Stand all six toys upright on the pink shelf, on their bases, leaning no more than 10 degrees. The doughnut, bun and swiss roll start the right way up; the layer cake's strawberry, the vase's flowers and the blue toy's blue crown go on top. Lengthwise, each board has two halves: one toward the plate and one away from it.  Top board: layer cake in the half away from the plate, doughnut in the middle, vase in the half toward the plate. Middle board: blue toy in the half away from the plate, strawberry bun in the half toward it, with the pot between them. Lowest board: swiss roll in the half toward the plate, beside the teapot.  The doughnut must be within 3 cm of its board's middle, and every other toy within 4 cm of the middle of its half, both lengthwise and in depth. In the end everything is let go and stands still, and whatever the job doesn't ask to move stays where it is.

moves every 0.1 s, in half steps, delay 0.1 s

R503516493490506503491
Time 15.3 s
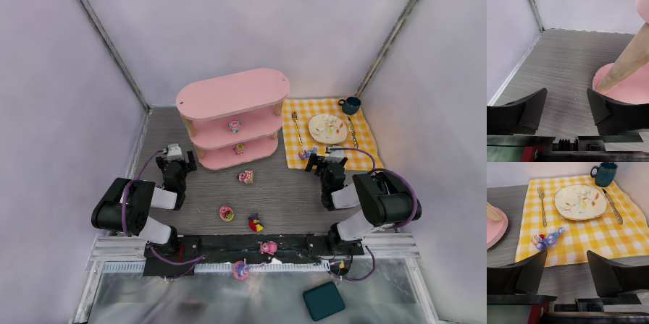C560 R579697370516527595599499483087 L423689371474519595597507525088

R509530484481510505491
R509530482475516509493
R508516486473520513500
R505492498478524517500
R503482503477526519500
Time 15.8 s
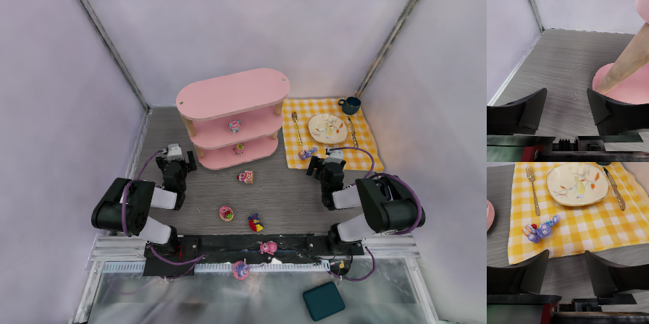C560 R580702367521541589597500477079 L423689371474519595597507525088

R501482503475528520500
R500486500472528521500
R496486499470530520500
R494484500470532520500
R491482501470532522500
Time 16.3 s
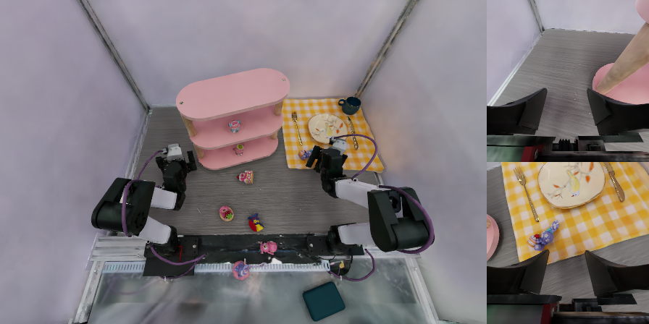C560 R579698370527555579593507464079 L423689371474519595597507525088

R491480501468534522500
R489490500465536523500
R486498497461534523500
R481506493458534524500
R480504490456536523500
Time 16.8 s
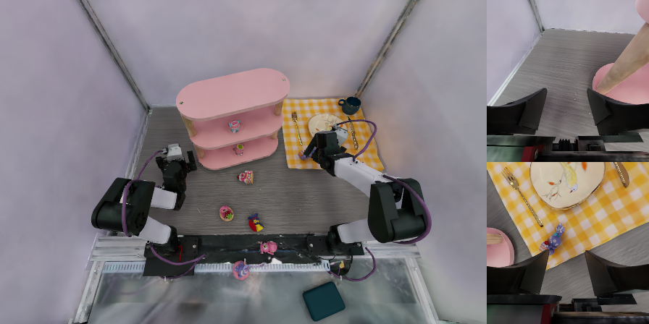C560 R576693374530572563584512447079 L423689371474519595597507525088

R477502493455536525500
R473502492455536525500
R472504489454536525500
R474504485454536525500
R475506486452536524500
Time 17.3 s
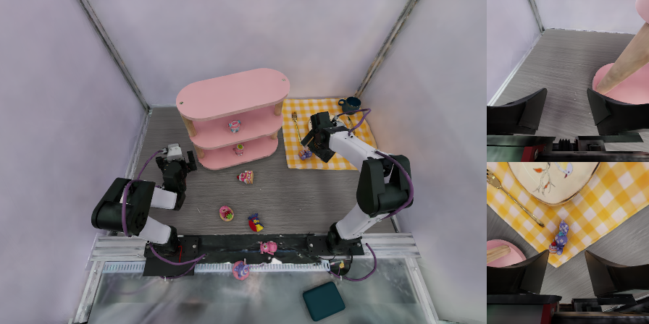C560 R571693378528588539570509430079 L423689371474519595597507525088

R475506486452538524500
R481506488457534522500
R487506490460532519500
R497504497474524511500
R505500509485516505500
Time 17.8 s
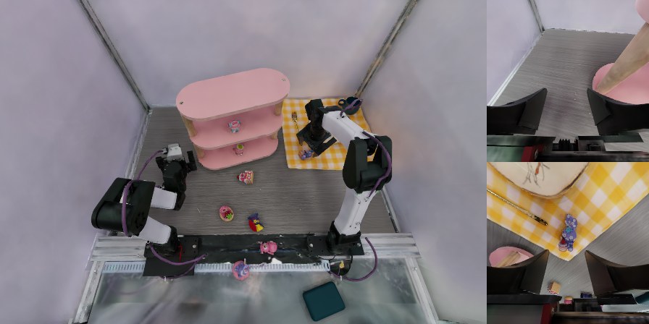C560 R566695383521596516557502418079 L423689371474519595597507525088

R506498500491510501500
R507494499494508500500
R507492494494506500500
R507492492494506500500
R507494494494506498500
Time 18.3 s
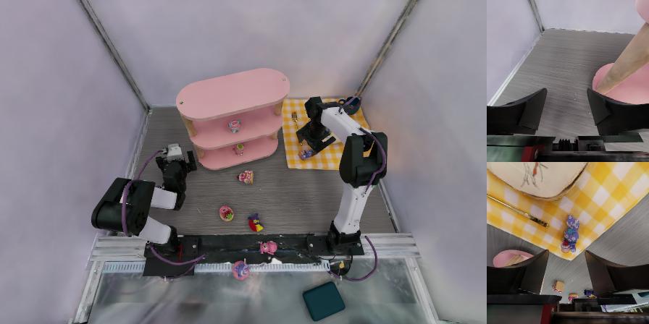C560 R566695384520597514556500417079 L423689371474519595597507525088

R509496493494506498500
R509496495496506499500
R507498494
R505498498
hold
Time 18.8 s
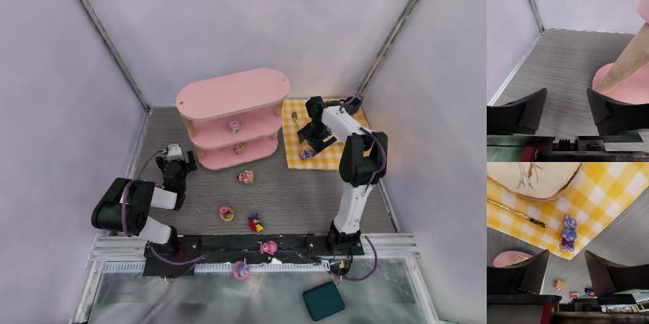C560 R567695383521597511553498415079 L423689371474519595597507525088

hold
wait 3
R501510509504500500500
R502520518507502503500
R503538519507502503500
R507556516506502502500
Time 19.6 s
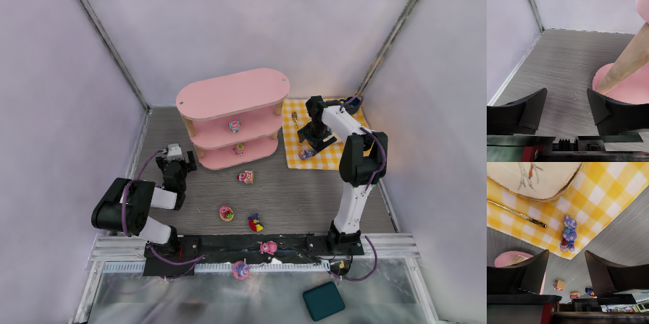C560 R567695384520597513553500415079 L423689371474519595597507525088

R509564506
R507562505
R505552504502500501500
R504544506
R503540499498498499500
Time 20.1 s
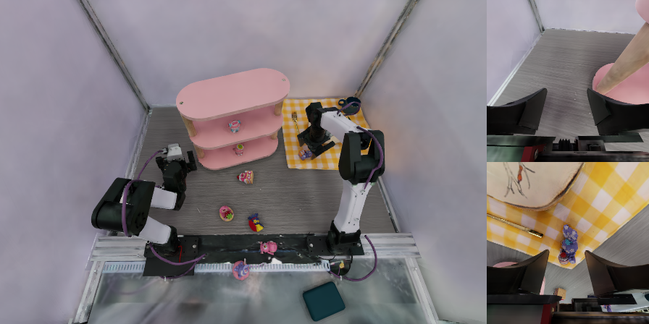C560 R568705384521597512552499414079 L423689371474519595597507525088

R504538489496498500500
R504528489
R504520489
R502514494
R500514494
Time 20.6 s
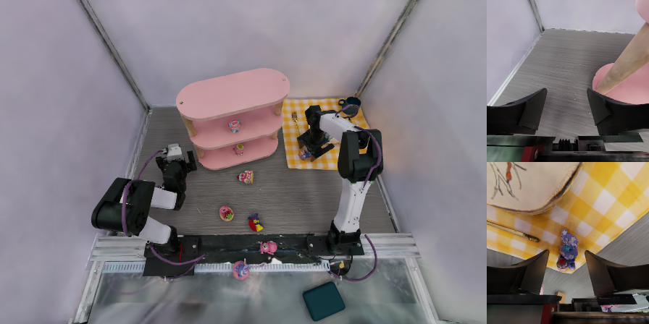C560 R569708384521597510551498414079 L423689371474519595597507525088

R500512494
R500514494
R500510496
R498504499
hold
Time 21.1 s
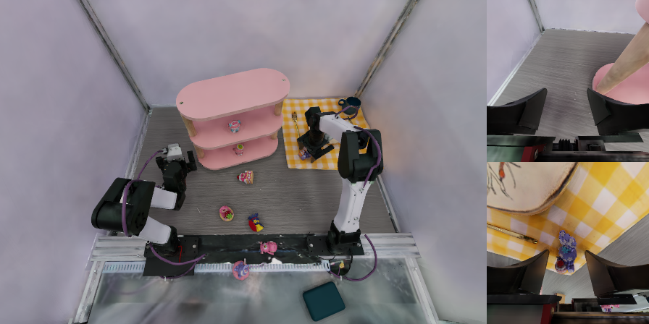C560 R569709383521597510551498414079 L423689371474519595597507525088

hold
hold
hold
R499500497500500500460
R499500497500500500460
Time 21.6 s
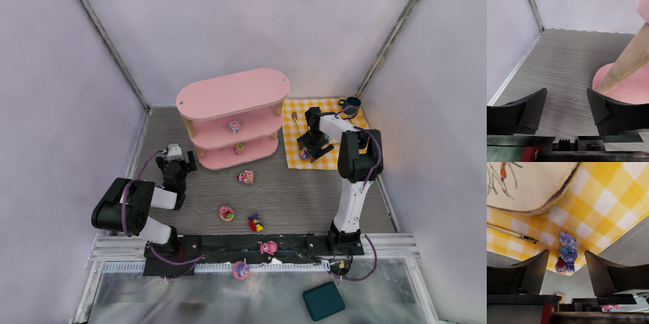C560 R569709383521597510552498415067 L423689371474519595597507525088

R499500497500500500460
R499496502500500500460
R499496502500500500465
R499496502500500500466
R499496502500500500466
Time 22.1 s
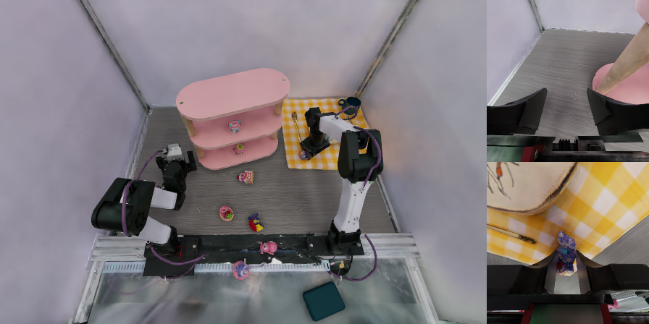C560 R569710383521597510552497415036 L423689371474520595597507525088

R499496504
R499496504
R499496504
R498496506
R500496506
R498496506
R499498504
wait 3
R504486491496498499490 L498514484492496499500
R507470483493496497490 L495530470482492497500
R507436499507488494490 L497534447474488496500
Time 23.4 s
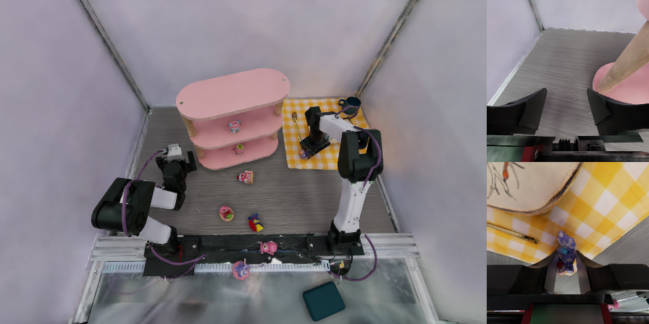C560 R569708383521597510552497415036 L422691370473522594596508525088

R505406515522480489490 L501530434472486495500
R497370518541468484490 L509522424472486495500
R491336518558458480490 L509522418472486495500
R473320498565450476490 L512526416469484496500
R462324487565448476490 L512526416469484496500
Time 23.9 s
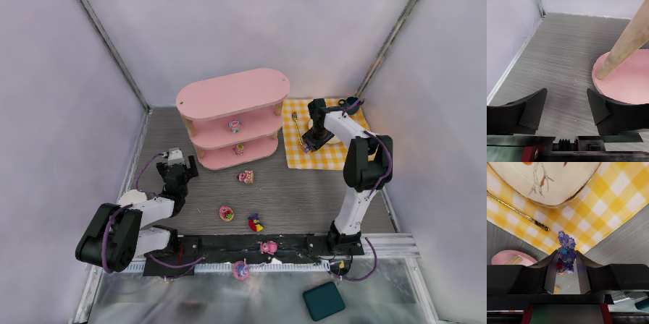C560 R567688384522592532566510426036 L426690360471532590596506528088

R455332482563450476490 L516524422469482496500
R455336484562452475490 L518514428472482495500
R453336483563452476490 L525500437476480495500
R449332482565452476490 L528490440479480494500
R446328483567450477490 L531488439479480494500
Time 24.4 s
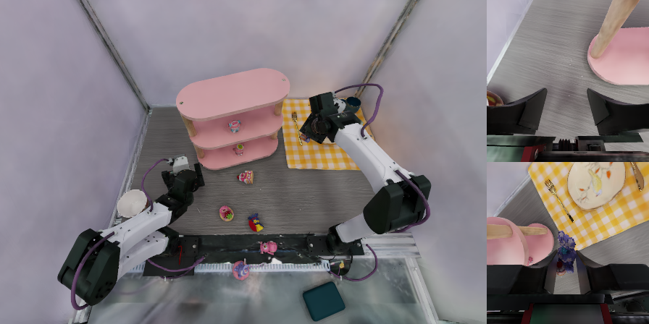C560 R556656378514571569588523458036 L435691348471547584595506529088

R440324483568450480490 L531488437479480494500
R438324484570450481490 L537488435477478493500
R434320482572450481490 L537490433475478492500
R432310482576448483490 L544490427471478493500
R428300480579446486490 L544492421469476492500
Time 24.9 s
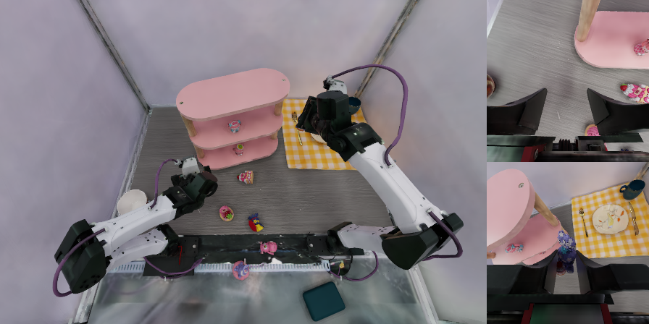C560 R544629372494543590598520497036 L448689339474560575595501532088

R426290481584444490490 L555488410466474493500
R423284478587442492490 L564482403464472492500
R424300485589444492490 L587482390459472490500
R425316488591444493490 L597482381454472490500
R432364520577456496490 L612490381453472488500
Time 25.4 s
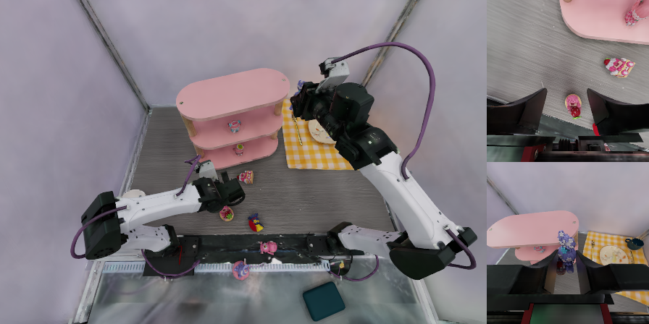C560 R532602370465508594594506534036 L470686324476576560593499538088

R438406547563466499490 L618496381453474488500
R443456585540482503490 L621512395458478486500
R447490606520494504490 L626526406462482483500
R450486599515498506490 L602534427468486487500
R456464584518500509490 L583536443476488490500
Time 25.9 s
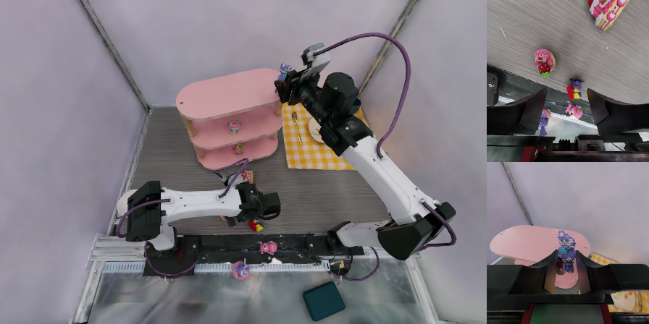C560 R520603387454498589589498546036 L498690307484591539589497545088

R466444564523498511490 L552526461484492498500
R470438555527498513490 L532518474490498503500
R474450543525498512490 L513506484494498504500
R476464538523498511490 L502500490496500505500
R482474529522498511490 L495496491
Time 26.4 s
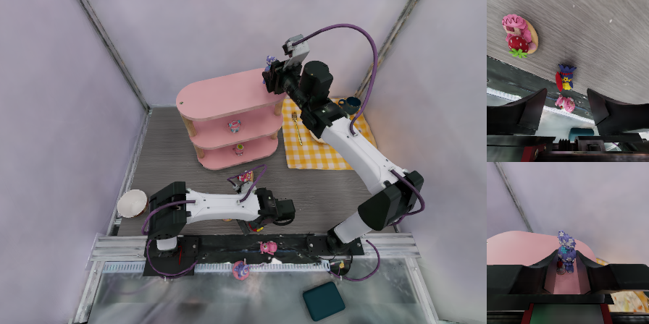C560 R514605399454496589589498546036 L505694303485593533588498547088

R484472524522498509490 L494494493
R487472516520498508490 L494496493
R489476511520498508490 L494496493
R493488508515498506490 L493496495
R494500504511498504490 L489498496500498506500
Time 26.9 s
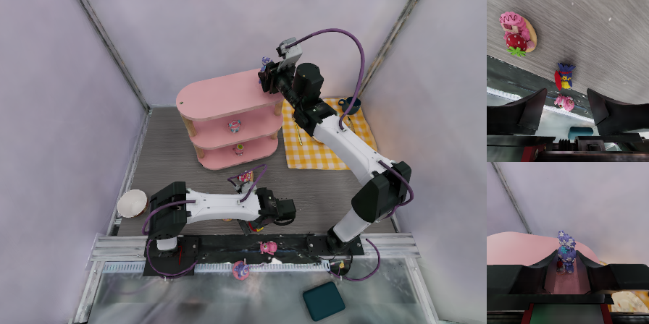C560 R511608403454494589589498546036 L506694303486593533588497547088

R495502502509498504490 L488500497500498506500
R495500502509498504490 L488500497
R497490501511498504490 L494500500
R498484499511498504490
R498484499511498504490
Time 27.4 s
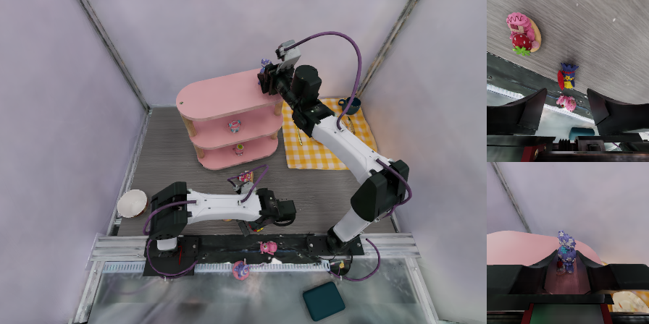C560 R511610404454495589589498546036 L505694302483593532588500547088

R496484499511498504490
R497484497511498504490
R497482497509498504490
R499480497509500504490
R501482498506500502490
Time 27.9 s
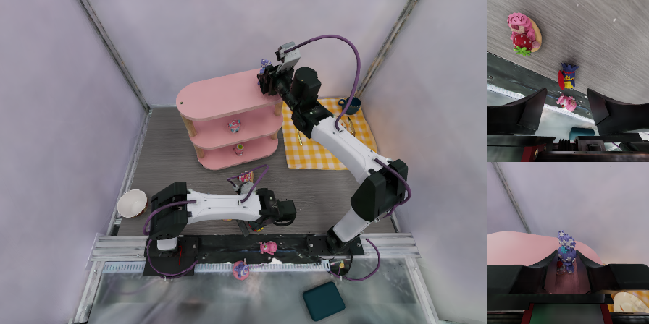C560 R511609404454491588589498546036 L505694302483593532588500547088

R501488498
R503496499
R501496498
R501496498
hold
R503496499
R503498499
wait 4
R501496498
R501496498
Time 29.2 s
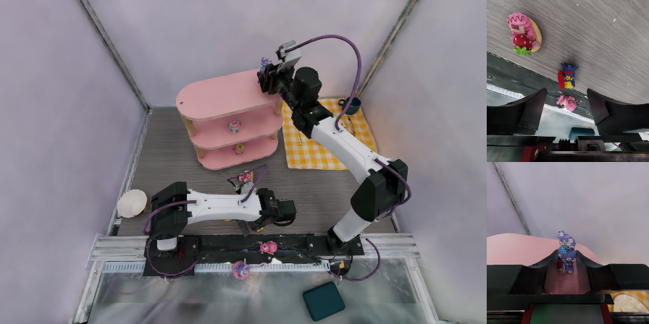C560 R511609404454490588589498546036 L505694302483593532588500547088

R501494498
R503492499
R503492499
R501492498
R501500498 L508510501500500496500
R501510498 L519520501497500490500
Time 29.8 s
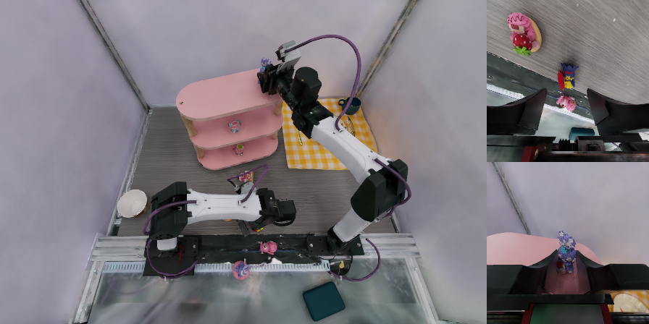C560 R511609404454491588589498546035 L505694302483593532588499547088

R503512499 L514538503497500490500
R503516499 L505554504496500494500
R501516498502500501540 L491564501
R501516498502500501540 L487564506497502503500
R507512488500500500540 L487556506
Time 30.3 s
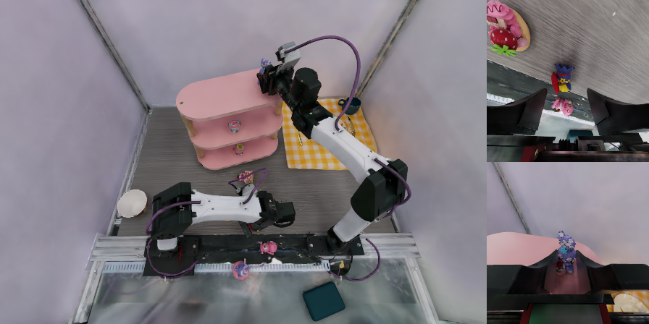C560 R511609404454490588589498546071 L507701303487594533588495547088

R513514479498500499510 L485550505
R519514464496500499506 L480542503496500505500
R524512456 L471536502496500509500
R531510443493500497500 L474526500496500509500
R537510435491500496500 L477520499494500509500
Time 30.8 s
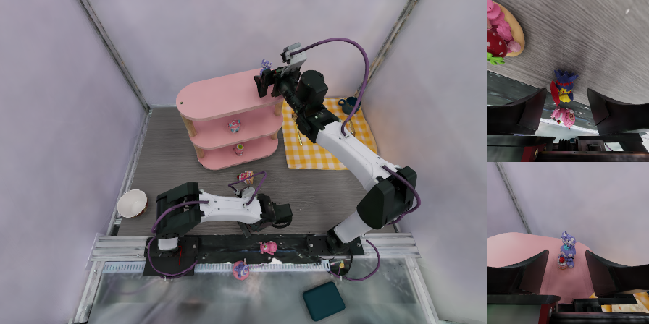C560 R514605397454487588589498546080 L506707304486594532588497547088

R532510442493500497500 L478514500495500507500
R526512452494500498500 L480512501496500505500
R513528477493500497500 L481512499496500505500
R503550499489500496500 L481512499496500505500
R496562511486500492500 L482510497496500505500
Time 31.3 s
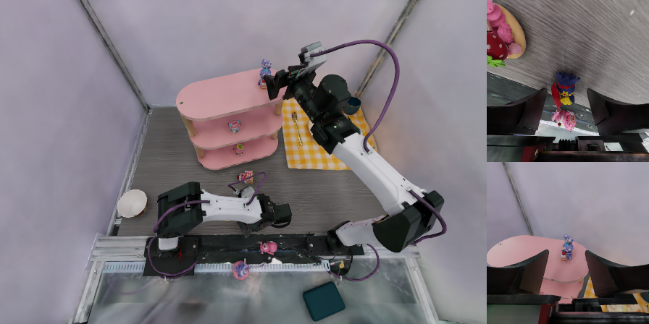C560 R520596387455482587589498546080 L505708304485593532588498548088

R493566512486500492500 L490506498
R495560513486500492500 L497502497
R495558513485500494500
R496550511489500496500
R496534509493500497500
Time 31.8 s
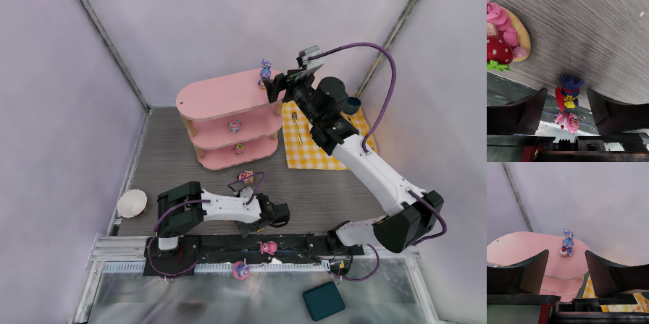C560 R520602387454487588589498546080 L503709304484594531588500548088

R496522509
R497508507
R499502504
hold
R500494500
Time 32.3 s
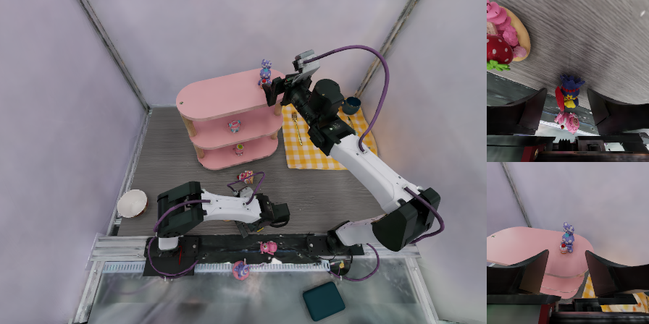C560 R519605388454490588589498546080 L504709304484594531588500548088

R500494500
R500494500
R500494500
R502494501
R500494500
R500496500
R500494500
R500496500
R500496500
R500496500
R500496500
R500496500
R500496500 L500498500500500500460
R500496500 L500498500500500500460
R500496500 L500498500500500500460
L500500500500500500460
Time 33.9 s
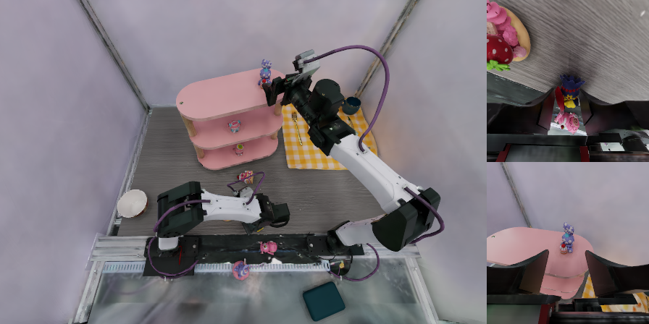C560 R519605388454489588589498546080 L504709304484594531588500548046

L500500500500500500460
L500498500500500500460
L500500500500500500460
hold
hold
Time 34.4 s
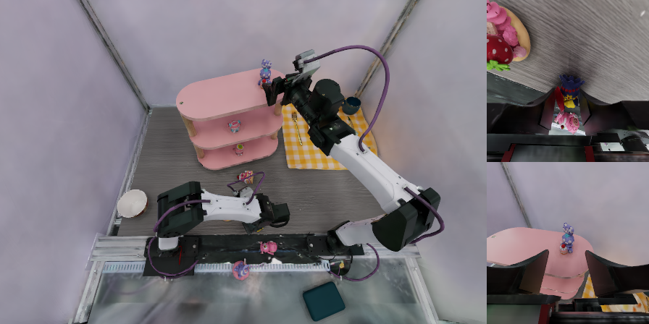C560 R519605388454489588589498546080 L503709304484594531588500548046

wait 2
L484480502503500508490
L470462505506500513490
L467428519519506516490
L471396534535512516490
L473366562559524513490
L467352582577534511490
L453352602585538512490
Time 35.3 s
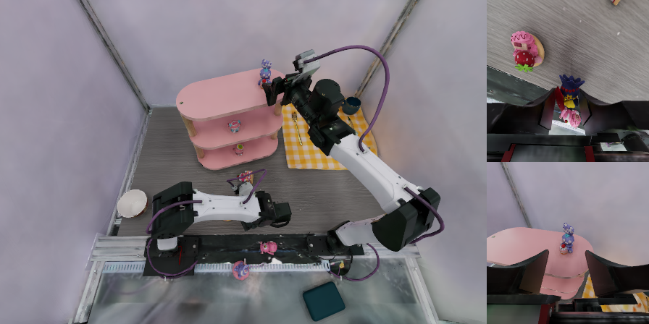C560 R519605388454489588589498546080 L500695308480586547591498542046

L449352617589538514490
R504508484495502496507 L434356627590534518490
R507518471491504494507 L429356629590530523490
R506522431487504490505 L428358626586522521490
R506526393484504487500 L432358617584516521490
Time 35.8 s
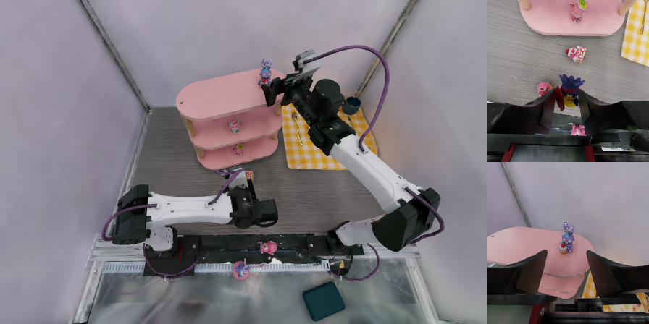C560 R520605387455491589589498545087 L488671326489555583598491519046

R500528349484502487500 L443372596573508516490
R501530330483502484500 L452386578563504514490
R508540329483504484500 L466400559552500510490
R511548337481504482500 L469414550546496508490
R513556348482506480500 L473418541541494506490
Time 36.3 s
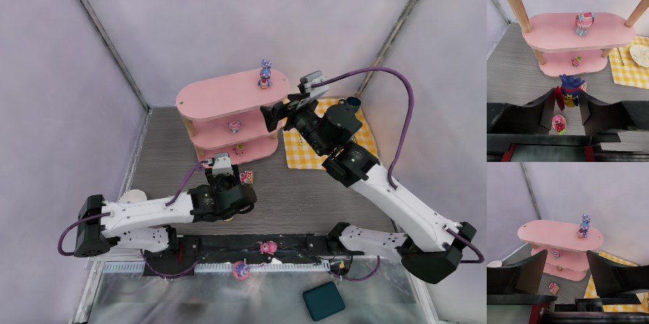C560 R516601353449493586586500551087 L478655338492526596599495510046

R511558358482506480500 L474422537538494502490
R512558373486506481500 L475424531532492500490
R514558385488506480500 L476428529531492497490
R517558397490508483500 L479430526529494497490
R517554403491506486500 L480436522529494497490
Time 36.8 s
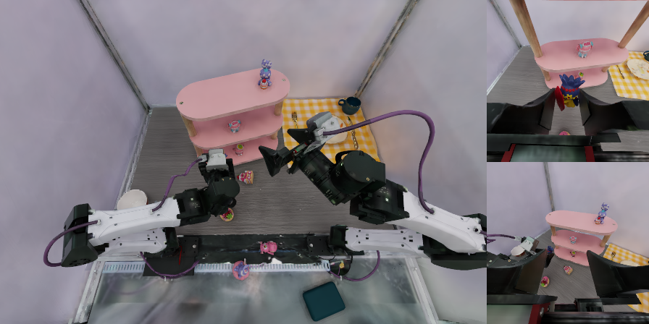C560 R513601323441497581581501559087 L474647343491510599600499509046

R516552405492506488500 L479438520527494496490
R515552407493506491500 L479436520528496494490
R512556399492502493500 L477438519529496492490
R511562397494500493500 L478440517529496492490
R502580382496496494500 L483444515529498492490
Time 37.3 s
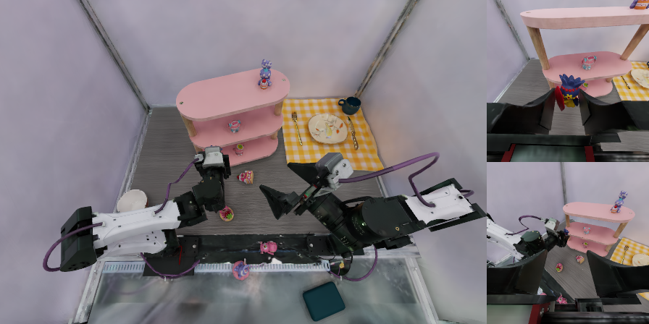C560 R513604299433500574574508567087 L469642346487497599599501513046

R492594370498492495500 L488446515529500492490
R476616359498486495500 L491454518530502495490
R469626356499482497500 L493456519530502495490
R466642375499482497500 L502464522531506497490
R468656390499482497500 L510472523530510499490
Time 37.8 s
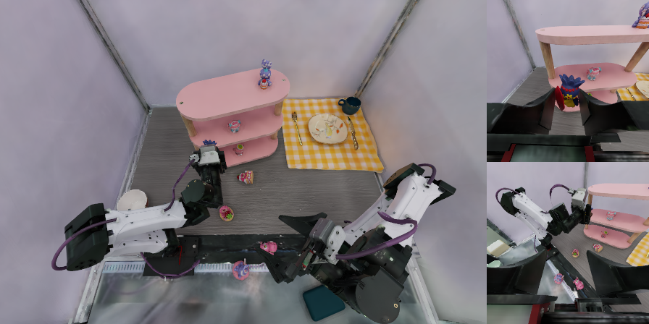C560 R506623269421503562562509578087 L466638349483486597598501518046

R469664416494484498500 L516488547523516501490
R469668432491486501500 L520500568517518500490
R469670447488486497500 L513498587512516498490
R469674453489484496500 L515498592508518497490
R473666466490486494500 L516482588512516492490
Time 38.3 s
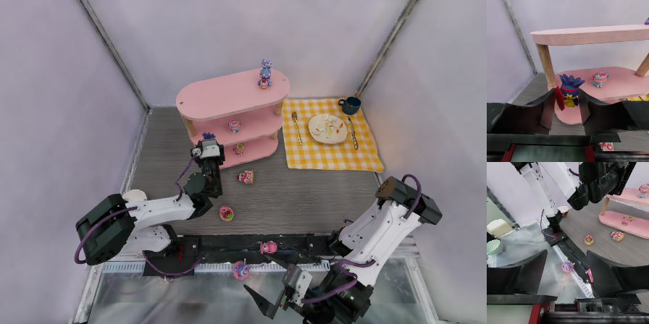C560 R499656256416508554555508583087 L463643362483481597598507519046

R477660478492490493500 L517468582516516487490
R482636491495492491500 L518472568517514485490
R487616499499496491500 L516476558516512487490
R500586511504498489500 L514482546518512488490
R508570518511502487500 L512482541518510488490
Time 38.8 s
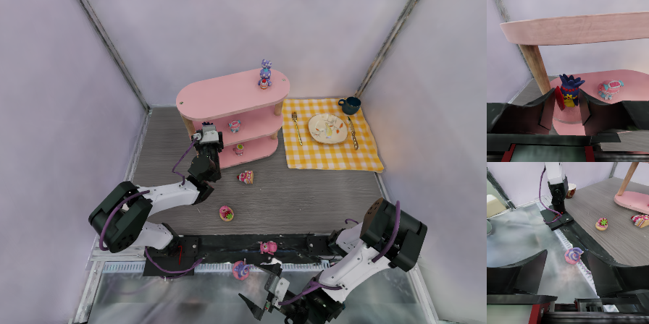C560 R495682252415514550551505586087 L461646375483482597598507519046

R513546520513502488500 L511482532518508488490
R515532521513502490500 L510478528519508486490
R518522520512502492500 L511478522518506488490
R518520520510502491500 L510484519515506489490
R518520520512502492500 L510478513514506491490
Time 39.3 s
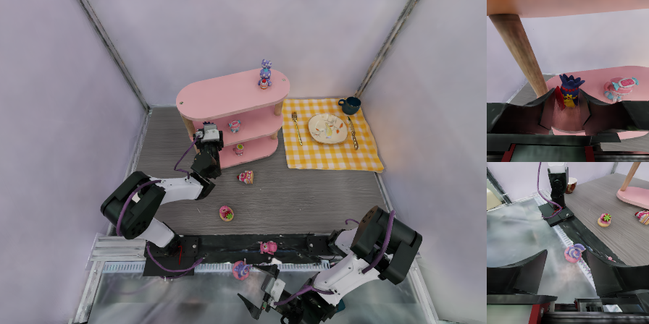C560 R494685252415515550551504586087 L461651379482482597598507519046

R518520520512502492500 L511478511512506492490
R516518519512502492500 L510478508511506494490
R512512513509502493500 L510478506509506493490
R507506509506502496500 L510478506509506493490
R505502509505502498500 L510478506509506493490
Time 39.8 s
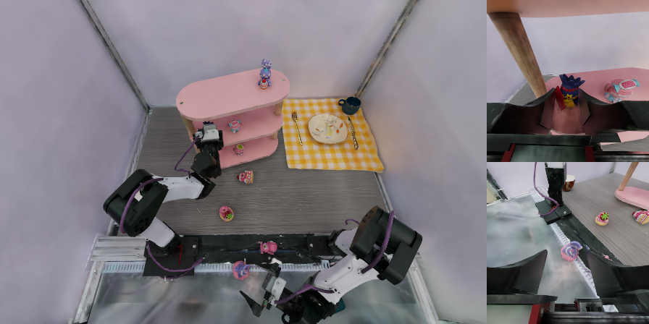C560 R496688254415516551551499586087 L460651380483481597598506519046

R502500505 L510478506509506493490
R503498503 L509478506509504493490
R501496503 L506480502509502495490
L502484501506502496490
L500490500
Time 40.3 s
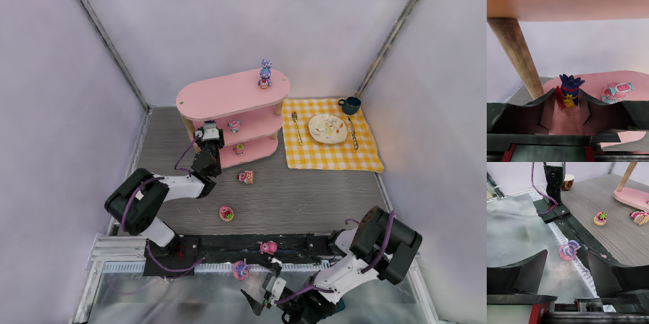C560 R496688254416516552552498585087 L462649381484478596599503517046

L500496500
hold
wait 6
R494500498 L499506502
R491502496497496501500 L499514504
R486510499 L498516506
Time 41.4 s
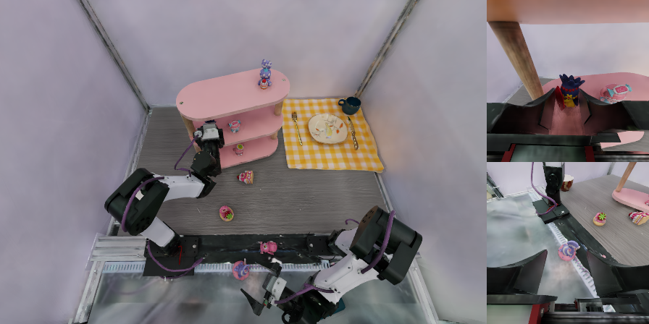C560 R496688255416515552552498585087 L462649381485477596599502516046

R480520501497496501500 L500520506
R475532503 L500520504499500502531
R471540502496496500500 L503516503499500502531
R471540502495496502500 L498514488497496503529
R470538499495494502500 L494514478493492506500
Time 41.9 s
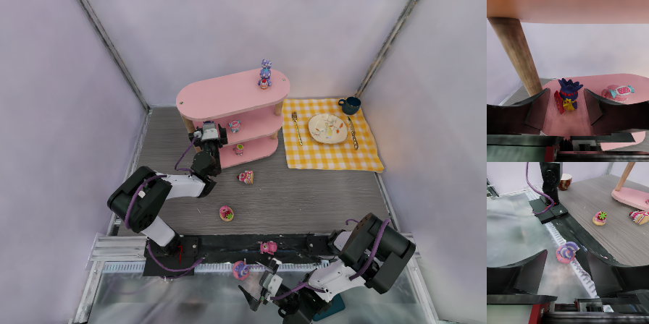C560 R494693258417515554554497584087 L461649381484476596599501517076

R470538499494494504500 L493512458493490508500
R468536498494492504500 L486508443490488509500
R468536498492492503500 L489496409491488507500
R471534497494492504500 L487486387491486507500
R474530496494492504500 L495488382491488507500
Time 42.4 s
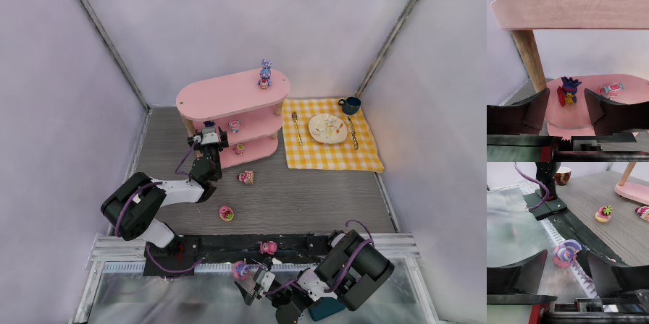C560 R490701260417515554554497584087 L463644371482475595598499518076

R475530497495494502500 L496494391491490507500
R478524496495494502500 L499508420490494509500
R482520497495496502500 L504518441490500509500
R484512491495496502500 L499524465491498512500
R485508490495494502500 L495530481490498513500
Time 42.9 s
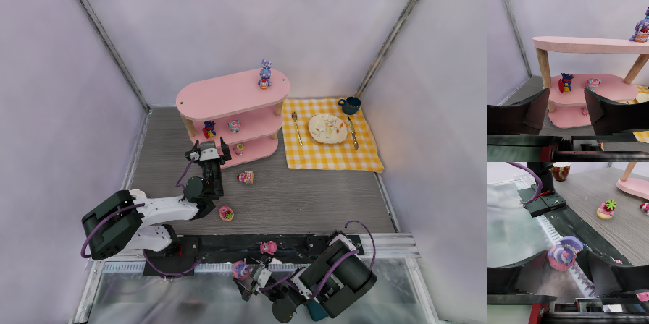C560 R489706262418515555555496583087 L466638356484474595599495515076

R484502487495494502500 L491534490490496513500
R484502487495494502500 L492536493489496513500
R485504488496494500500 L492534493489496513500
R485504488496494500500 L492534493490496513500
R485502488496496500500 L496530494490496513500
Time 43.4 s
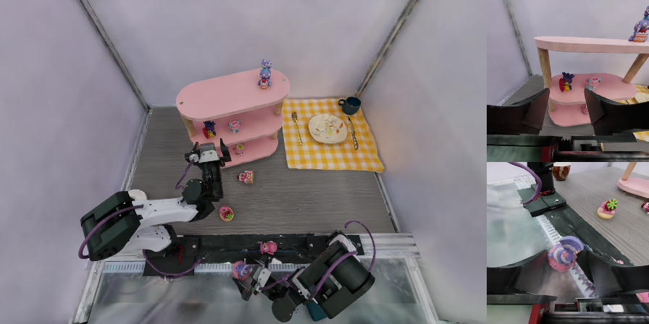C560 R489706262417515554554497584087 L465639355483475595599497516076

R489502489 L500522496494498510500
R494500493 L503512499495498507500
R499504497 L502510501
R502504501 L502508501
R502504501 L504506501
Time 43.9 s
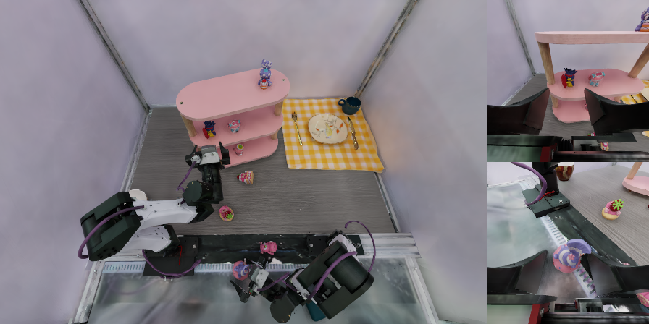C560 R487706260416515552553498585087 L465641354483477596598501518076

L504504501
hold
hold
hold
hold
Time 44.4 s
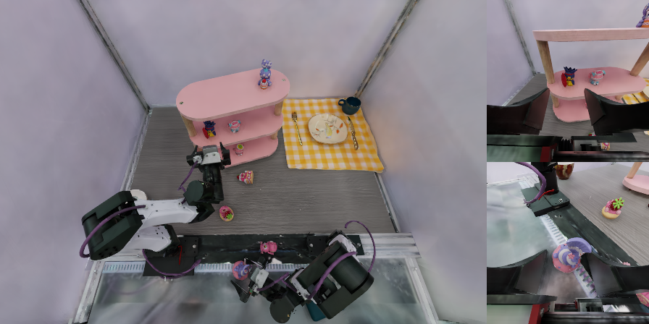C560 R487706260416516552553498585087 L465642354483478596598502518076

hold
R502498501499500502460
R502498501499500502460
R502498501500500500460
R502498501500500500460
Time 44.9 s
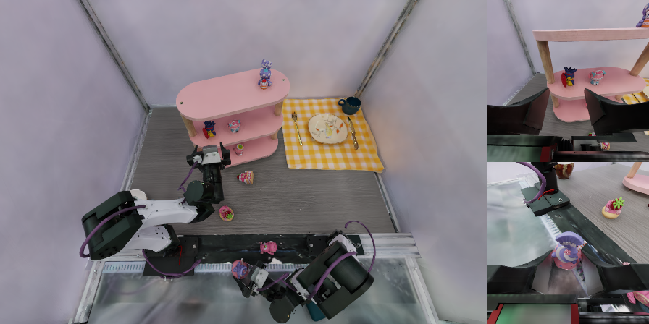C560 R487707260416516553553498585058 L465642354483478596598502518076

R500498500499500502460
R502498501499500502460
hold
hold
hold
hold
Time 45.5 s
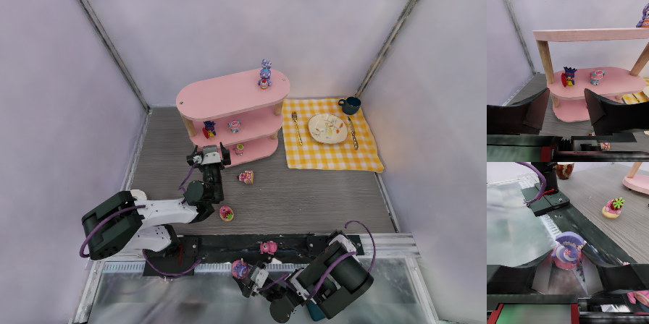C560 R487706260416516552553498585058 L465642354483478596598502518076

hold
hold
hold
hold
hold
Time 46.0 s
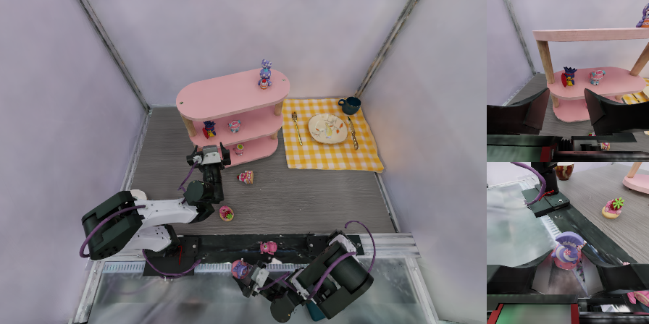C560 R487706261416516552553499585058 L465642354483478596598502518076

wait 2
R504496506507500492490 L506512500495506502500
R509494510511500487490 L514528501489512506500
R512468513513502484490 L516544498482518508500
R514440514513502484490 L514554493477522510500
R516404526512504485490 L510566487471528512500
R517390539510504487490 L509574482469530513500
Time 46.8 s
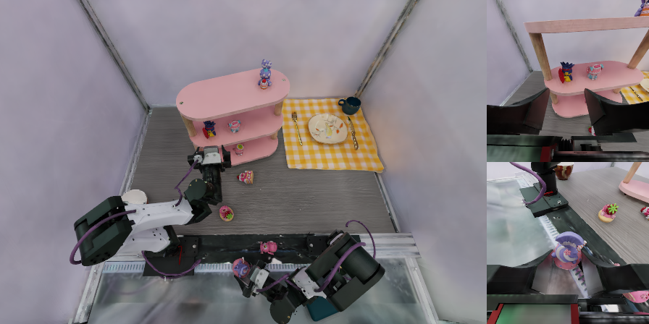C560 R488699261417517553553494585058 L467646353491485598599505510076

R521390566510506485490 L510580480464534514500
R524396585510506485490 L509586482461534512500
R530400598509504482490 L508594480456536513500
R532404603507500481490 L508600475452538513500
R533404606506498481490 L508600469447542513500
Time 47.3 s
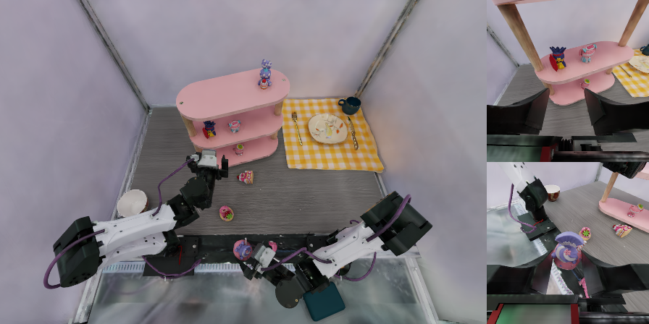C560 R492673278421516560560496580058 L468655350511503599599509489076

R530402602505498483490 L505598465444544510500
R524394596501496486490 L503586465447544509500
R521390592500492489490 L505570465450544508500
R522386595497492492490 L508552469455544506500
R524384596496492494490 L509538471458542503500
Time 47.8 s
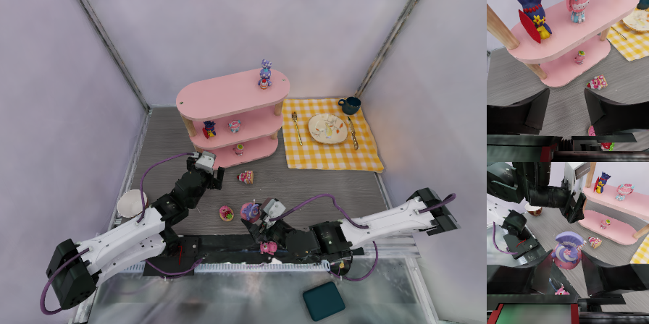C560 R498651303427517567567497574058 L466671346531534589593510464076

R524382591495490496490 L506526479466534499500
R523380589496490499490 L502518484472530500500
R523380589496490499490 L499506497483518500500
R522378591497490501490 L496492511492506499500
R518378595497492503490 L499484513
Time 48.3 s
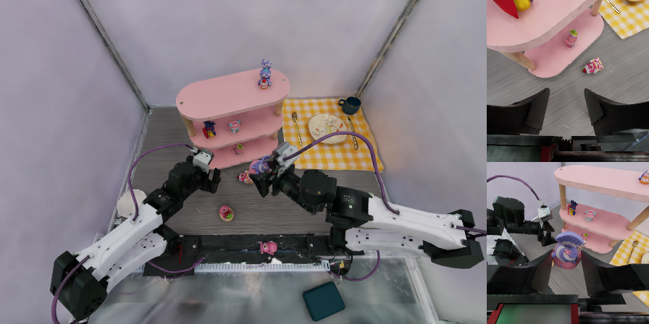C560 R506627329434516573574501567058 L464676344541549577588502452076

R517382597497494503490 L501482513
R510382605498496506490 L500480511
R506378614499500508490 L500478511506500496500
R482388622506502513490 L499478513506500496500
R455404629509502514490 L499478513508500497500
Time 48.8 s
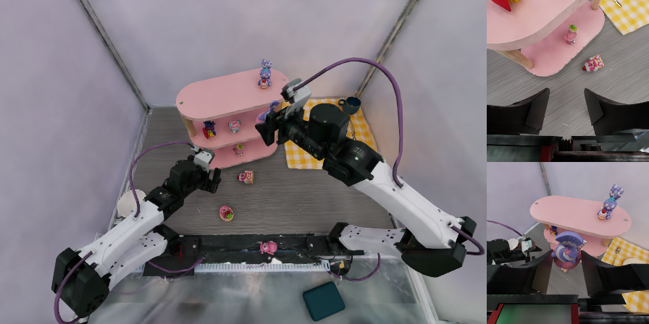C560 R510606357442516580581505558058 L464677345541551575587501451076

R429448614509498510490 L500478511508500497500
R417468605508494507490 L503482508505500498500
R425472586510494508490 L502486505
R437460576511494511490 L502490505
R447446563515494512490 L501496503
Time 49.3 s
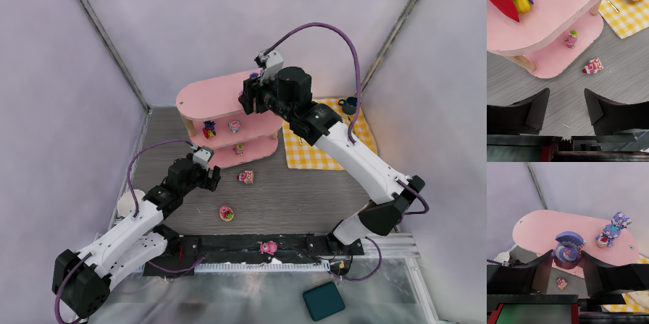C560 R495611380444521580583505556058 L464674346542549576587501451076

R452436556517494516490
R460446546517494516490
R465458540518494514490
R473468530516494513490
R477468525516494513490
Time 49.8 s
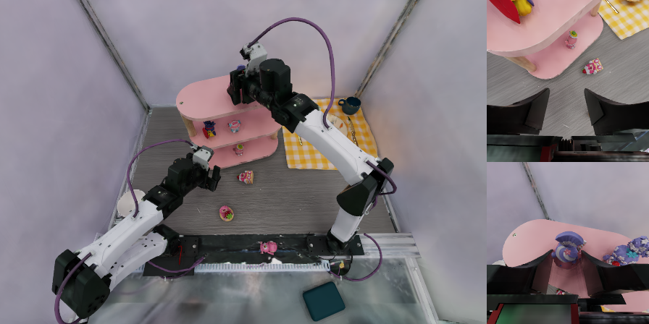C560 R487613391444519581583505556058 L464674346542549577587501451076

R482466519516494513490
R486470514515494512490
R491484507510494508490
R491504505505494504490
R493502501503494503490
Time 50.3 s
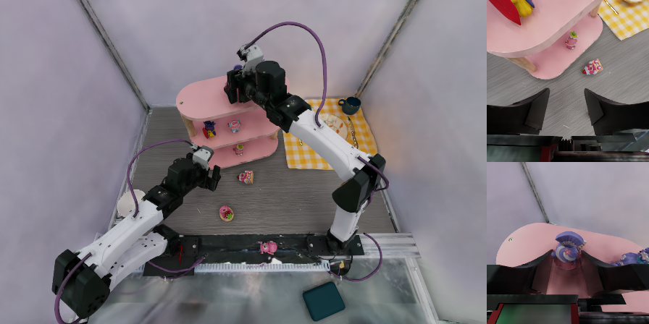C560 R485615393444516581583506556058 L464674346542549577587501451076

R494492500505494504490
R494478500509494506490
R496478500507494505490
R496478499507494505490
R496478499507494505490
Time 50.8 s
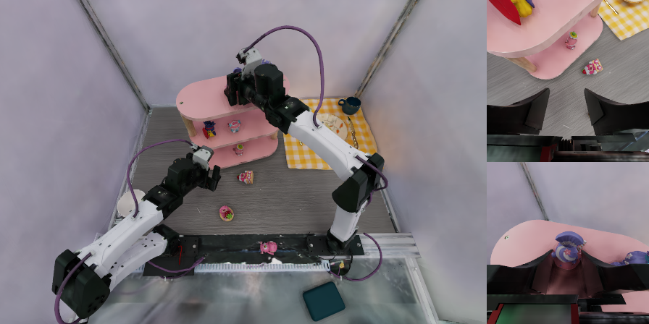C560 R485617394444517581583506556058 L464674346542549577587501451076

R496478499507494505490
R496480499505496504490
R499486497
R501488498
R501490498
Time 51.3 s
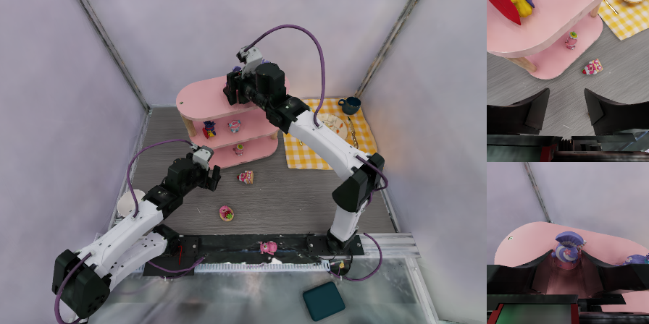C560 R484615394441514580581506558058 L464674346542549577587501451076

R503492499
R503492499
R503492499
R503492499
R503492499
R503492499
R503492499
R503492499
R503492499
R503494499
R503494499
R503494499
R503494499
R501496498
R501498498
hold
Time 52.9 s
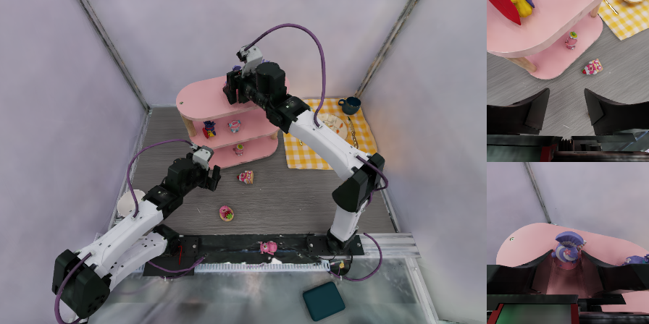C560 R484614394441514580581506558058 L464674346542549577587501451076

hold
R501508498 L487512489490496503500
R500516500 L475522477481490505500
R500520500 L455520463471484508500
R500522500 L436514455464476509500
R501520498500500500530 L416494447460468510500
R501512498500500500530 L404488438455462510500
R509506488500500500528 L396486426450460512500
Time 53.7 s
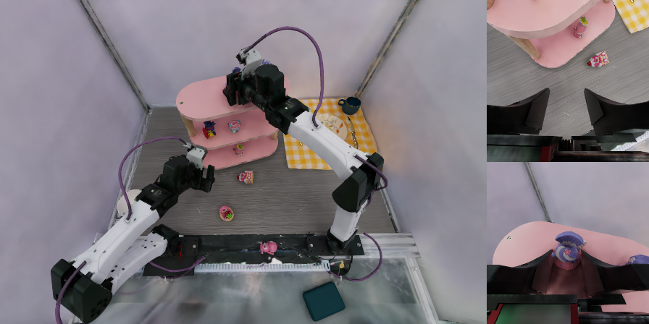C560 R484616394441514580581506558084 L455673342531561573593497463076

R517506479 L391488416447458513500
R529508466497502497500 L389484406447458513500
R536510458495502496500 L385480398447456513500
R560498442497508492500 L391476401452456511500
R583492427498514488500 L398476405455460510500
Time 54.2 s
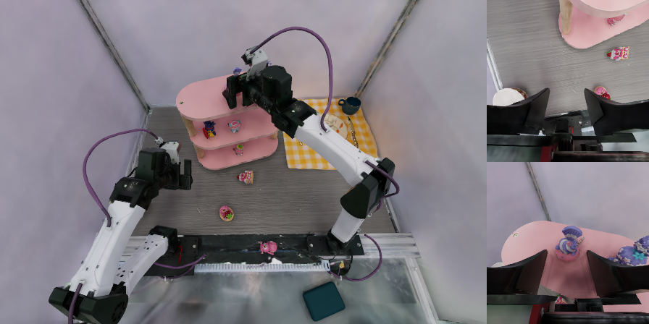C560 R489612388441511580581506558087 L433664333506576564600497494076

R584482398507526488500 L417480417462466509500
R574474372516534487500 L431484430467472506500
R532522360513532494500 L455492452475480503500
R494570364506528502500 L467494470485484500500
R473630390496526505500 L485498477489492500500
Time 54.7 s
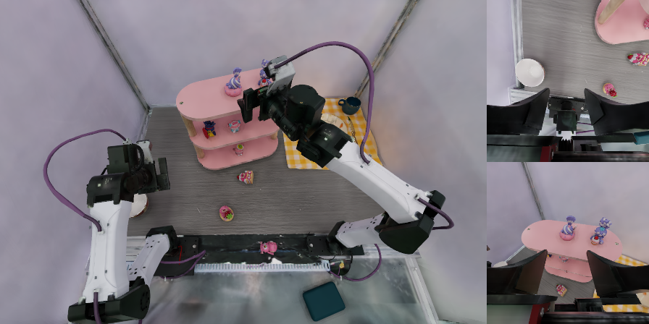C560 R500603361451501587587502549087 L419658326489583555598501517076

R463660410492524503500 L495502481492498499500
R462670418490522504500 L501504481492500499500
R467662416492522510500 L503504482492502499500
R470650413492522514500 L503504482492502499500
R471650411494520515500 L502504484492502499500
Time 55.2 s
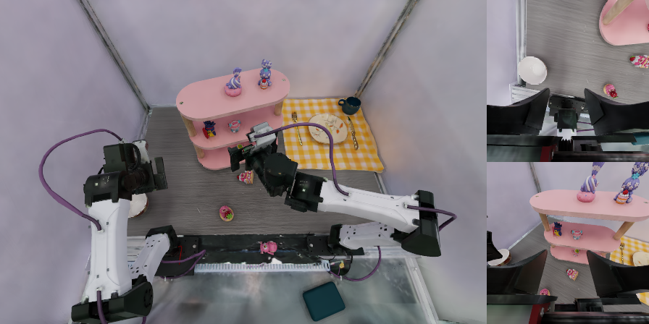C560 R491632340456504590590503544087 L418657325488583554598502519076

R466662411491520512500 L501504486492500499500
R467676409491518507500 L502504490
R470678406491518505500 L502504494
R476680404494516504500
R481672408496514500500
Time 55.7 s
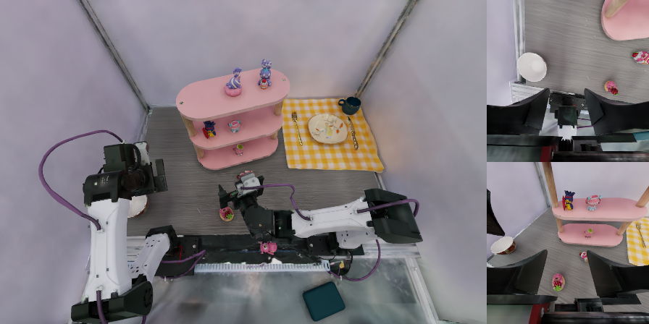C560 R482660321460506591592507540087 L418658323489585551598502519076

R487668413498512499500
R495644427500510496500
R501626438500508494500
R505600455503504488500
R503580465503500486500
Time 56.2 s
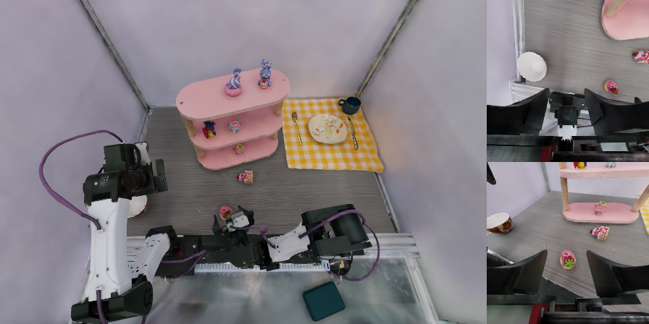C560 R477685306461508592592504538087 L418658323489585551598502519076

R504556478503500486500
R508540486503502488500
R512530492504502491500
R513530494504502491500
R517534494503502486500
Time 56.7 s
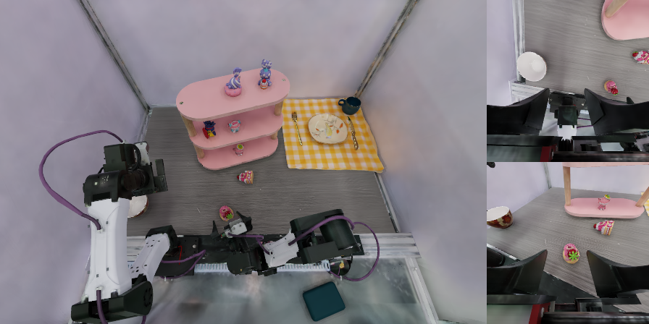C560 R475688304461508592592505539087 L418658323489585551598502519076

R517536494504502484500
R517534496504502484500
R516526498503502486500
R513516501501502492500
R510508502
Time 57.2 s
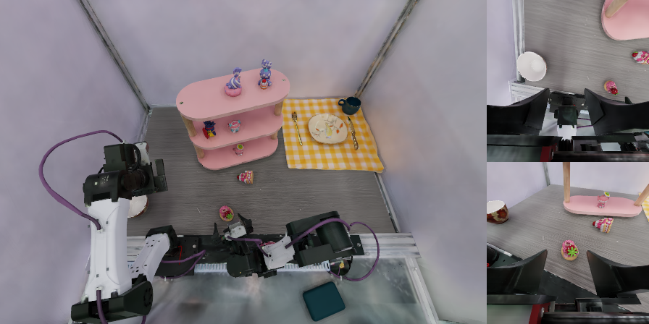C560 R477692303462508592592499538087 L418658323489585551598502519076

R506504502
R504500501
hold
hold
R500496500
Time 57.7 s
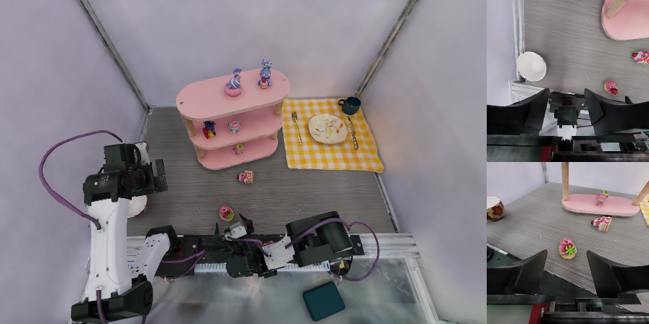C560 R478693303463509592593497538087 L418658323489585551598502519076

R500494500
R500494500
R500494500
R498494499
R498494499
R498494499
R498494499
R497494501
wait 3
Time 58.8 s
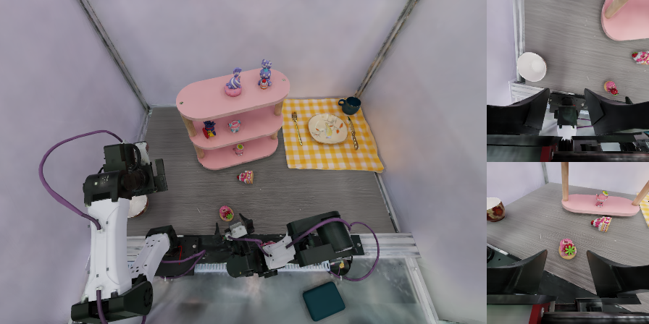C560 R478692303462509592593498538087 L418658323489585551598502519076

hold
R494504504499498502500
R489510506
R483526515
R480546522
R479562530
R478566534
R477554530
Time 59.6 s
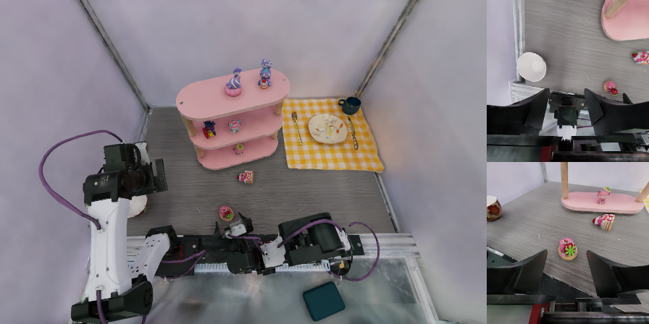C560 R477699307463509593593498537087 L418658323489585551598502519076

R475544525
R477536519501496503500
R480534518
R484524513
R486516509
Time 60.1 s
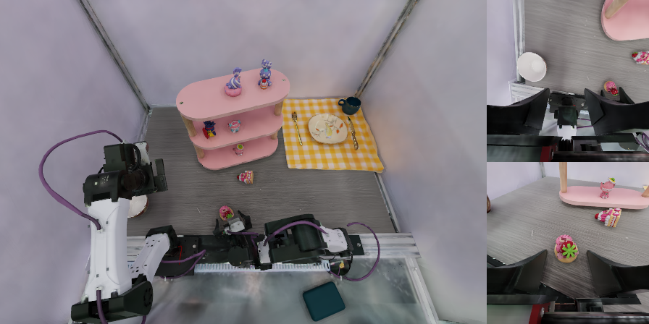C560 R476705310463509593593498537087 L418658323489585551598502519076

R485508505
R485510505
R488512504
R488512504
R491512505
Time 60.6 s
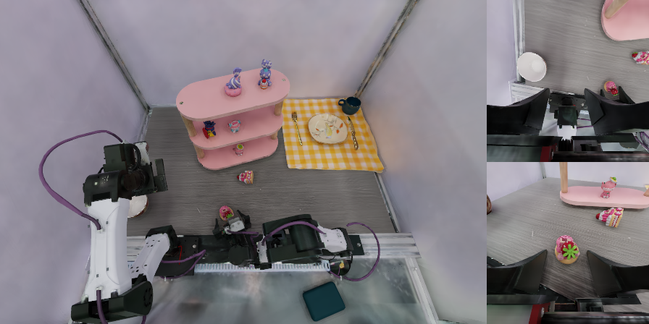C560 R475705310462508592593499538087 L418658323489585551598502519076

R494508504
R497504501
hold
hold
hold
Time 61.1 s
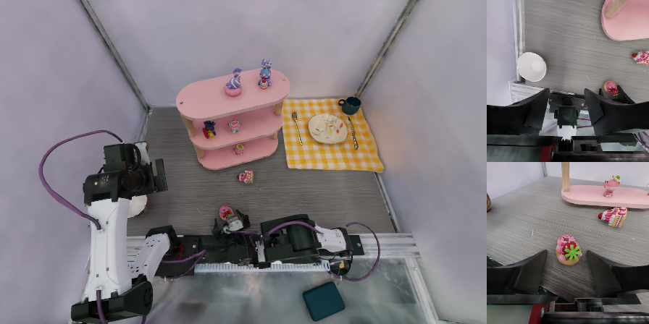C560 R474706311462508592592499539087 L418658323489585551598502519076

hold
R500500500500502500460
R500500500500502500460
R501500498500502500460
R503502499501502498460
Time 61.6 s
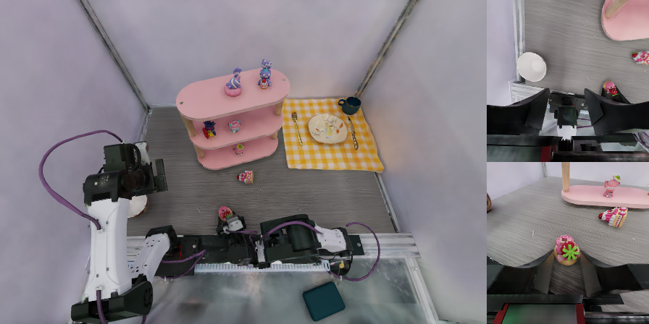C560 R474706311462508592592499538054 L418658323489585551598502519076

R503502499501502498460
R504500501501502498460
R504500501
R504500501
hold
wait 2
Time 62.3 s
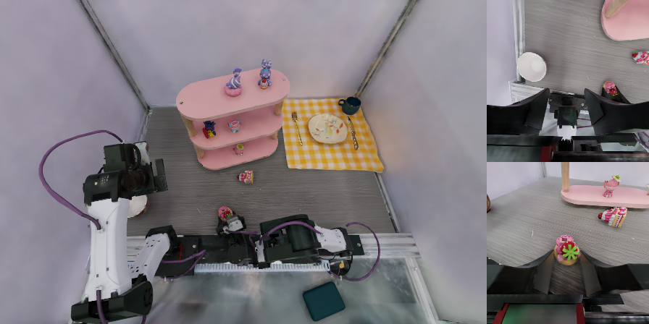C560 R474706311462508592593499538054 L418658323489585551598502519076

hold
R504490501501500492490
R508478501502500484490
R510436506504498484490
R512396509504494489490
R532362534506494500490
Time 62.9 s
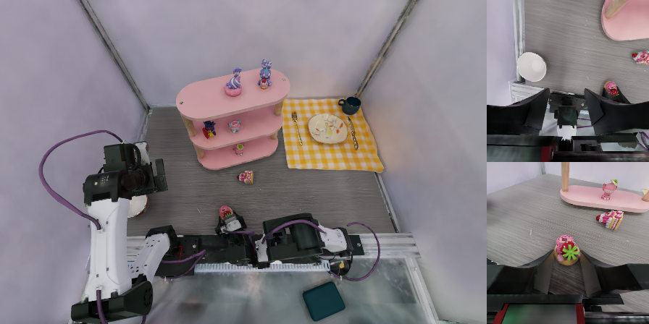C560 R475701311463509592592492538054 L418658323489585551598502519076

R552350557508494507490
R577372582507496503490
R587390590510494497490
R586396588510492497490
R584402585510488496490
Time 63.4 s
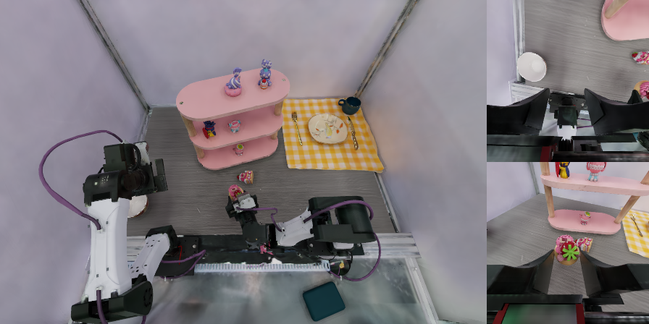C560 R490676327467504594594494533054 L418658323489585551598502519076

R581406584510486496490
R580412581510484496490
R575412582512484498490
R571412580513482501490
R561406589516484509490
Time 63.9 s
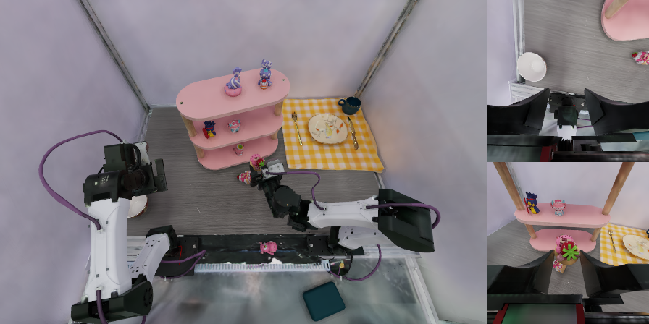C560 R510655348471496596596496529054 L418658323489585551598502519076

R553398599520486514490
R514418607519488516490
R477434611519486516490
R450462603513484511490
R443476594511484511490
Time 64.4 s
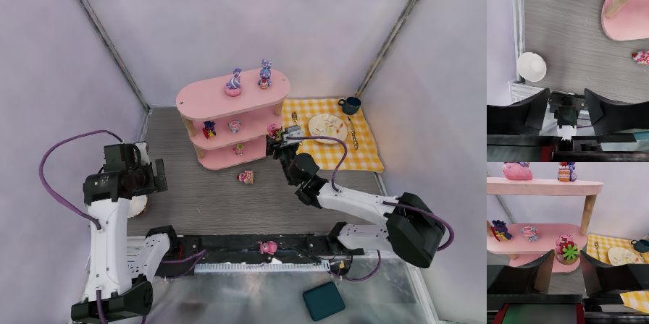C560 R519648371476493597597495524054 L418658323489585551598502519076

R455460581514486514490
R462446575519490518490
R467450562520490519490
R470458553520492519490
R475466542519492518490
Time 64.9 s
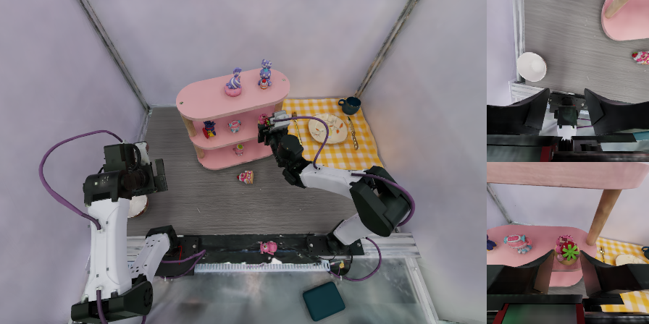C560 R514652387475495597597494525054 L418658323489585551598502519076

R477468536519492518490
R482466529519492518490
R483466526519492518490
R486472518516494515490
R487476516514494514490
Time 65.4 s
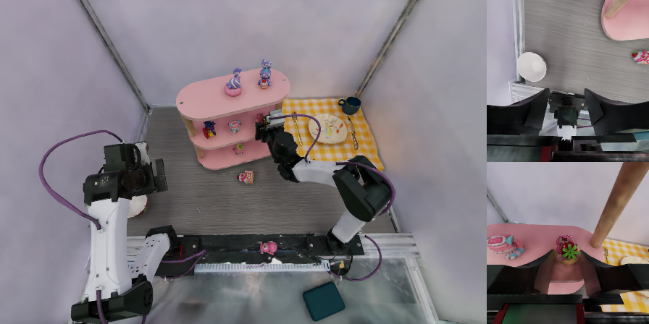C560 R512657393475494597597495524054 L418658323489585551598502519076

R488476508513494511490
R489476506511494511490
R490476503509494510490
R490476503509494510490
R490476503509494510490
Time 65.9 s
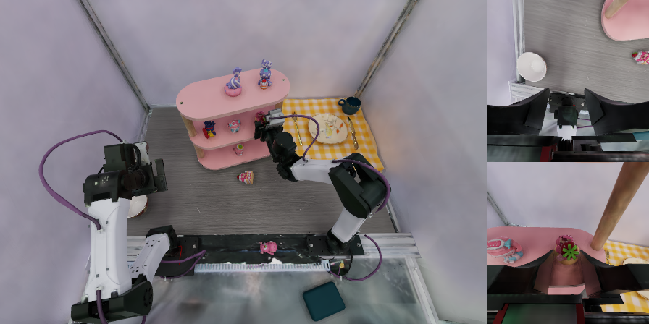C560 R512657393476493597597496524054 L418658323489585551598502519076

R490476503509494510490
R490476503510494508490
R493478501508494507490
R496478500506496507490
R498480499507498505490
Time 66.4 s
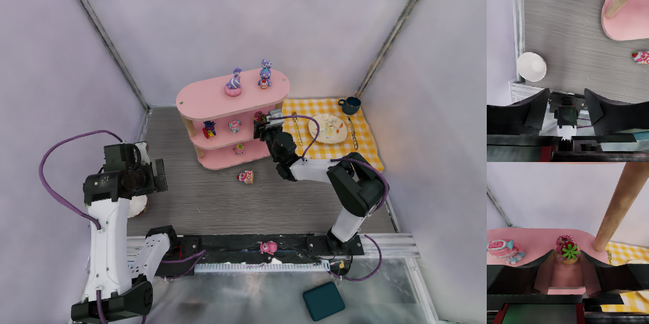C560 R511656394473490596596498526054 L418658323489585551598502519076

R500482500
R501488498
R503494499
hold
hold
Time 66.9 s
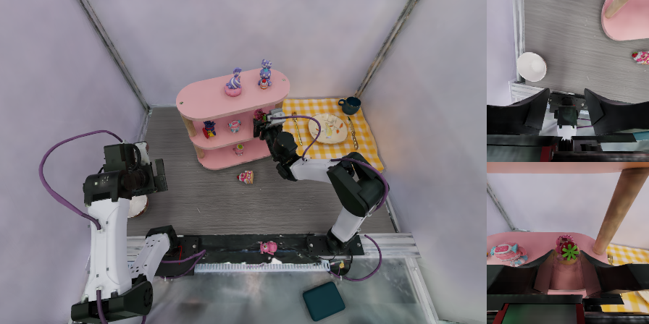C560 R511654394473487596596499527054 L418658323489585551598502519076

hold
R501508503
R500516504
R500518506
R500524506
R500522506497500497534
R500518504496500499534
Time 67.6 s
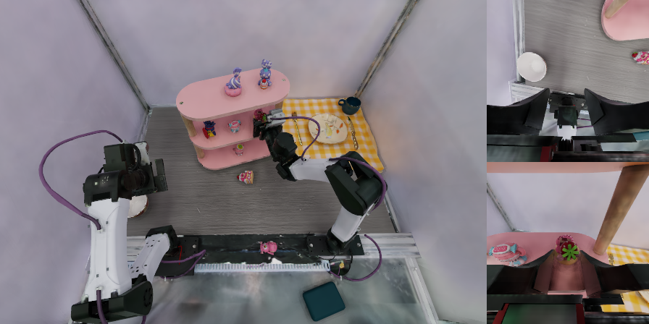C560 R510655394473487595596499527055 L418658323489585551598502519076

R499512502498500499532
R499516502
R499518502
R499520502495500496500
R499520502495500496500
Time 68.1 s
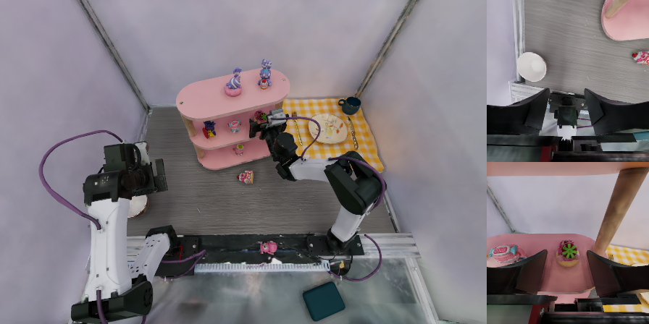C560 R511654395474485595596500527087 L418658323489585551598502519076

R506518491493502495500
R512512481493504495500
R520510467492506493500
R526510450490506492500
R537500418489506489500
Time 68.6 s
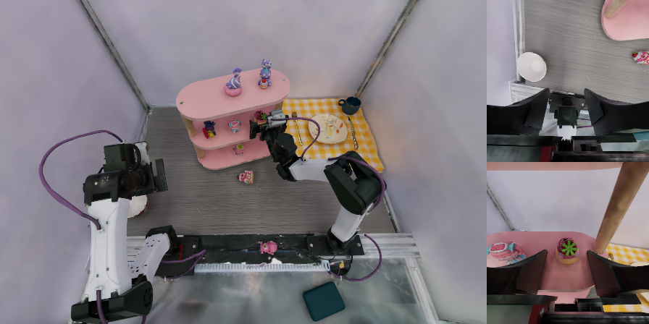C560 R512656393474488596597499526087 L418658323489585551598502519076

R540490389490506487500
R533494373487498480500
R528504371482492469500
R518530402475486455500
R510558426466480444500
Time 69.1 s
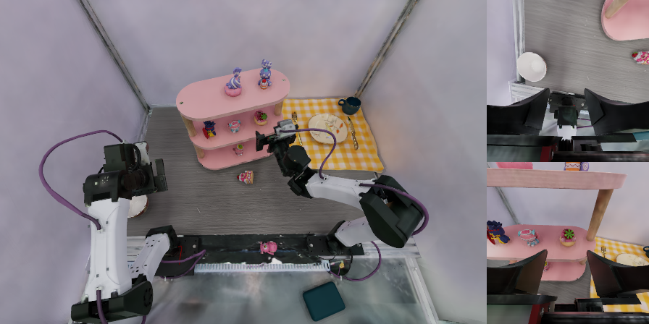C560 R517647372470491595595495530087 L418658323489585551598502519076

R503584445460480432500
R494594450456476427500
R484582448457474425500
R480572442461470426500
R479574440459468424500
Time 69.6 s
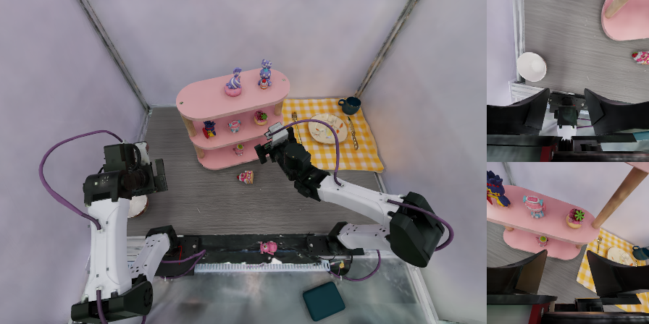C560 R515657365461522589585471544087 L418658323489585551598502519076

R481584439458466421500
R481594441455466419500
R481602439455464419500
R486600438455464419500
R488592439455464419500
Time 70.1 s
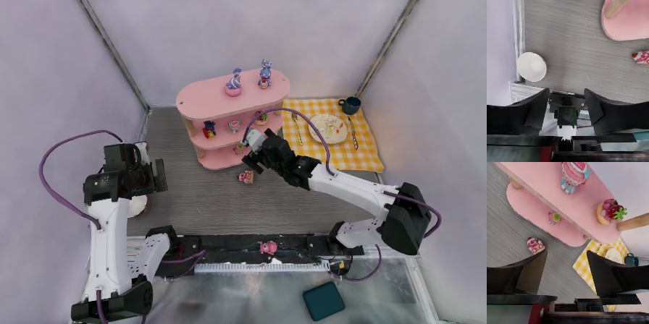C560 R508668358461557572558454567087 L418658323489585551598502519076

R491584441456464422500
R494582439456462422500
R498580439456462422500
R502576441455462419500
R503570445456462422500
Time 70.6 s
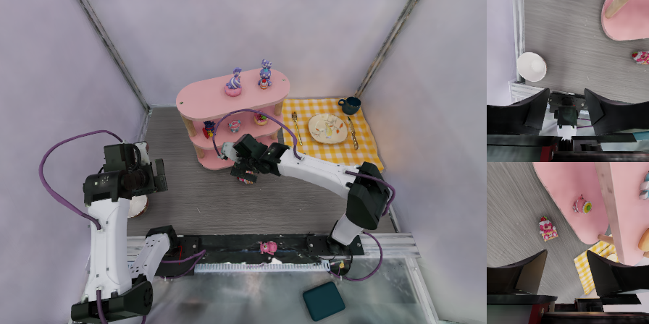C560 R500681353476584549524457587087 L418658323489585551598502519076

R505564448459464425500
R508556454462466433500
R510546459464470438500
R510536465471474450500
R511528472475480455500
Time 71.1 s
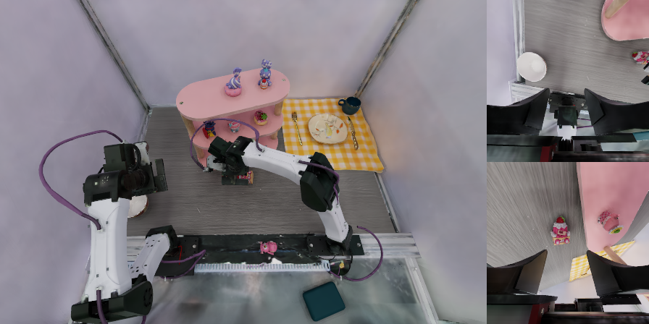C560 R493691351497595530497470595087 L418658323489585551598502519076

R510520476483486467500
R503512482490490477500
R513506477492492482500
R519500475493492484500
R523498475493494484500
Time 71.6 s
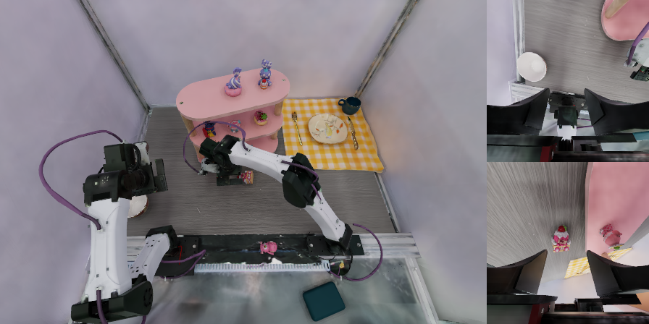C560 R489695352502596526492474596087 L418658323489585551598502519076

R523498475493494484500
R522498477493494484500
R520498476494494487500
R519498480494494487500
R517500485496496490500
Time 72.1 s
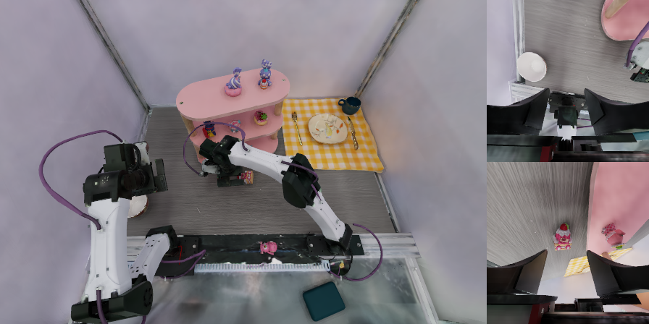C560 R490694350504597525489476596087 L418658323489585551598502519076

R514500493497498492500
R509500499
R506500502
hold
R500500504
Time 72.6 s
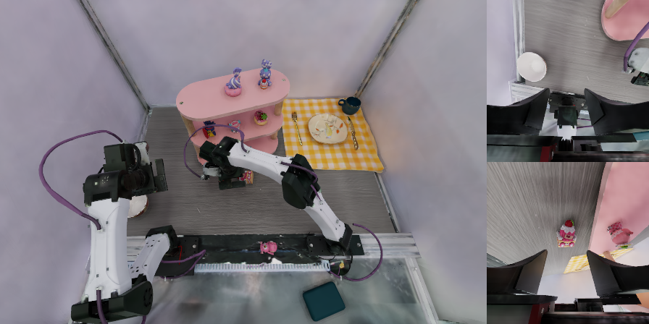C560 R492694348508597523487478597087 L418658323489585551598502519076

R499500504
R499500504
R499500504
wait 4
R494508509504502506500
R490516515505502509500
R495532517505504509500
R504546517504504506500
R511554515
R511552515
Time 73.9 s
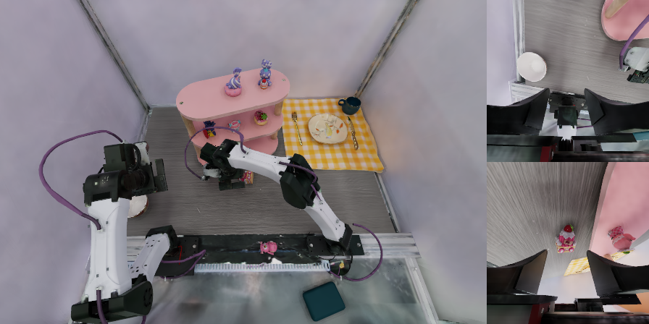C560 R492700349507597524488477597087 L418658323489585551598502519076

R506544513503502503500
R503538510
R505532504500500500500
R516534498497500497500
R516528498496500494500
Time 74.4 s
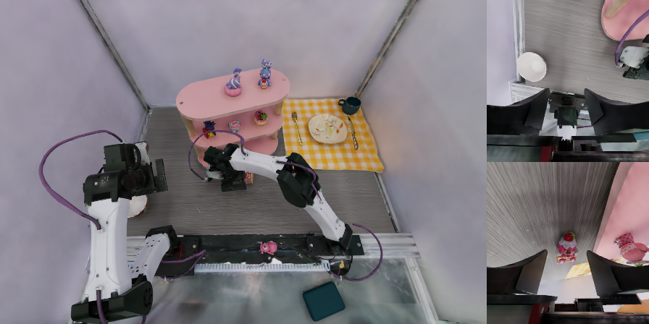C560 R493706350506597524489476597087 L418658323489585551598502519076

R516524498
R511516500
R511512500
R509510499
R509510499
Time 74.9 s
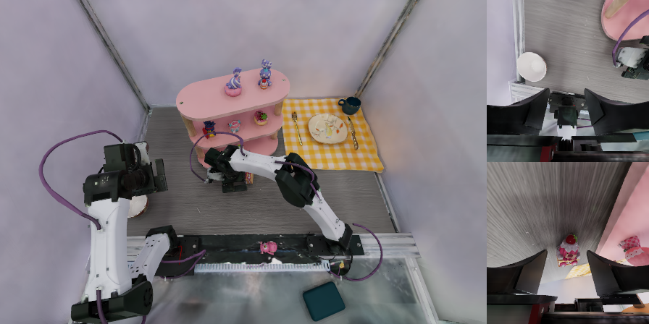C560 R494708350508597523489477597087 L418658323489585551598502519076

R509508499
R507508499
R504504500
hold
hold
hold
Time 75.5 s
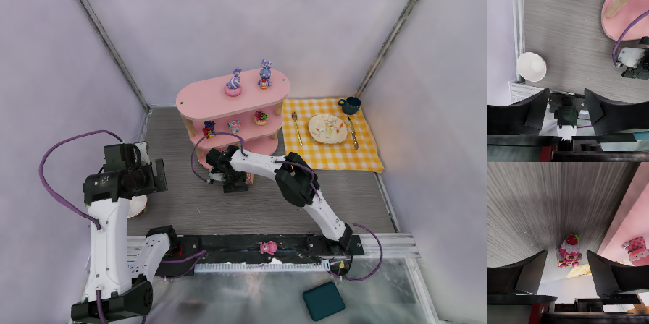C560 R495709350509597523489478597087 L418658323489585551598502519076

hold
R498498499501502503460
R498498499499502502460
R500498500499502502460
R498496499499500502460
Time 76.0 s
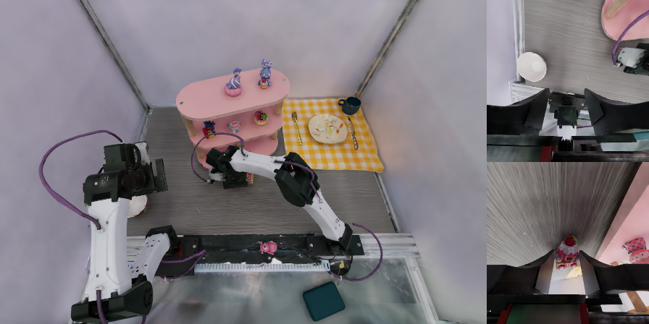C560 R495709350509597523489478597051 L418658323489585551598502519076

R498496499499500502460
R498496499499500502460
R498496499
R498496499
R498496499
R498496499
R498496499
R500496500
hold
R500496500
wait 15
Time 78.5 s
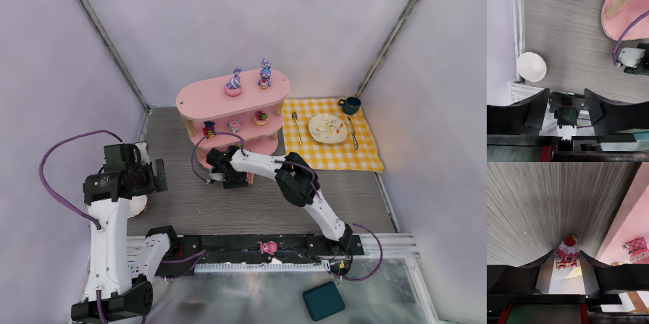C560 R495709350509597522489479597051 L418658323489585551598502519076

hold
R503482497499502497490
R507464492
R487432499505504515490
R466400510515508534490
R457358511525512557490 L503500499502496501511
R461338506529516572490 L507500499504490501511
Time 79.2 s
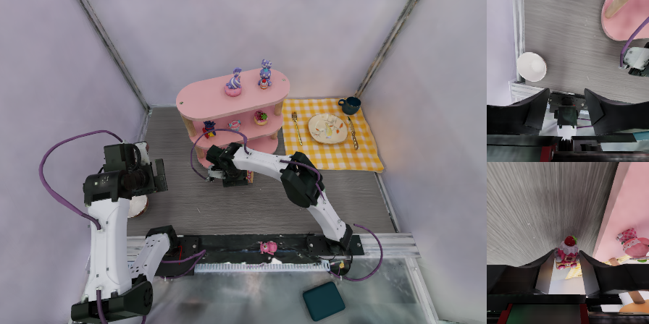C560 R493698350499596526492474596051 L418658323489585551598502519078

R475330499530518576490 L524504499506490500508
R477326499530518576490 L537506500509492499500
R469328507527518578490 L553508502511494500500
R468330511526518575490 L561506505513496499500
R466328515525520577490 L569506506516498498500
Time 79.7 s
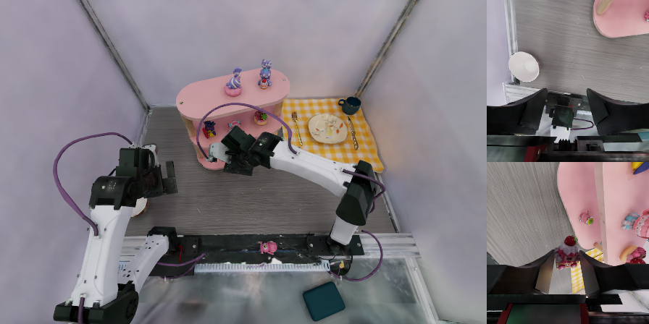C560 R493662348461580546517457589051 L428659322492583554599501513086

R467324519527520578490 L566510507517496496500
R468316520528520580490 L569510506519496495500
R467308523531520584490 L569508504523498492500
R466300525532520586490 L573508501525500491500
R466292527533520591490 L575510500527500487500
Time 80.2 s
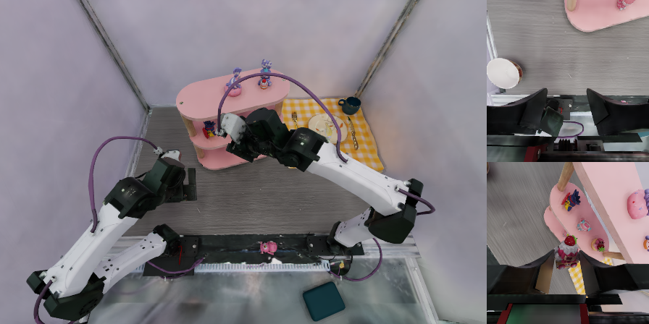C560 R492628349438548562545457578051 L445663320502580560600497500086

R466286532536520594490 L579512495529502486500
R466278532538520599490 L580512493531502482500
R463300535537516596490 L586512489534506479500
R463322535535514591490 L591512487537506476500
R443384546528508571490 L601514478541510473500
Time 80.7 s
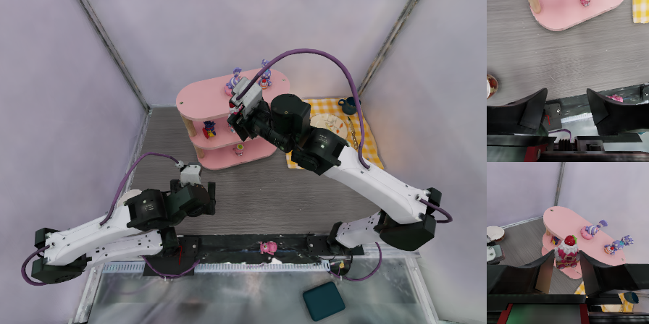C560 R488598353432504573569470566051 L463667313520570569598490482086

R423442558519502550490 L612512473543512468500
R399498580509498527490 L622516458546516465500
R381538599499498508490 L630518449548520461500
R392530603 L623518439547524467500
R405504593503498508490 L614518440546524471500
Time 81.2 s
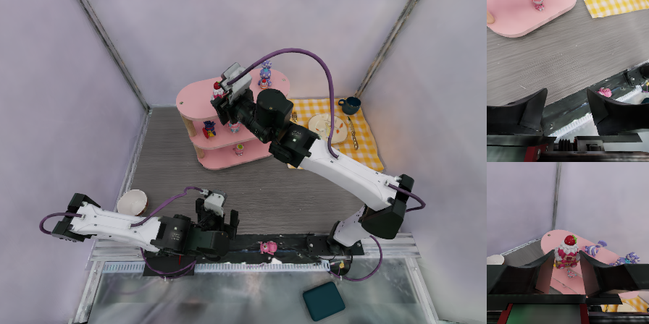C560 R473600367434495575574476563051 L485676299545551574589486456086

R425480574507498514490 L598508449542518471500
R432470563509498516490 L586504452538516474500
R440484554509498516490 L573496458536512475500
R444500549507498514490 L566496458533510477500
R451518543506498513490 L555498464531508482500
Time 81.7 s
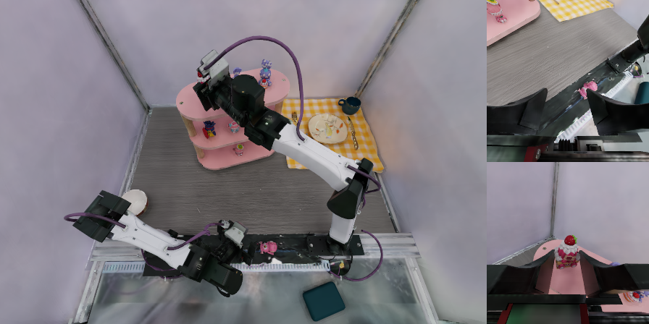C560 R463600378435492575575477562051 L501684286560532573579490439086

R456516541507498514490 L547498467528506483500
R463510533507498514490 L542492471524504484500
R468504526509498516490 L537492472521504485500
R472508521507498514490 L532492474520502488500
R473520519504498510490 L527496476519502490500
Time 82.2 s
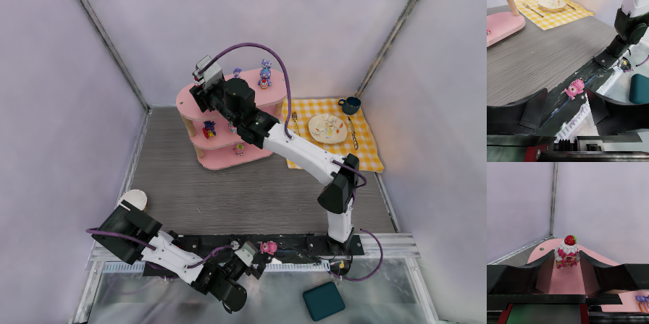C560 R460605383435491576575477562051 L509687278568520571573494432086

R474526518501498507490 L521498480518500492500
R474528518 L517500483516500493500
R474520516501498507490 L507504492513500499500
R474518516501498507490 L501506498511498500500
R474518516501498507490 L497502503508496501500
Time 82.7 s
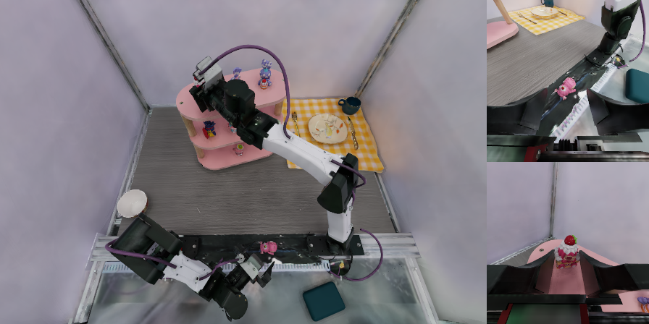C560 R460606383435491576575477562051 L513690273571514569570498429086

R474518516501498507490 L494500504506496500500
R478516513501498507490 L493498506506496500500
R486502507502498505490 L493496508506496500500
R497484501503500508490 L493498508506496502500
R503474497506500507490 L492500510506494502500
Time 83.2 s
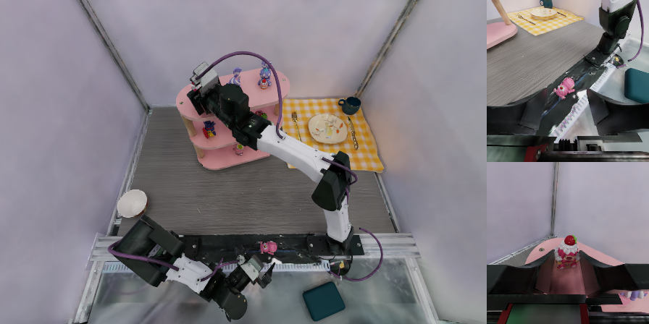C560 R456611385434491575575478563051 L513690273571513569570498428086

R505476498504500506490 L493500508506496502500
R505484498 L493500506506496502500
R505490498 L495502502
R503492497 L497504501
R503494497
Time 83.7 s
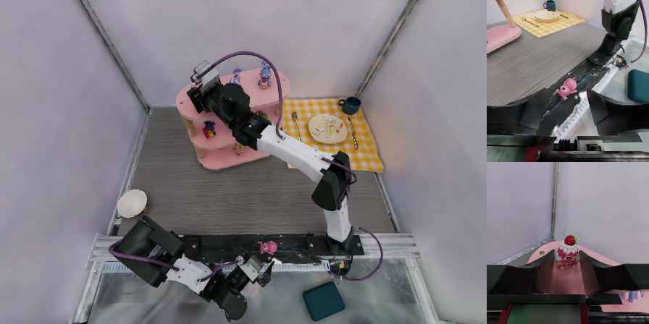C560 R456609385435489575575479562051 L512690274570512571571500430086

R503494497
R503494497
R503494497
R503494497
R503494497
R503494497
R503494497
R503494497
R503494497
R503494497
R503494497
R503496499
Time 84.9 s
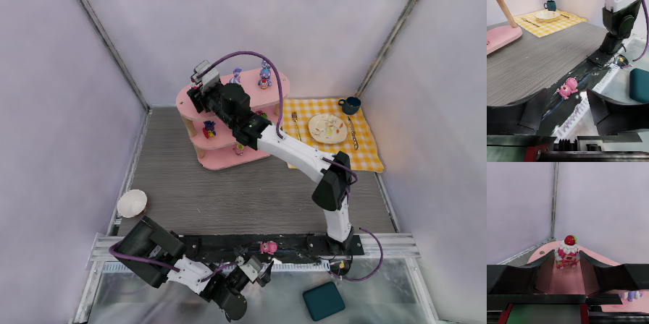C560 R456608385435488575575479562051 L512690274569512571571501430086

R501500498
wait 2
R497504501
R497512501 L505500498498502499500
R499522502 L509502499496504499500
R497524501 L513508501
R499528502 L517514500495504496500
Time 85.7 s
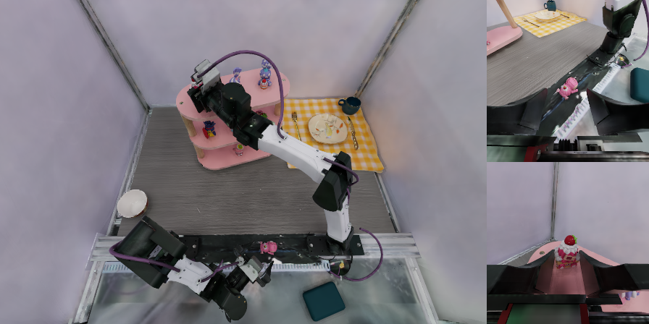C560 R457609385435489575575479563051 L512690274570512571571502430086

R497516501502500501534 L519522506495504496500
R499508502501500503534 L522526511493504495500
R507494494503502503532 L523526511494504493500
R516494487 L523526513494504493500
R527498476 L522528511494506493500
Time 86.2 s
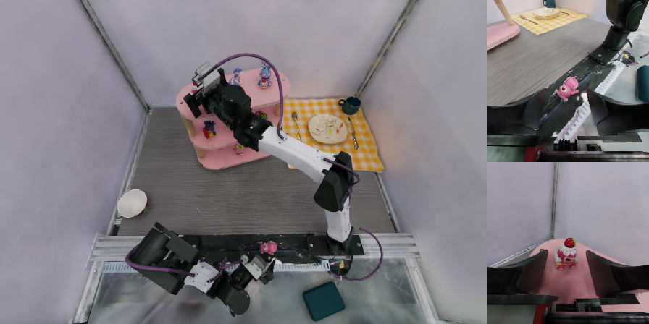C560 R458609384435489575575479562084 L515697276569512571572503430086

R532502469 L522526511494506493500
R539500457499504497500 L520522510495506491500
R544498449 L520518510495504491500
R539500451499502497500 L516514509494502493500
R527502455 L512508507494502493500
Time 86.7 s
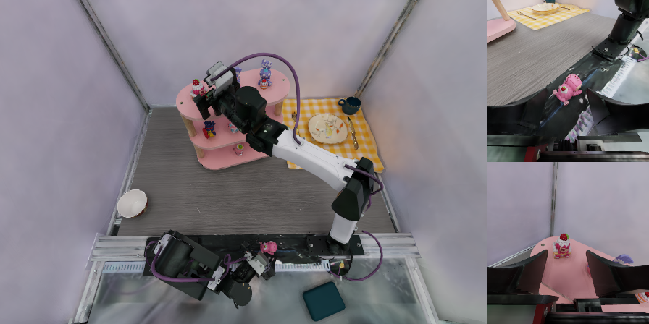C560 R468603376435487575576480562084 L517704279569513572572505430086

R506516474 L512500503492502493500
R491536490496500494500 L512496498494504493500
R481554503493500491500 L510494497494504493500
R478560506494500489500 L510494497494504493500
R481554505493500491500 L510494497494504493500
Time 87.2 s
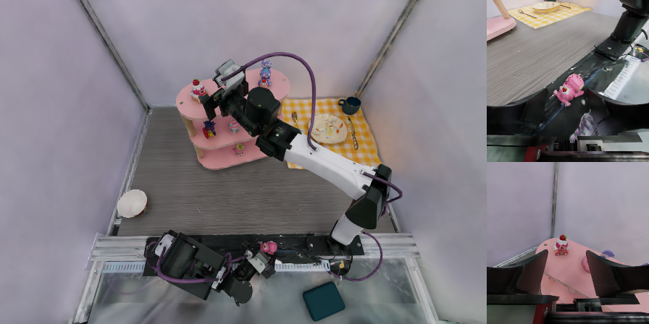C560 R471598372435484574576480562084 L517704280569512572572504431086

R481552505495502491500 L510496497494504493500
R481548505495500491500 L507496499496502494500
R483534504496500494500 L504498500
R489522506
R493516508
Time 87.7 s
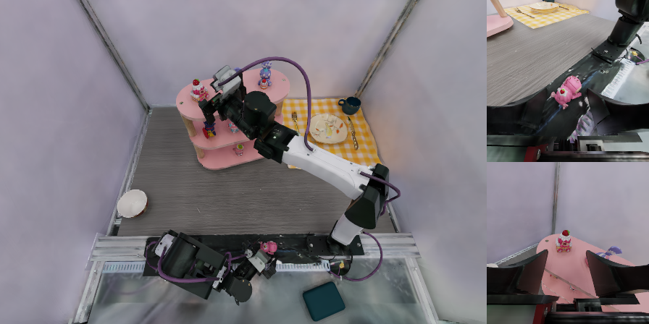C560 R469604372434488575575479563084 L518703280570512571571500430086

R496508505
hold
L497502501
hold
R500496500
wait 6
L497502501499500502460
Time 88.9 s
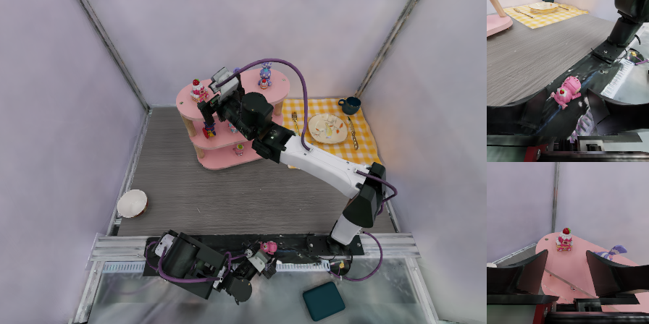C560 R469605372435489575575479563084 L518703280570512570571500430086

L497502501499500502460
L497502501499500502460
L500502500501500503460
L500502500501500503460
L500502500501500503460
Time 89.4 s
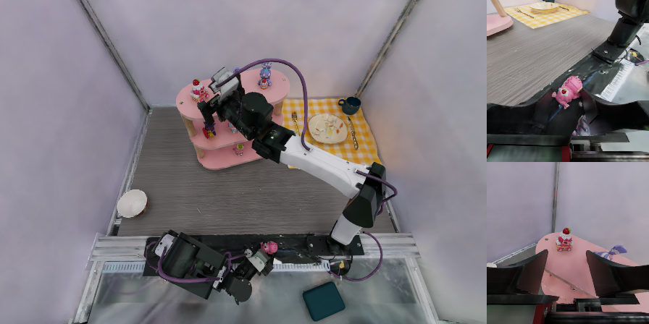C560 R469605372435489575575479563084 L518703280570512571571499430062

hold
hold
hold
hold
L495498502504502510490
L488494504509502516490
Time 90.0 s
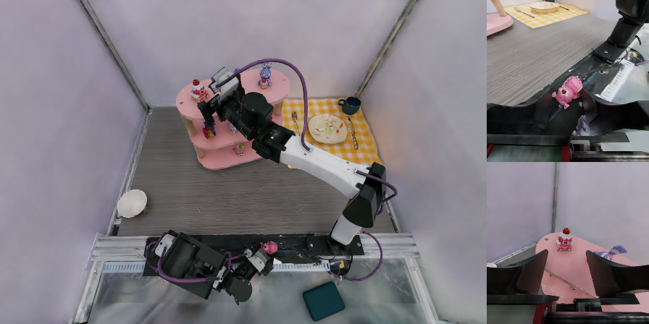C560 R469605372435489575575479563084 L518703280570512571571499430062

L483466510509498516490
L480442513508494512490
L487418527504482500490
L495404539502468490490
L509420585497454486490
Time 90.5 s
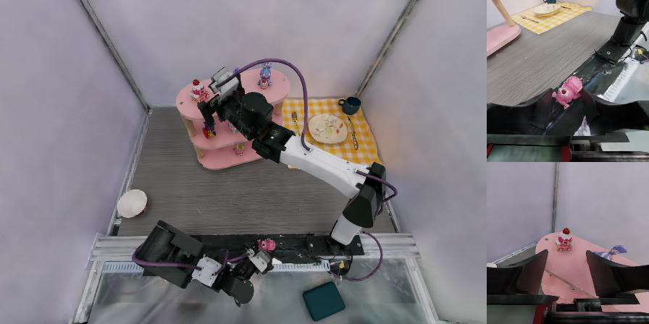C560 R469605372435489575575479563084 L515695282566515574573510432062

L523432621494444483490
L522450655493440484490
L520462665495440485490
L519466663497442486490
L522474662499444487490
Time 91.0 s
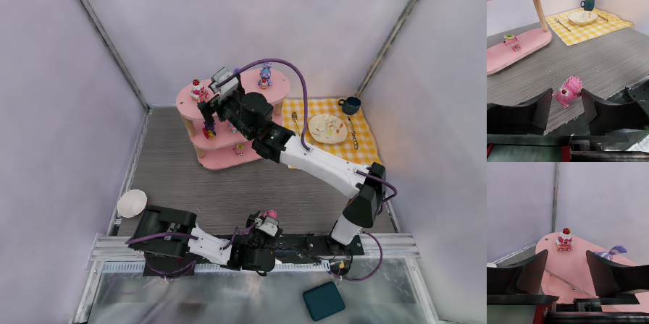C560 R469605372435489575575479563084 L518686312535516592593507464062

L517482662500444489490
L513486662501444492490
L508484663504444491490
L504484663506442491490
L501480655511444489490
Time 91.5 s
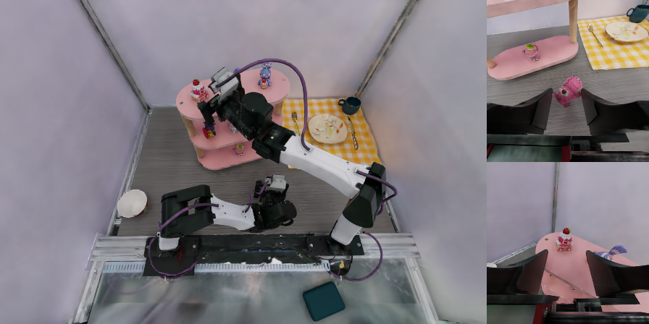C560 R469605372435489575575479563084 L520685346500517598600507499062

L502476647513446488490
L508470609517464485490
L516464578521478480490
L512468546524490484490
L514466536524494484490
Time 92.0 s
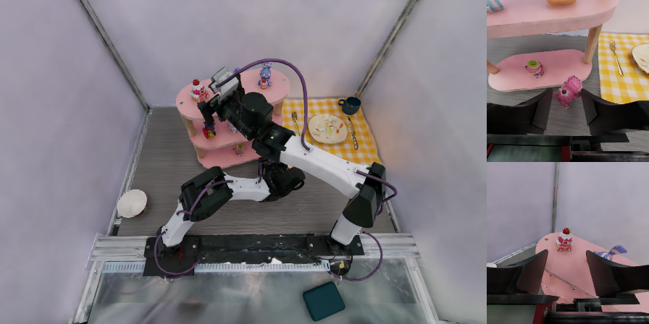C560 R469605372435489575575479563084 L520684367480514597598505520062

L509470532524496484490
L498478532522494487490
L493482534522494489490
L493484534522494489490
L494484532522496489490
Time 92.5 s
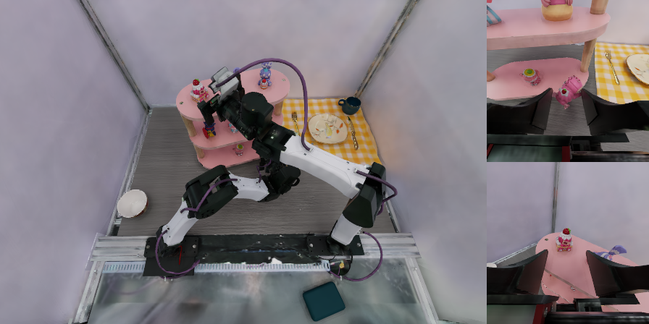C560 R469605372435488575575479563084 L521682372480506598598504519062

L494482532522498487490
L494482532522498487490
L493482534524500488490
L494482536524500488490
L498478538526504489490
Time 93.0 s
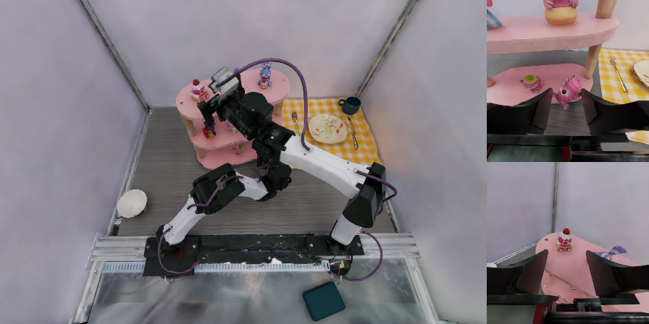C560 R469605372435488575575479563084 L518684378477498597597506523062

L500474543527504487490
L505470547529506486490
L508480550526506482490
L508494550522508483490
L506502545517508483490
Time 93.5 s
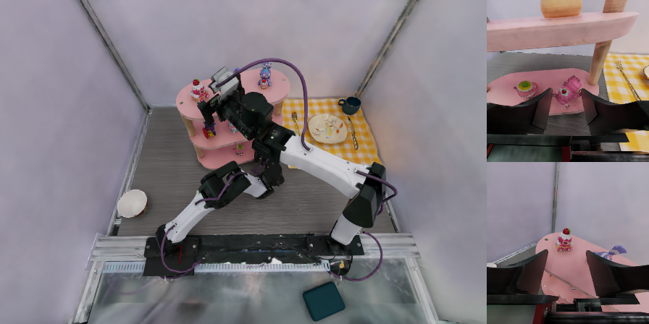C560 R469605372435488575575479563084 L515688386476491597597506524062

L507506542514508482490
L508502533514506482490
L512500529514506480490
L511502522513506484490
L510504519512504485490
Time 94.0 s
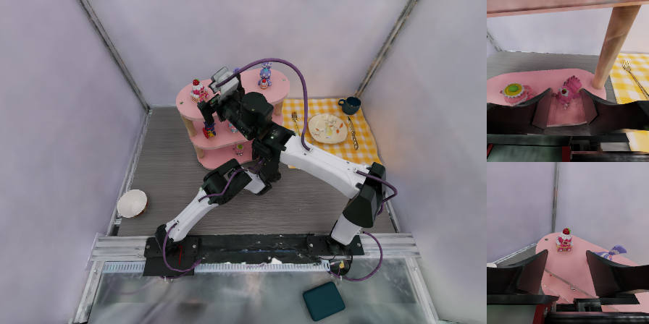C560 R469605372435488575575479563084 L514693391476491597597507525062

L510496513513504484490
L513486511514506482490
L512480507513506484490
L510480506513506484490
L510480506513506484490
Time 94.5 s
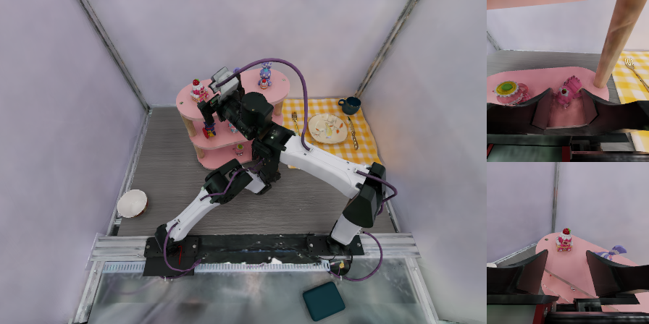C560 R469605372435488575575479563084 L513695392475491596596507525062

L510480506513506484490
L510480506513506484490
L509482504510504485490
L506482502509502488490
L502486501506500491490
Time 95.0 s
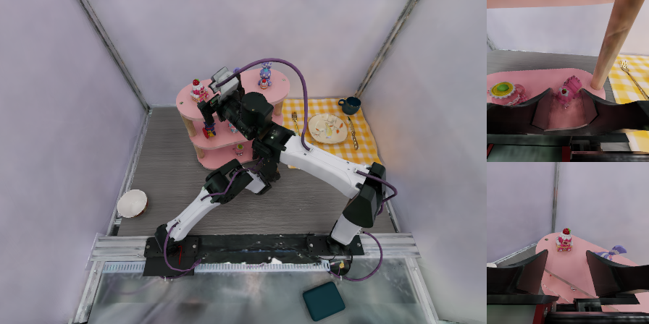C560 R469605372435488575575479563084 L515694393477488597597501523062

L500490500504500495490
hold
hold
hold
L500504500
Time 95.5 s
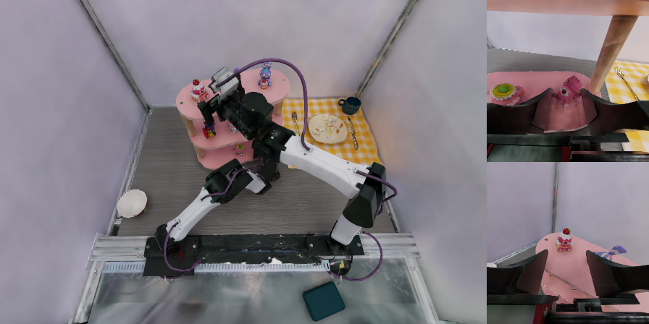C560 R469605372435488575575479563084 L515692393477487596597497523062

L500504500
L500504500
L500504500
L500504500
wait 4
L499510502
L498518506
L500520506
L498518506
L499506504500500500526
L499506502500500500526
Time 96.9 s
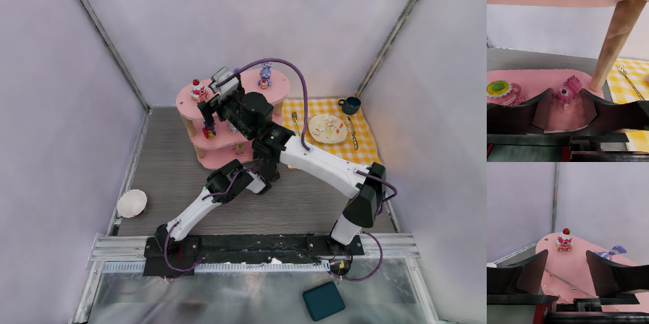C560 R469605372435488575575479563084 L515694394477487596597498523062

L497506501500500500524
L497506501
L497504501
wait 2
L499506487494498498500
L497510475488494497500
L500508457484494498500
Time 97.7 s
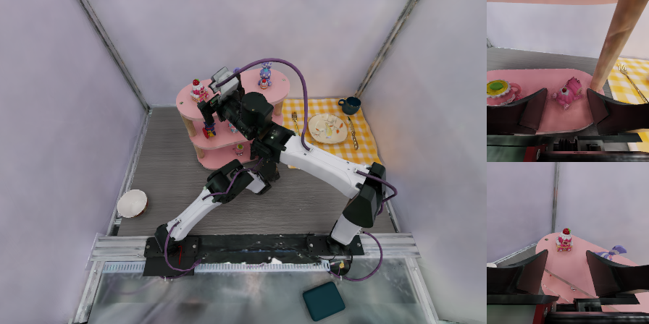C560 R469605372435488575575479563084 L515696394477488597597499523086

L498504441479492498500
L501494421475492497500
L507484408476492495500
L506472410478492496500
L502464419483492495500
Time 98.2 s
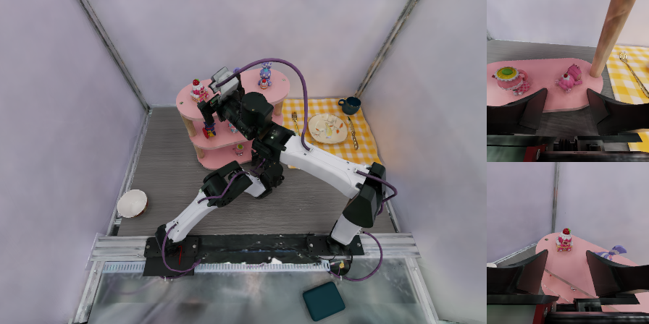C560 R469605372435488575575479563084 L517697383479500598598502521086

L496462434487490495500
L489466440489490496500
L487468447491490496500
L487468452493492497500
L490462460497492497500
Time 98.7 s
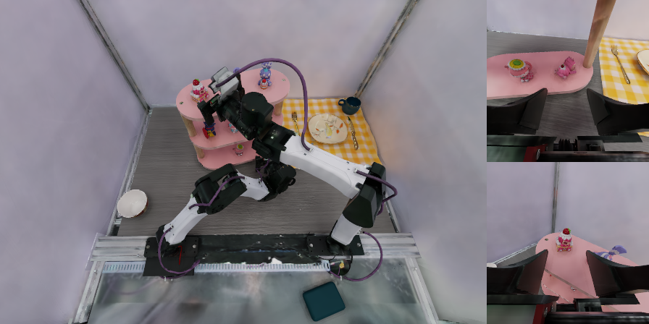C560 R469605372435488575575479563084 L520693375480509597598501520086

L493456469501494496500
L492458477504492495500
L489458485506492496500
L488456487507492494500
L489454489507492494500
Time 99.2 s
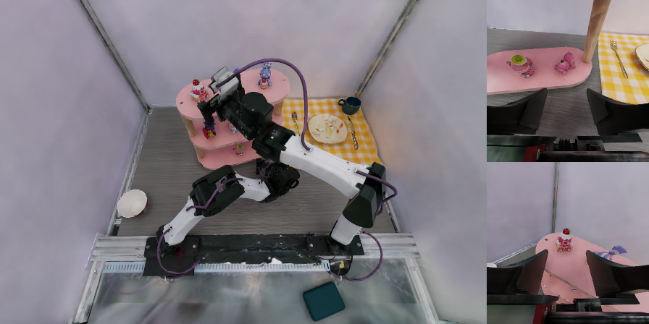C560 R469605372435488575575479563084 L521693372481512597598502519086

L489454489507492494500
L489454489507492494500
L489460489507492494500
L489474489505492498500
L490498494501494503500
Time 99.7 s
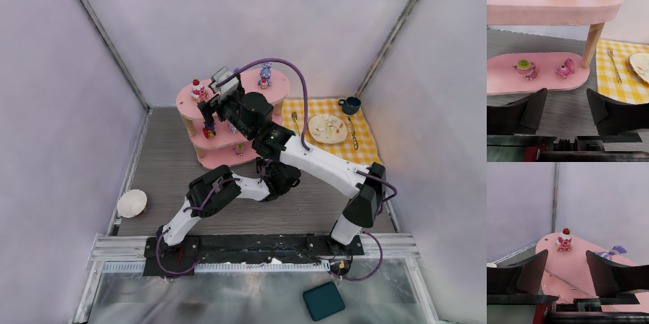C560 R469605372435488575575479563084 L521686371479509597598496522086

L491514496500498506500
L494518500498500506500
L496516500
L501508503
L503508503
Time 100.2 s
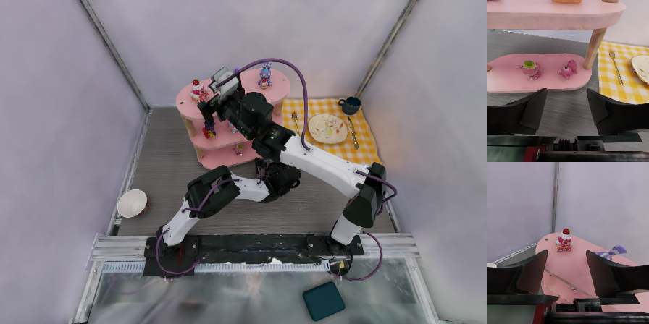C560 R469605372435488575575479563084 L519686370477509597597498523086

L504508501
L504506501
L504508501
L504508501
L504508501
L502508501
L502506501
hold
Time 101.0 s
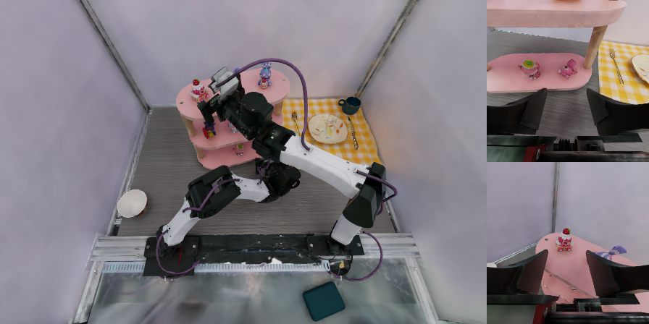C560 R469605372435488575575479563084 L520687370477509597597499523086

hold
hold
hold
hold
hold
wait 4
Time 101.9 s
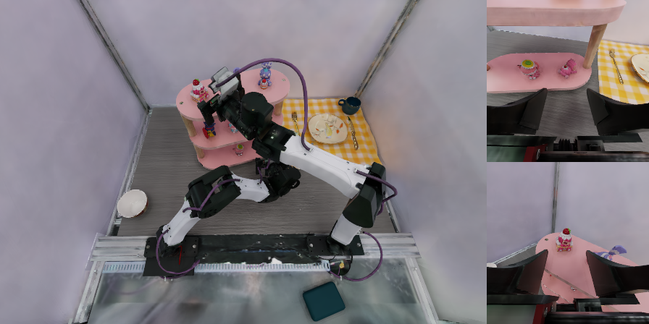C560 R469605372435488575575479563084 L520687371478509597597499523086

hold
hold
hold
hold
hold
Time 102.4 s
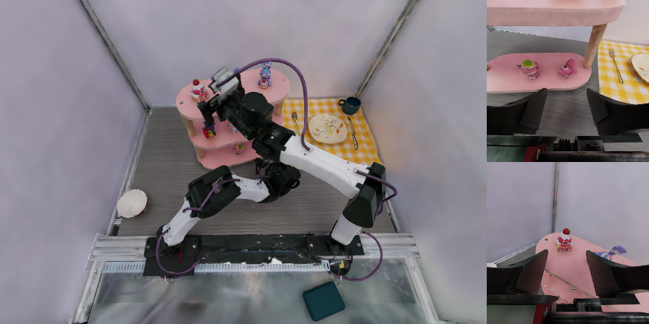C560 R469605372435488575575479563084 L520687371478509597597499523086

done
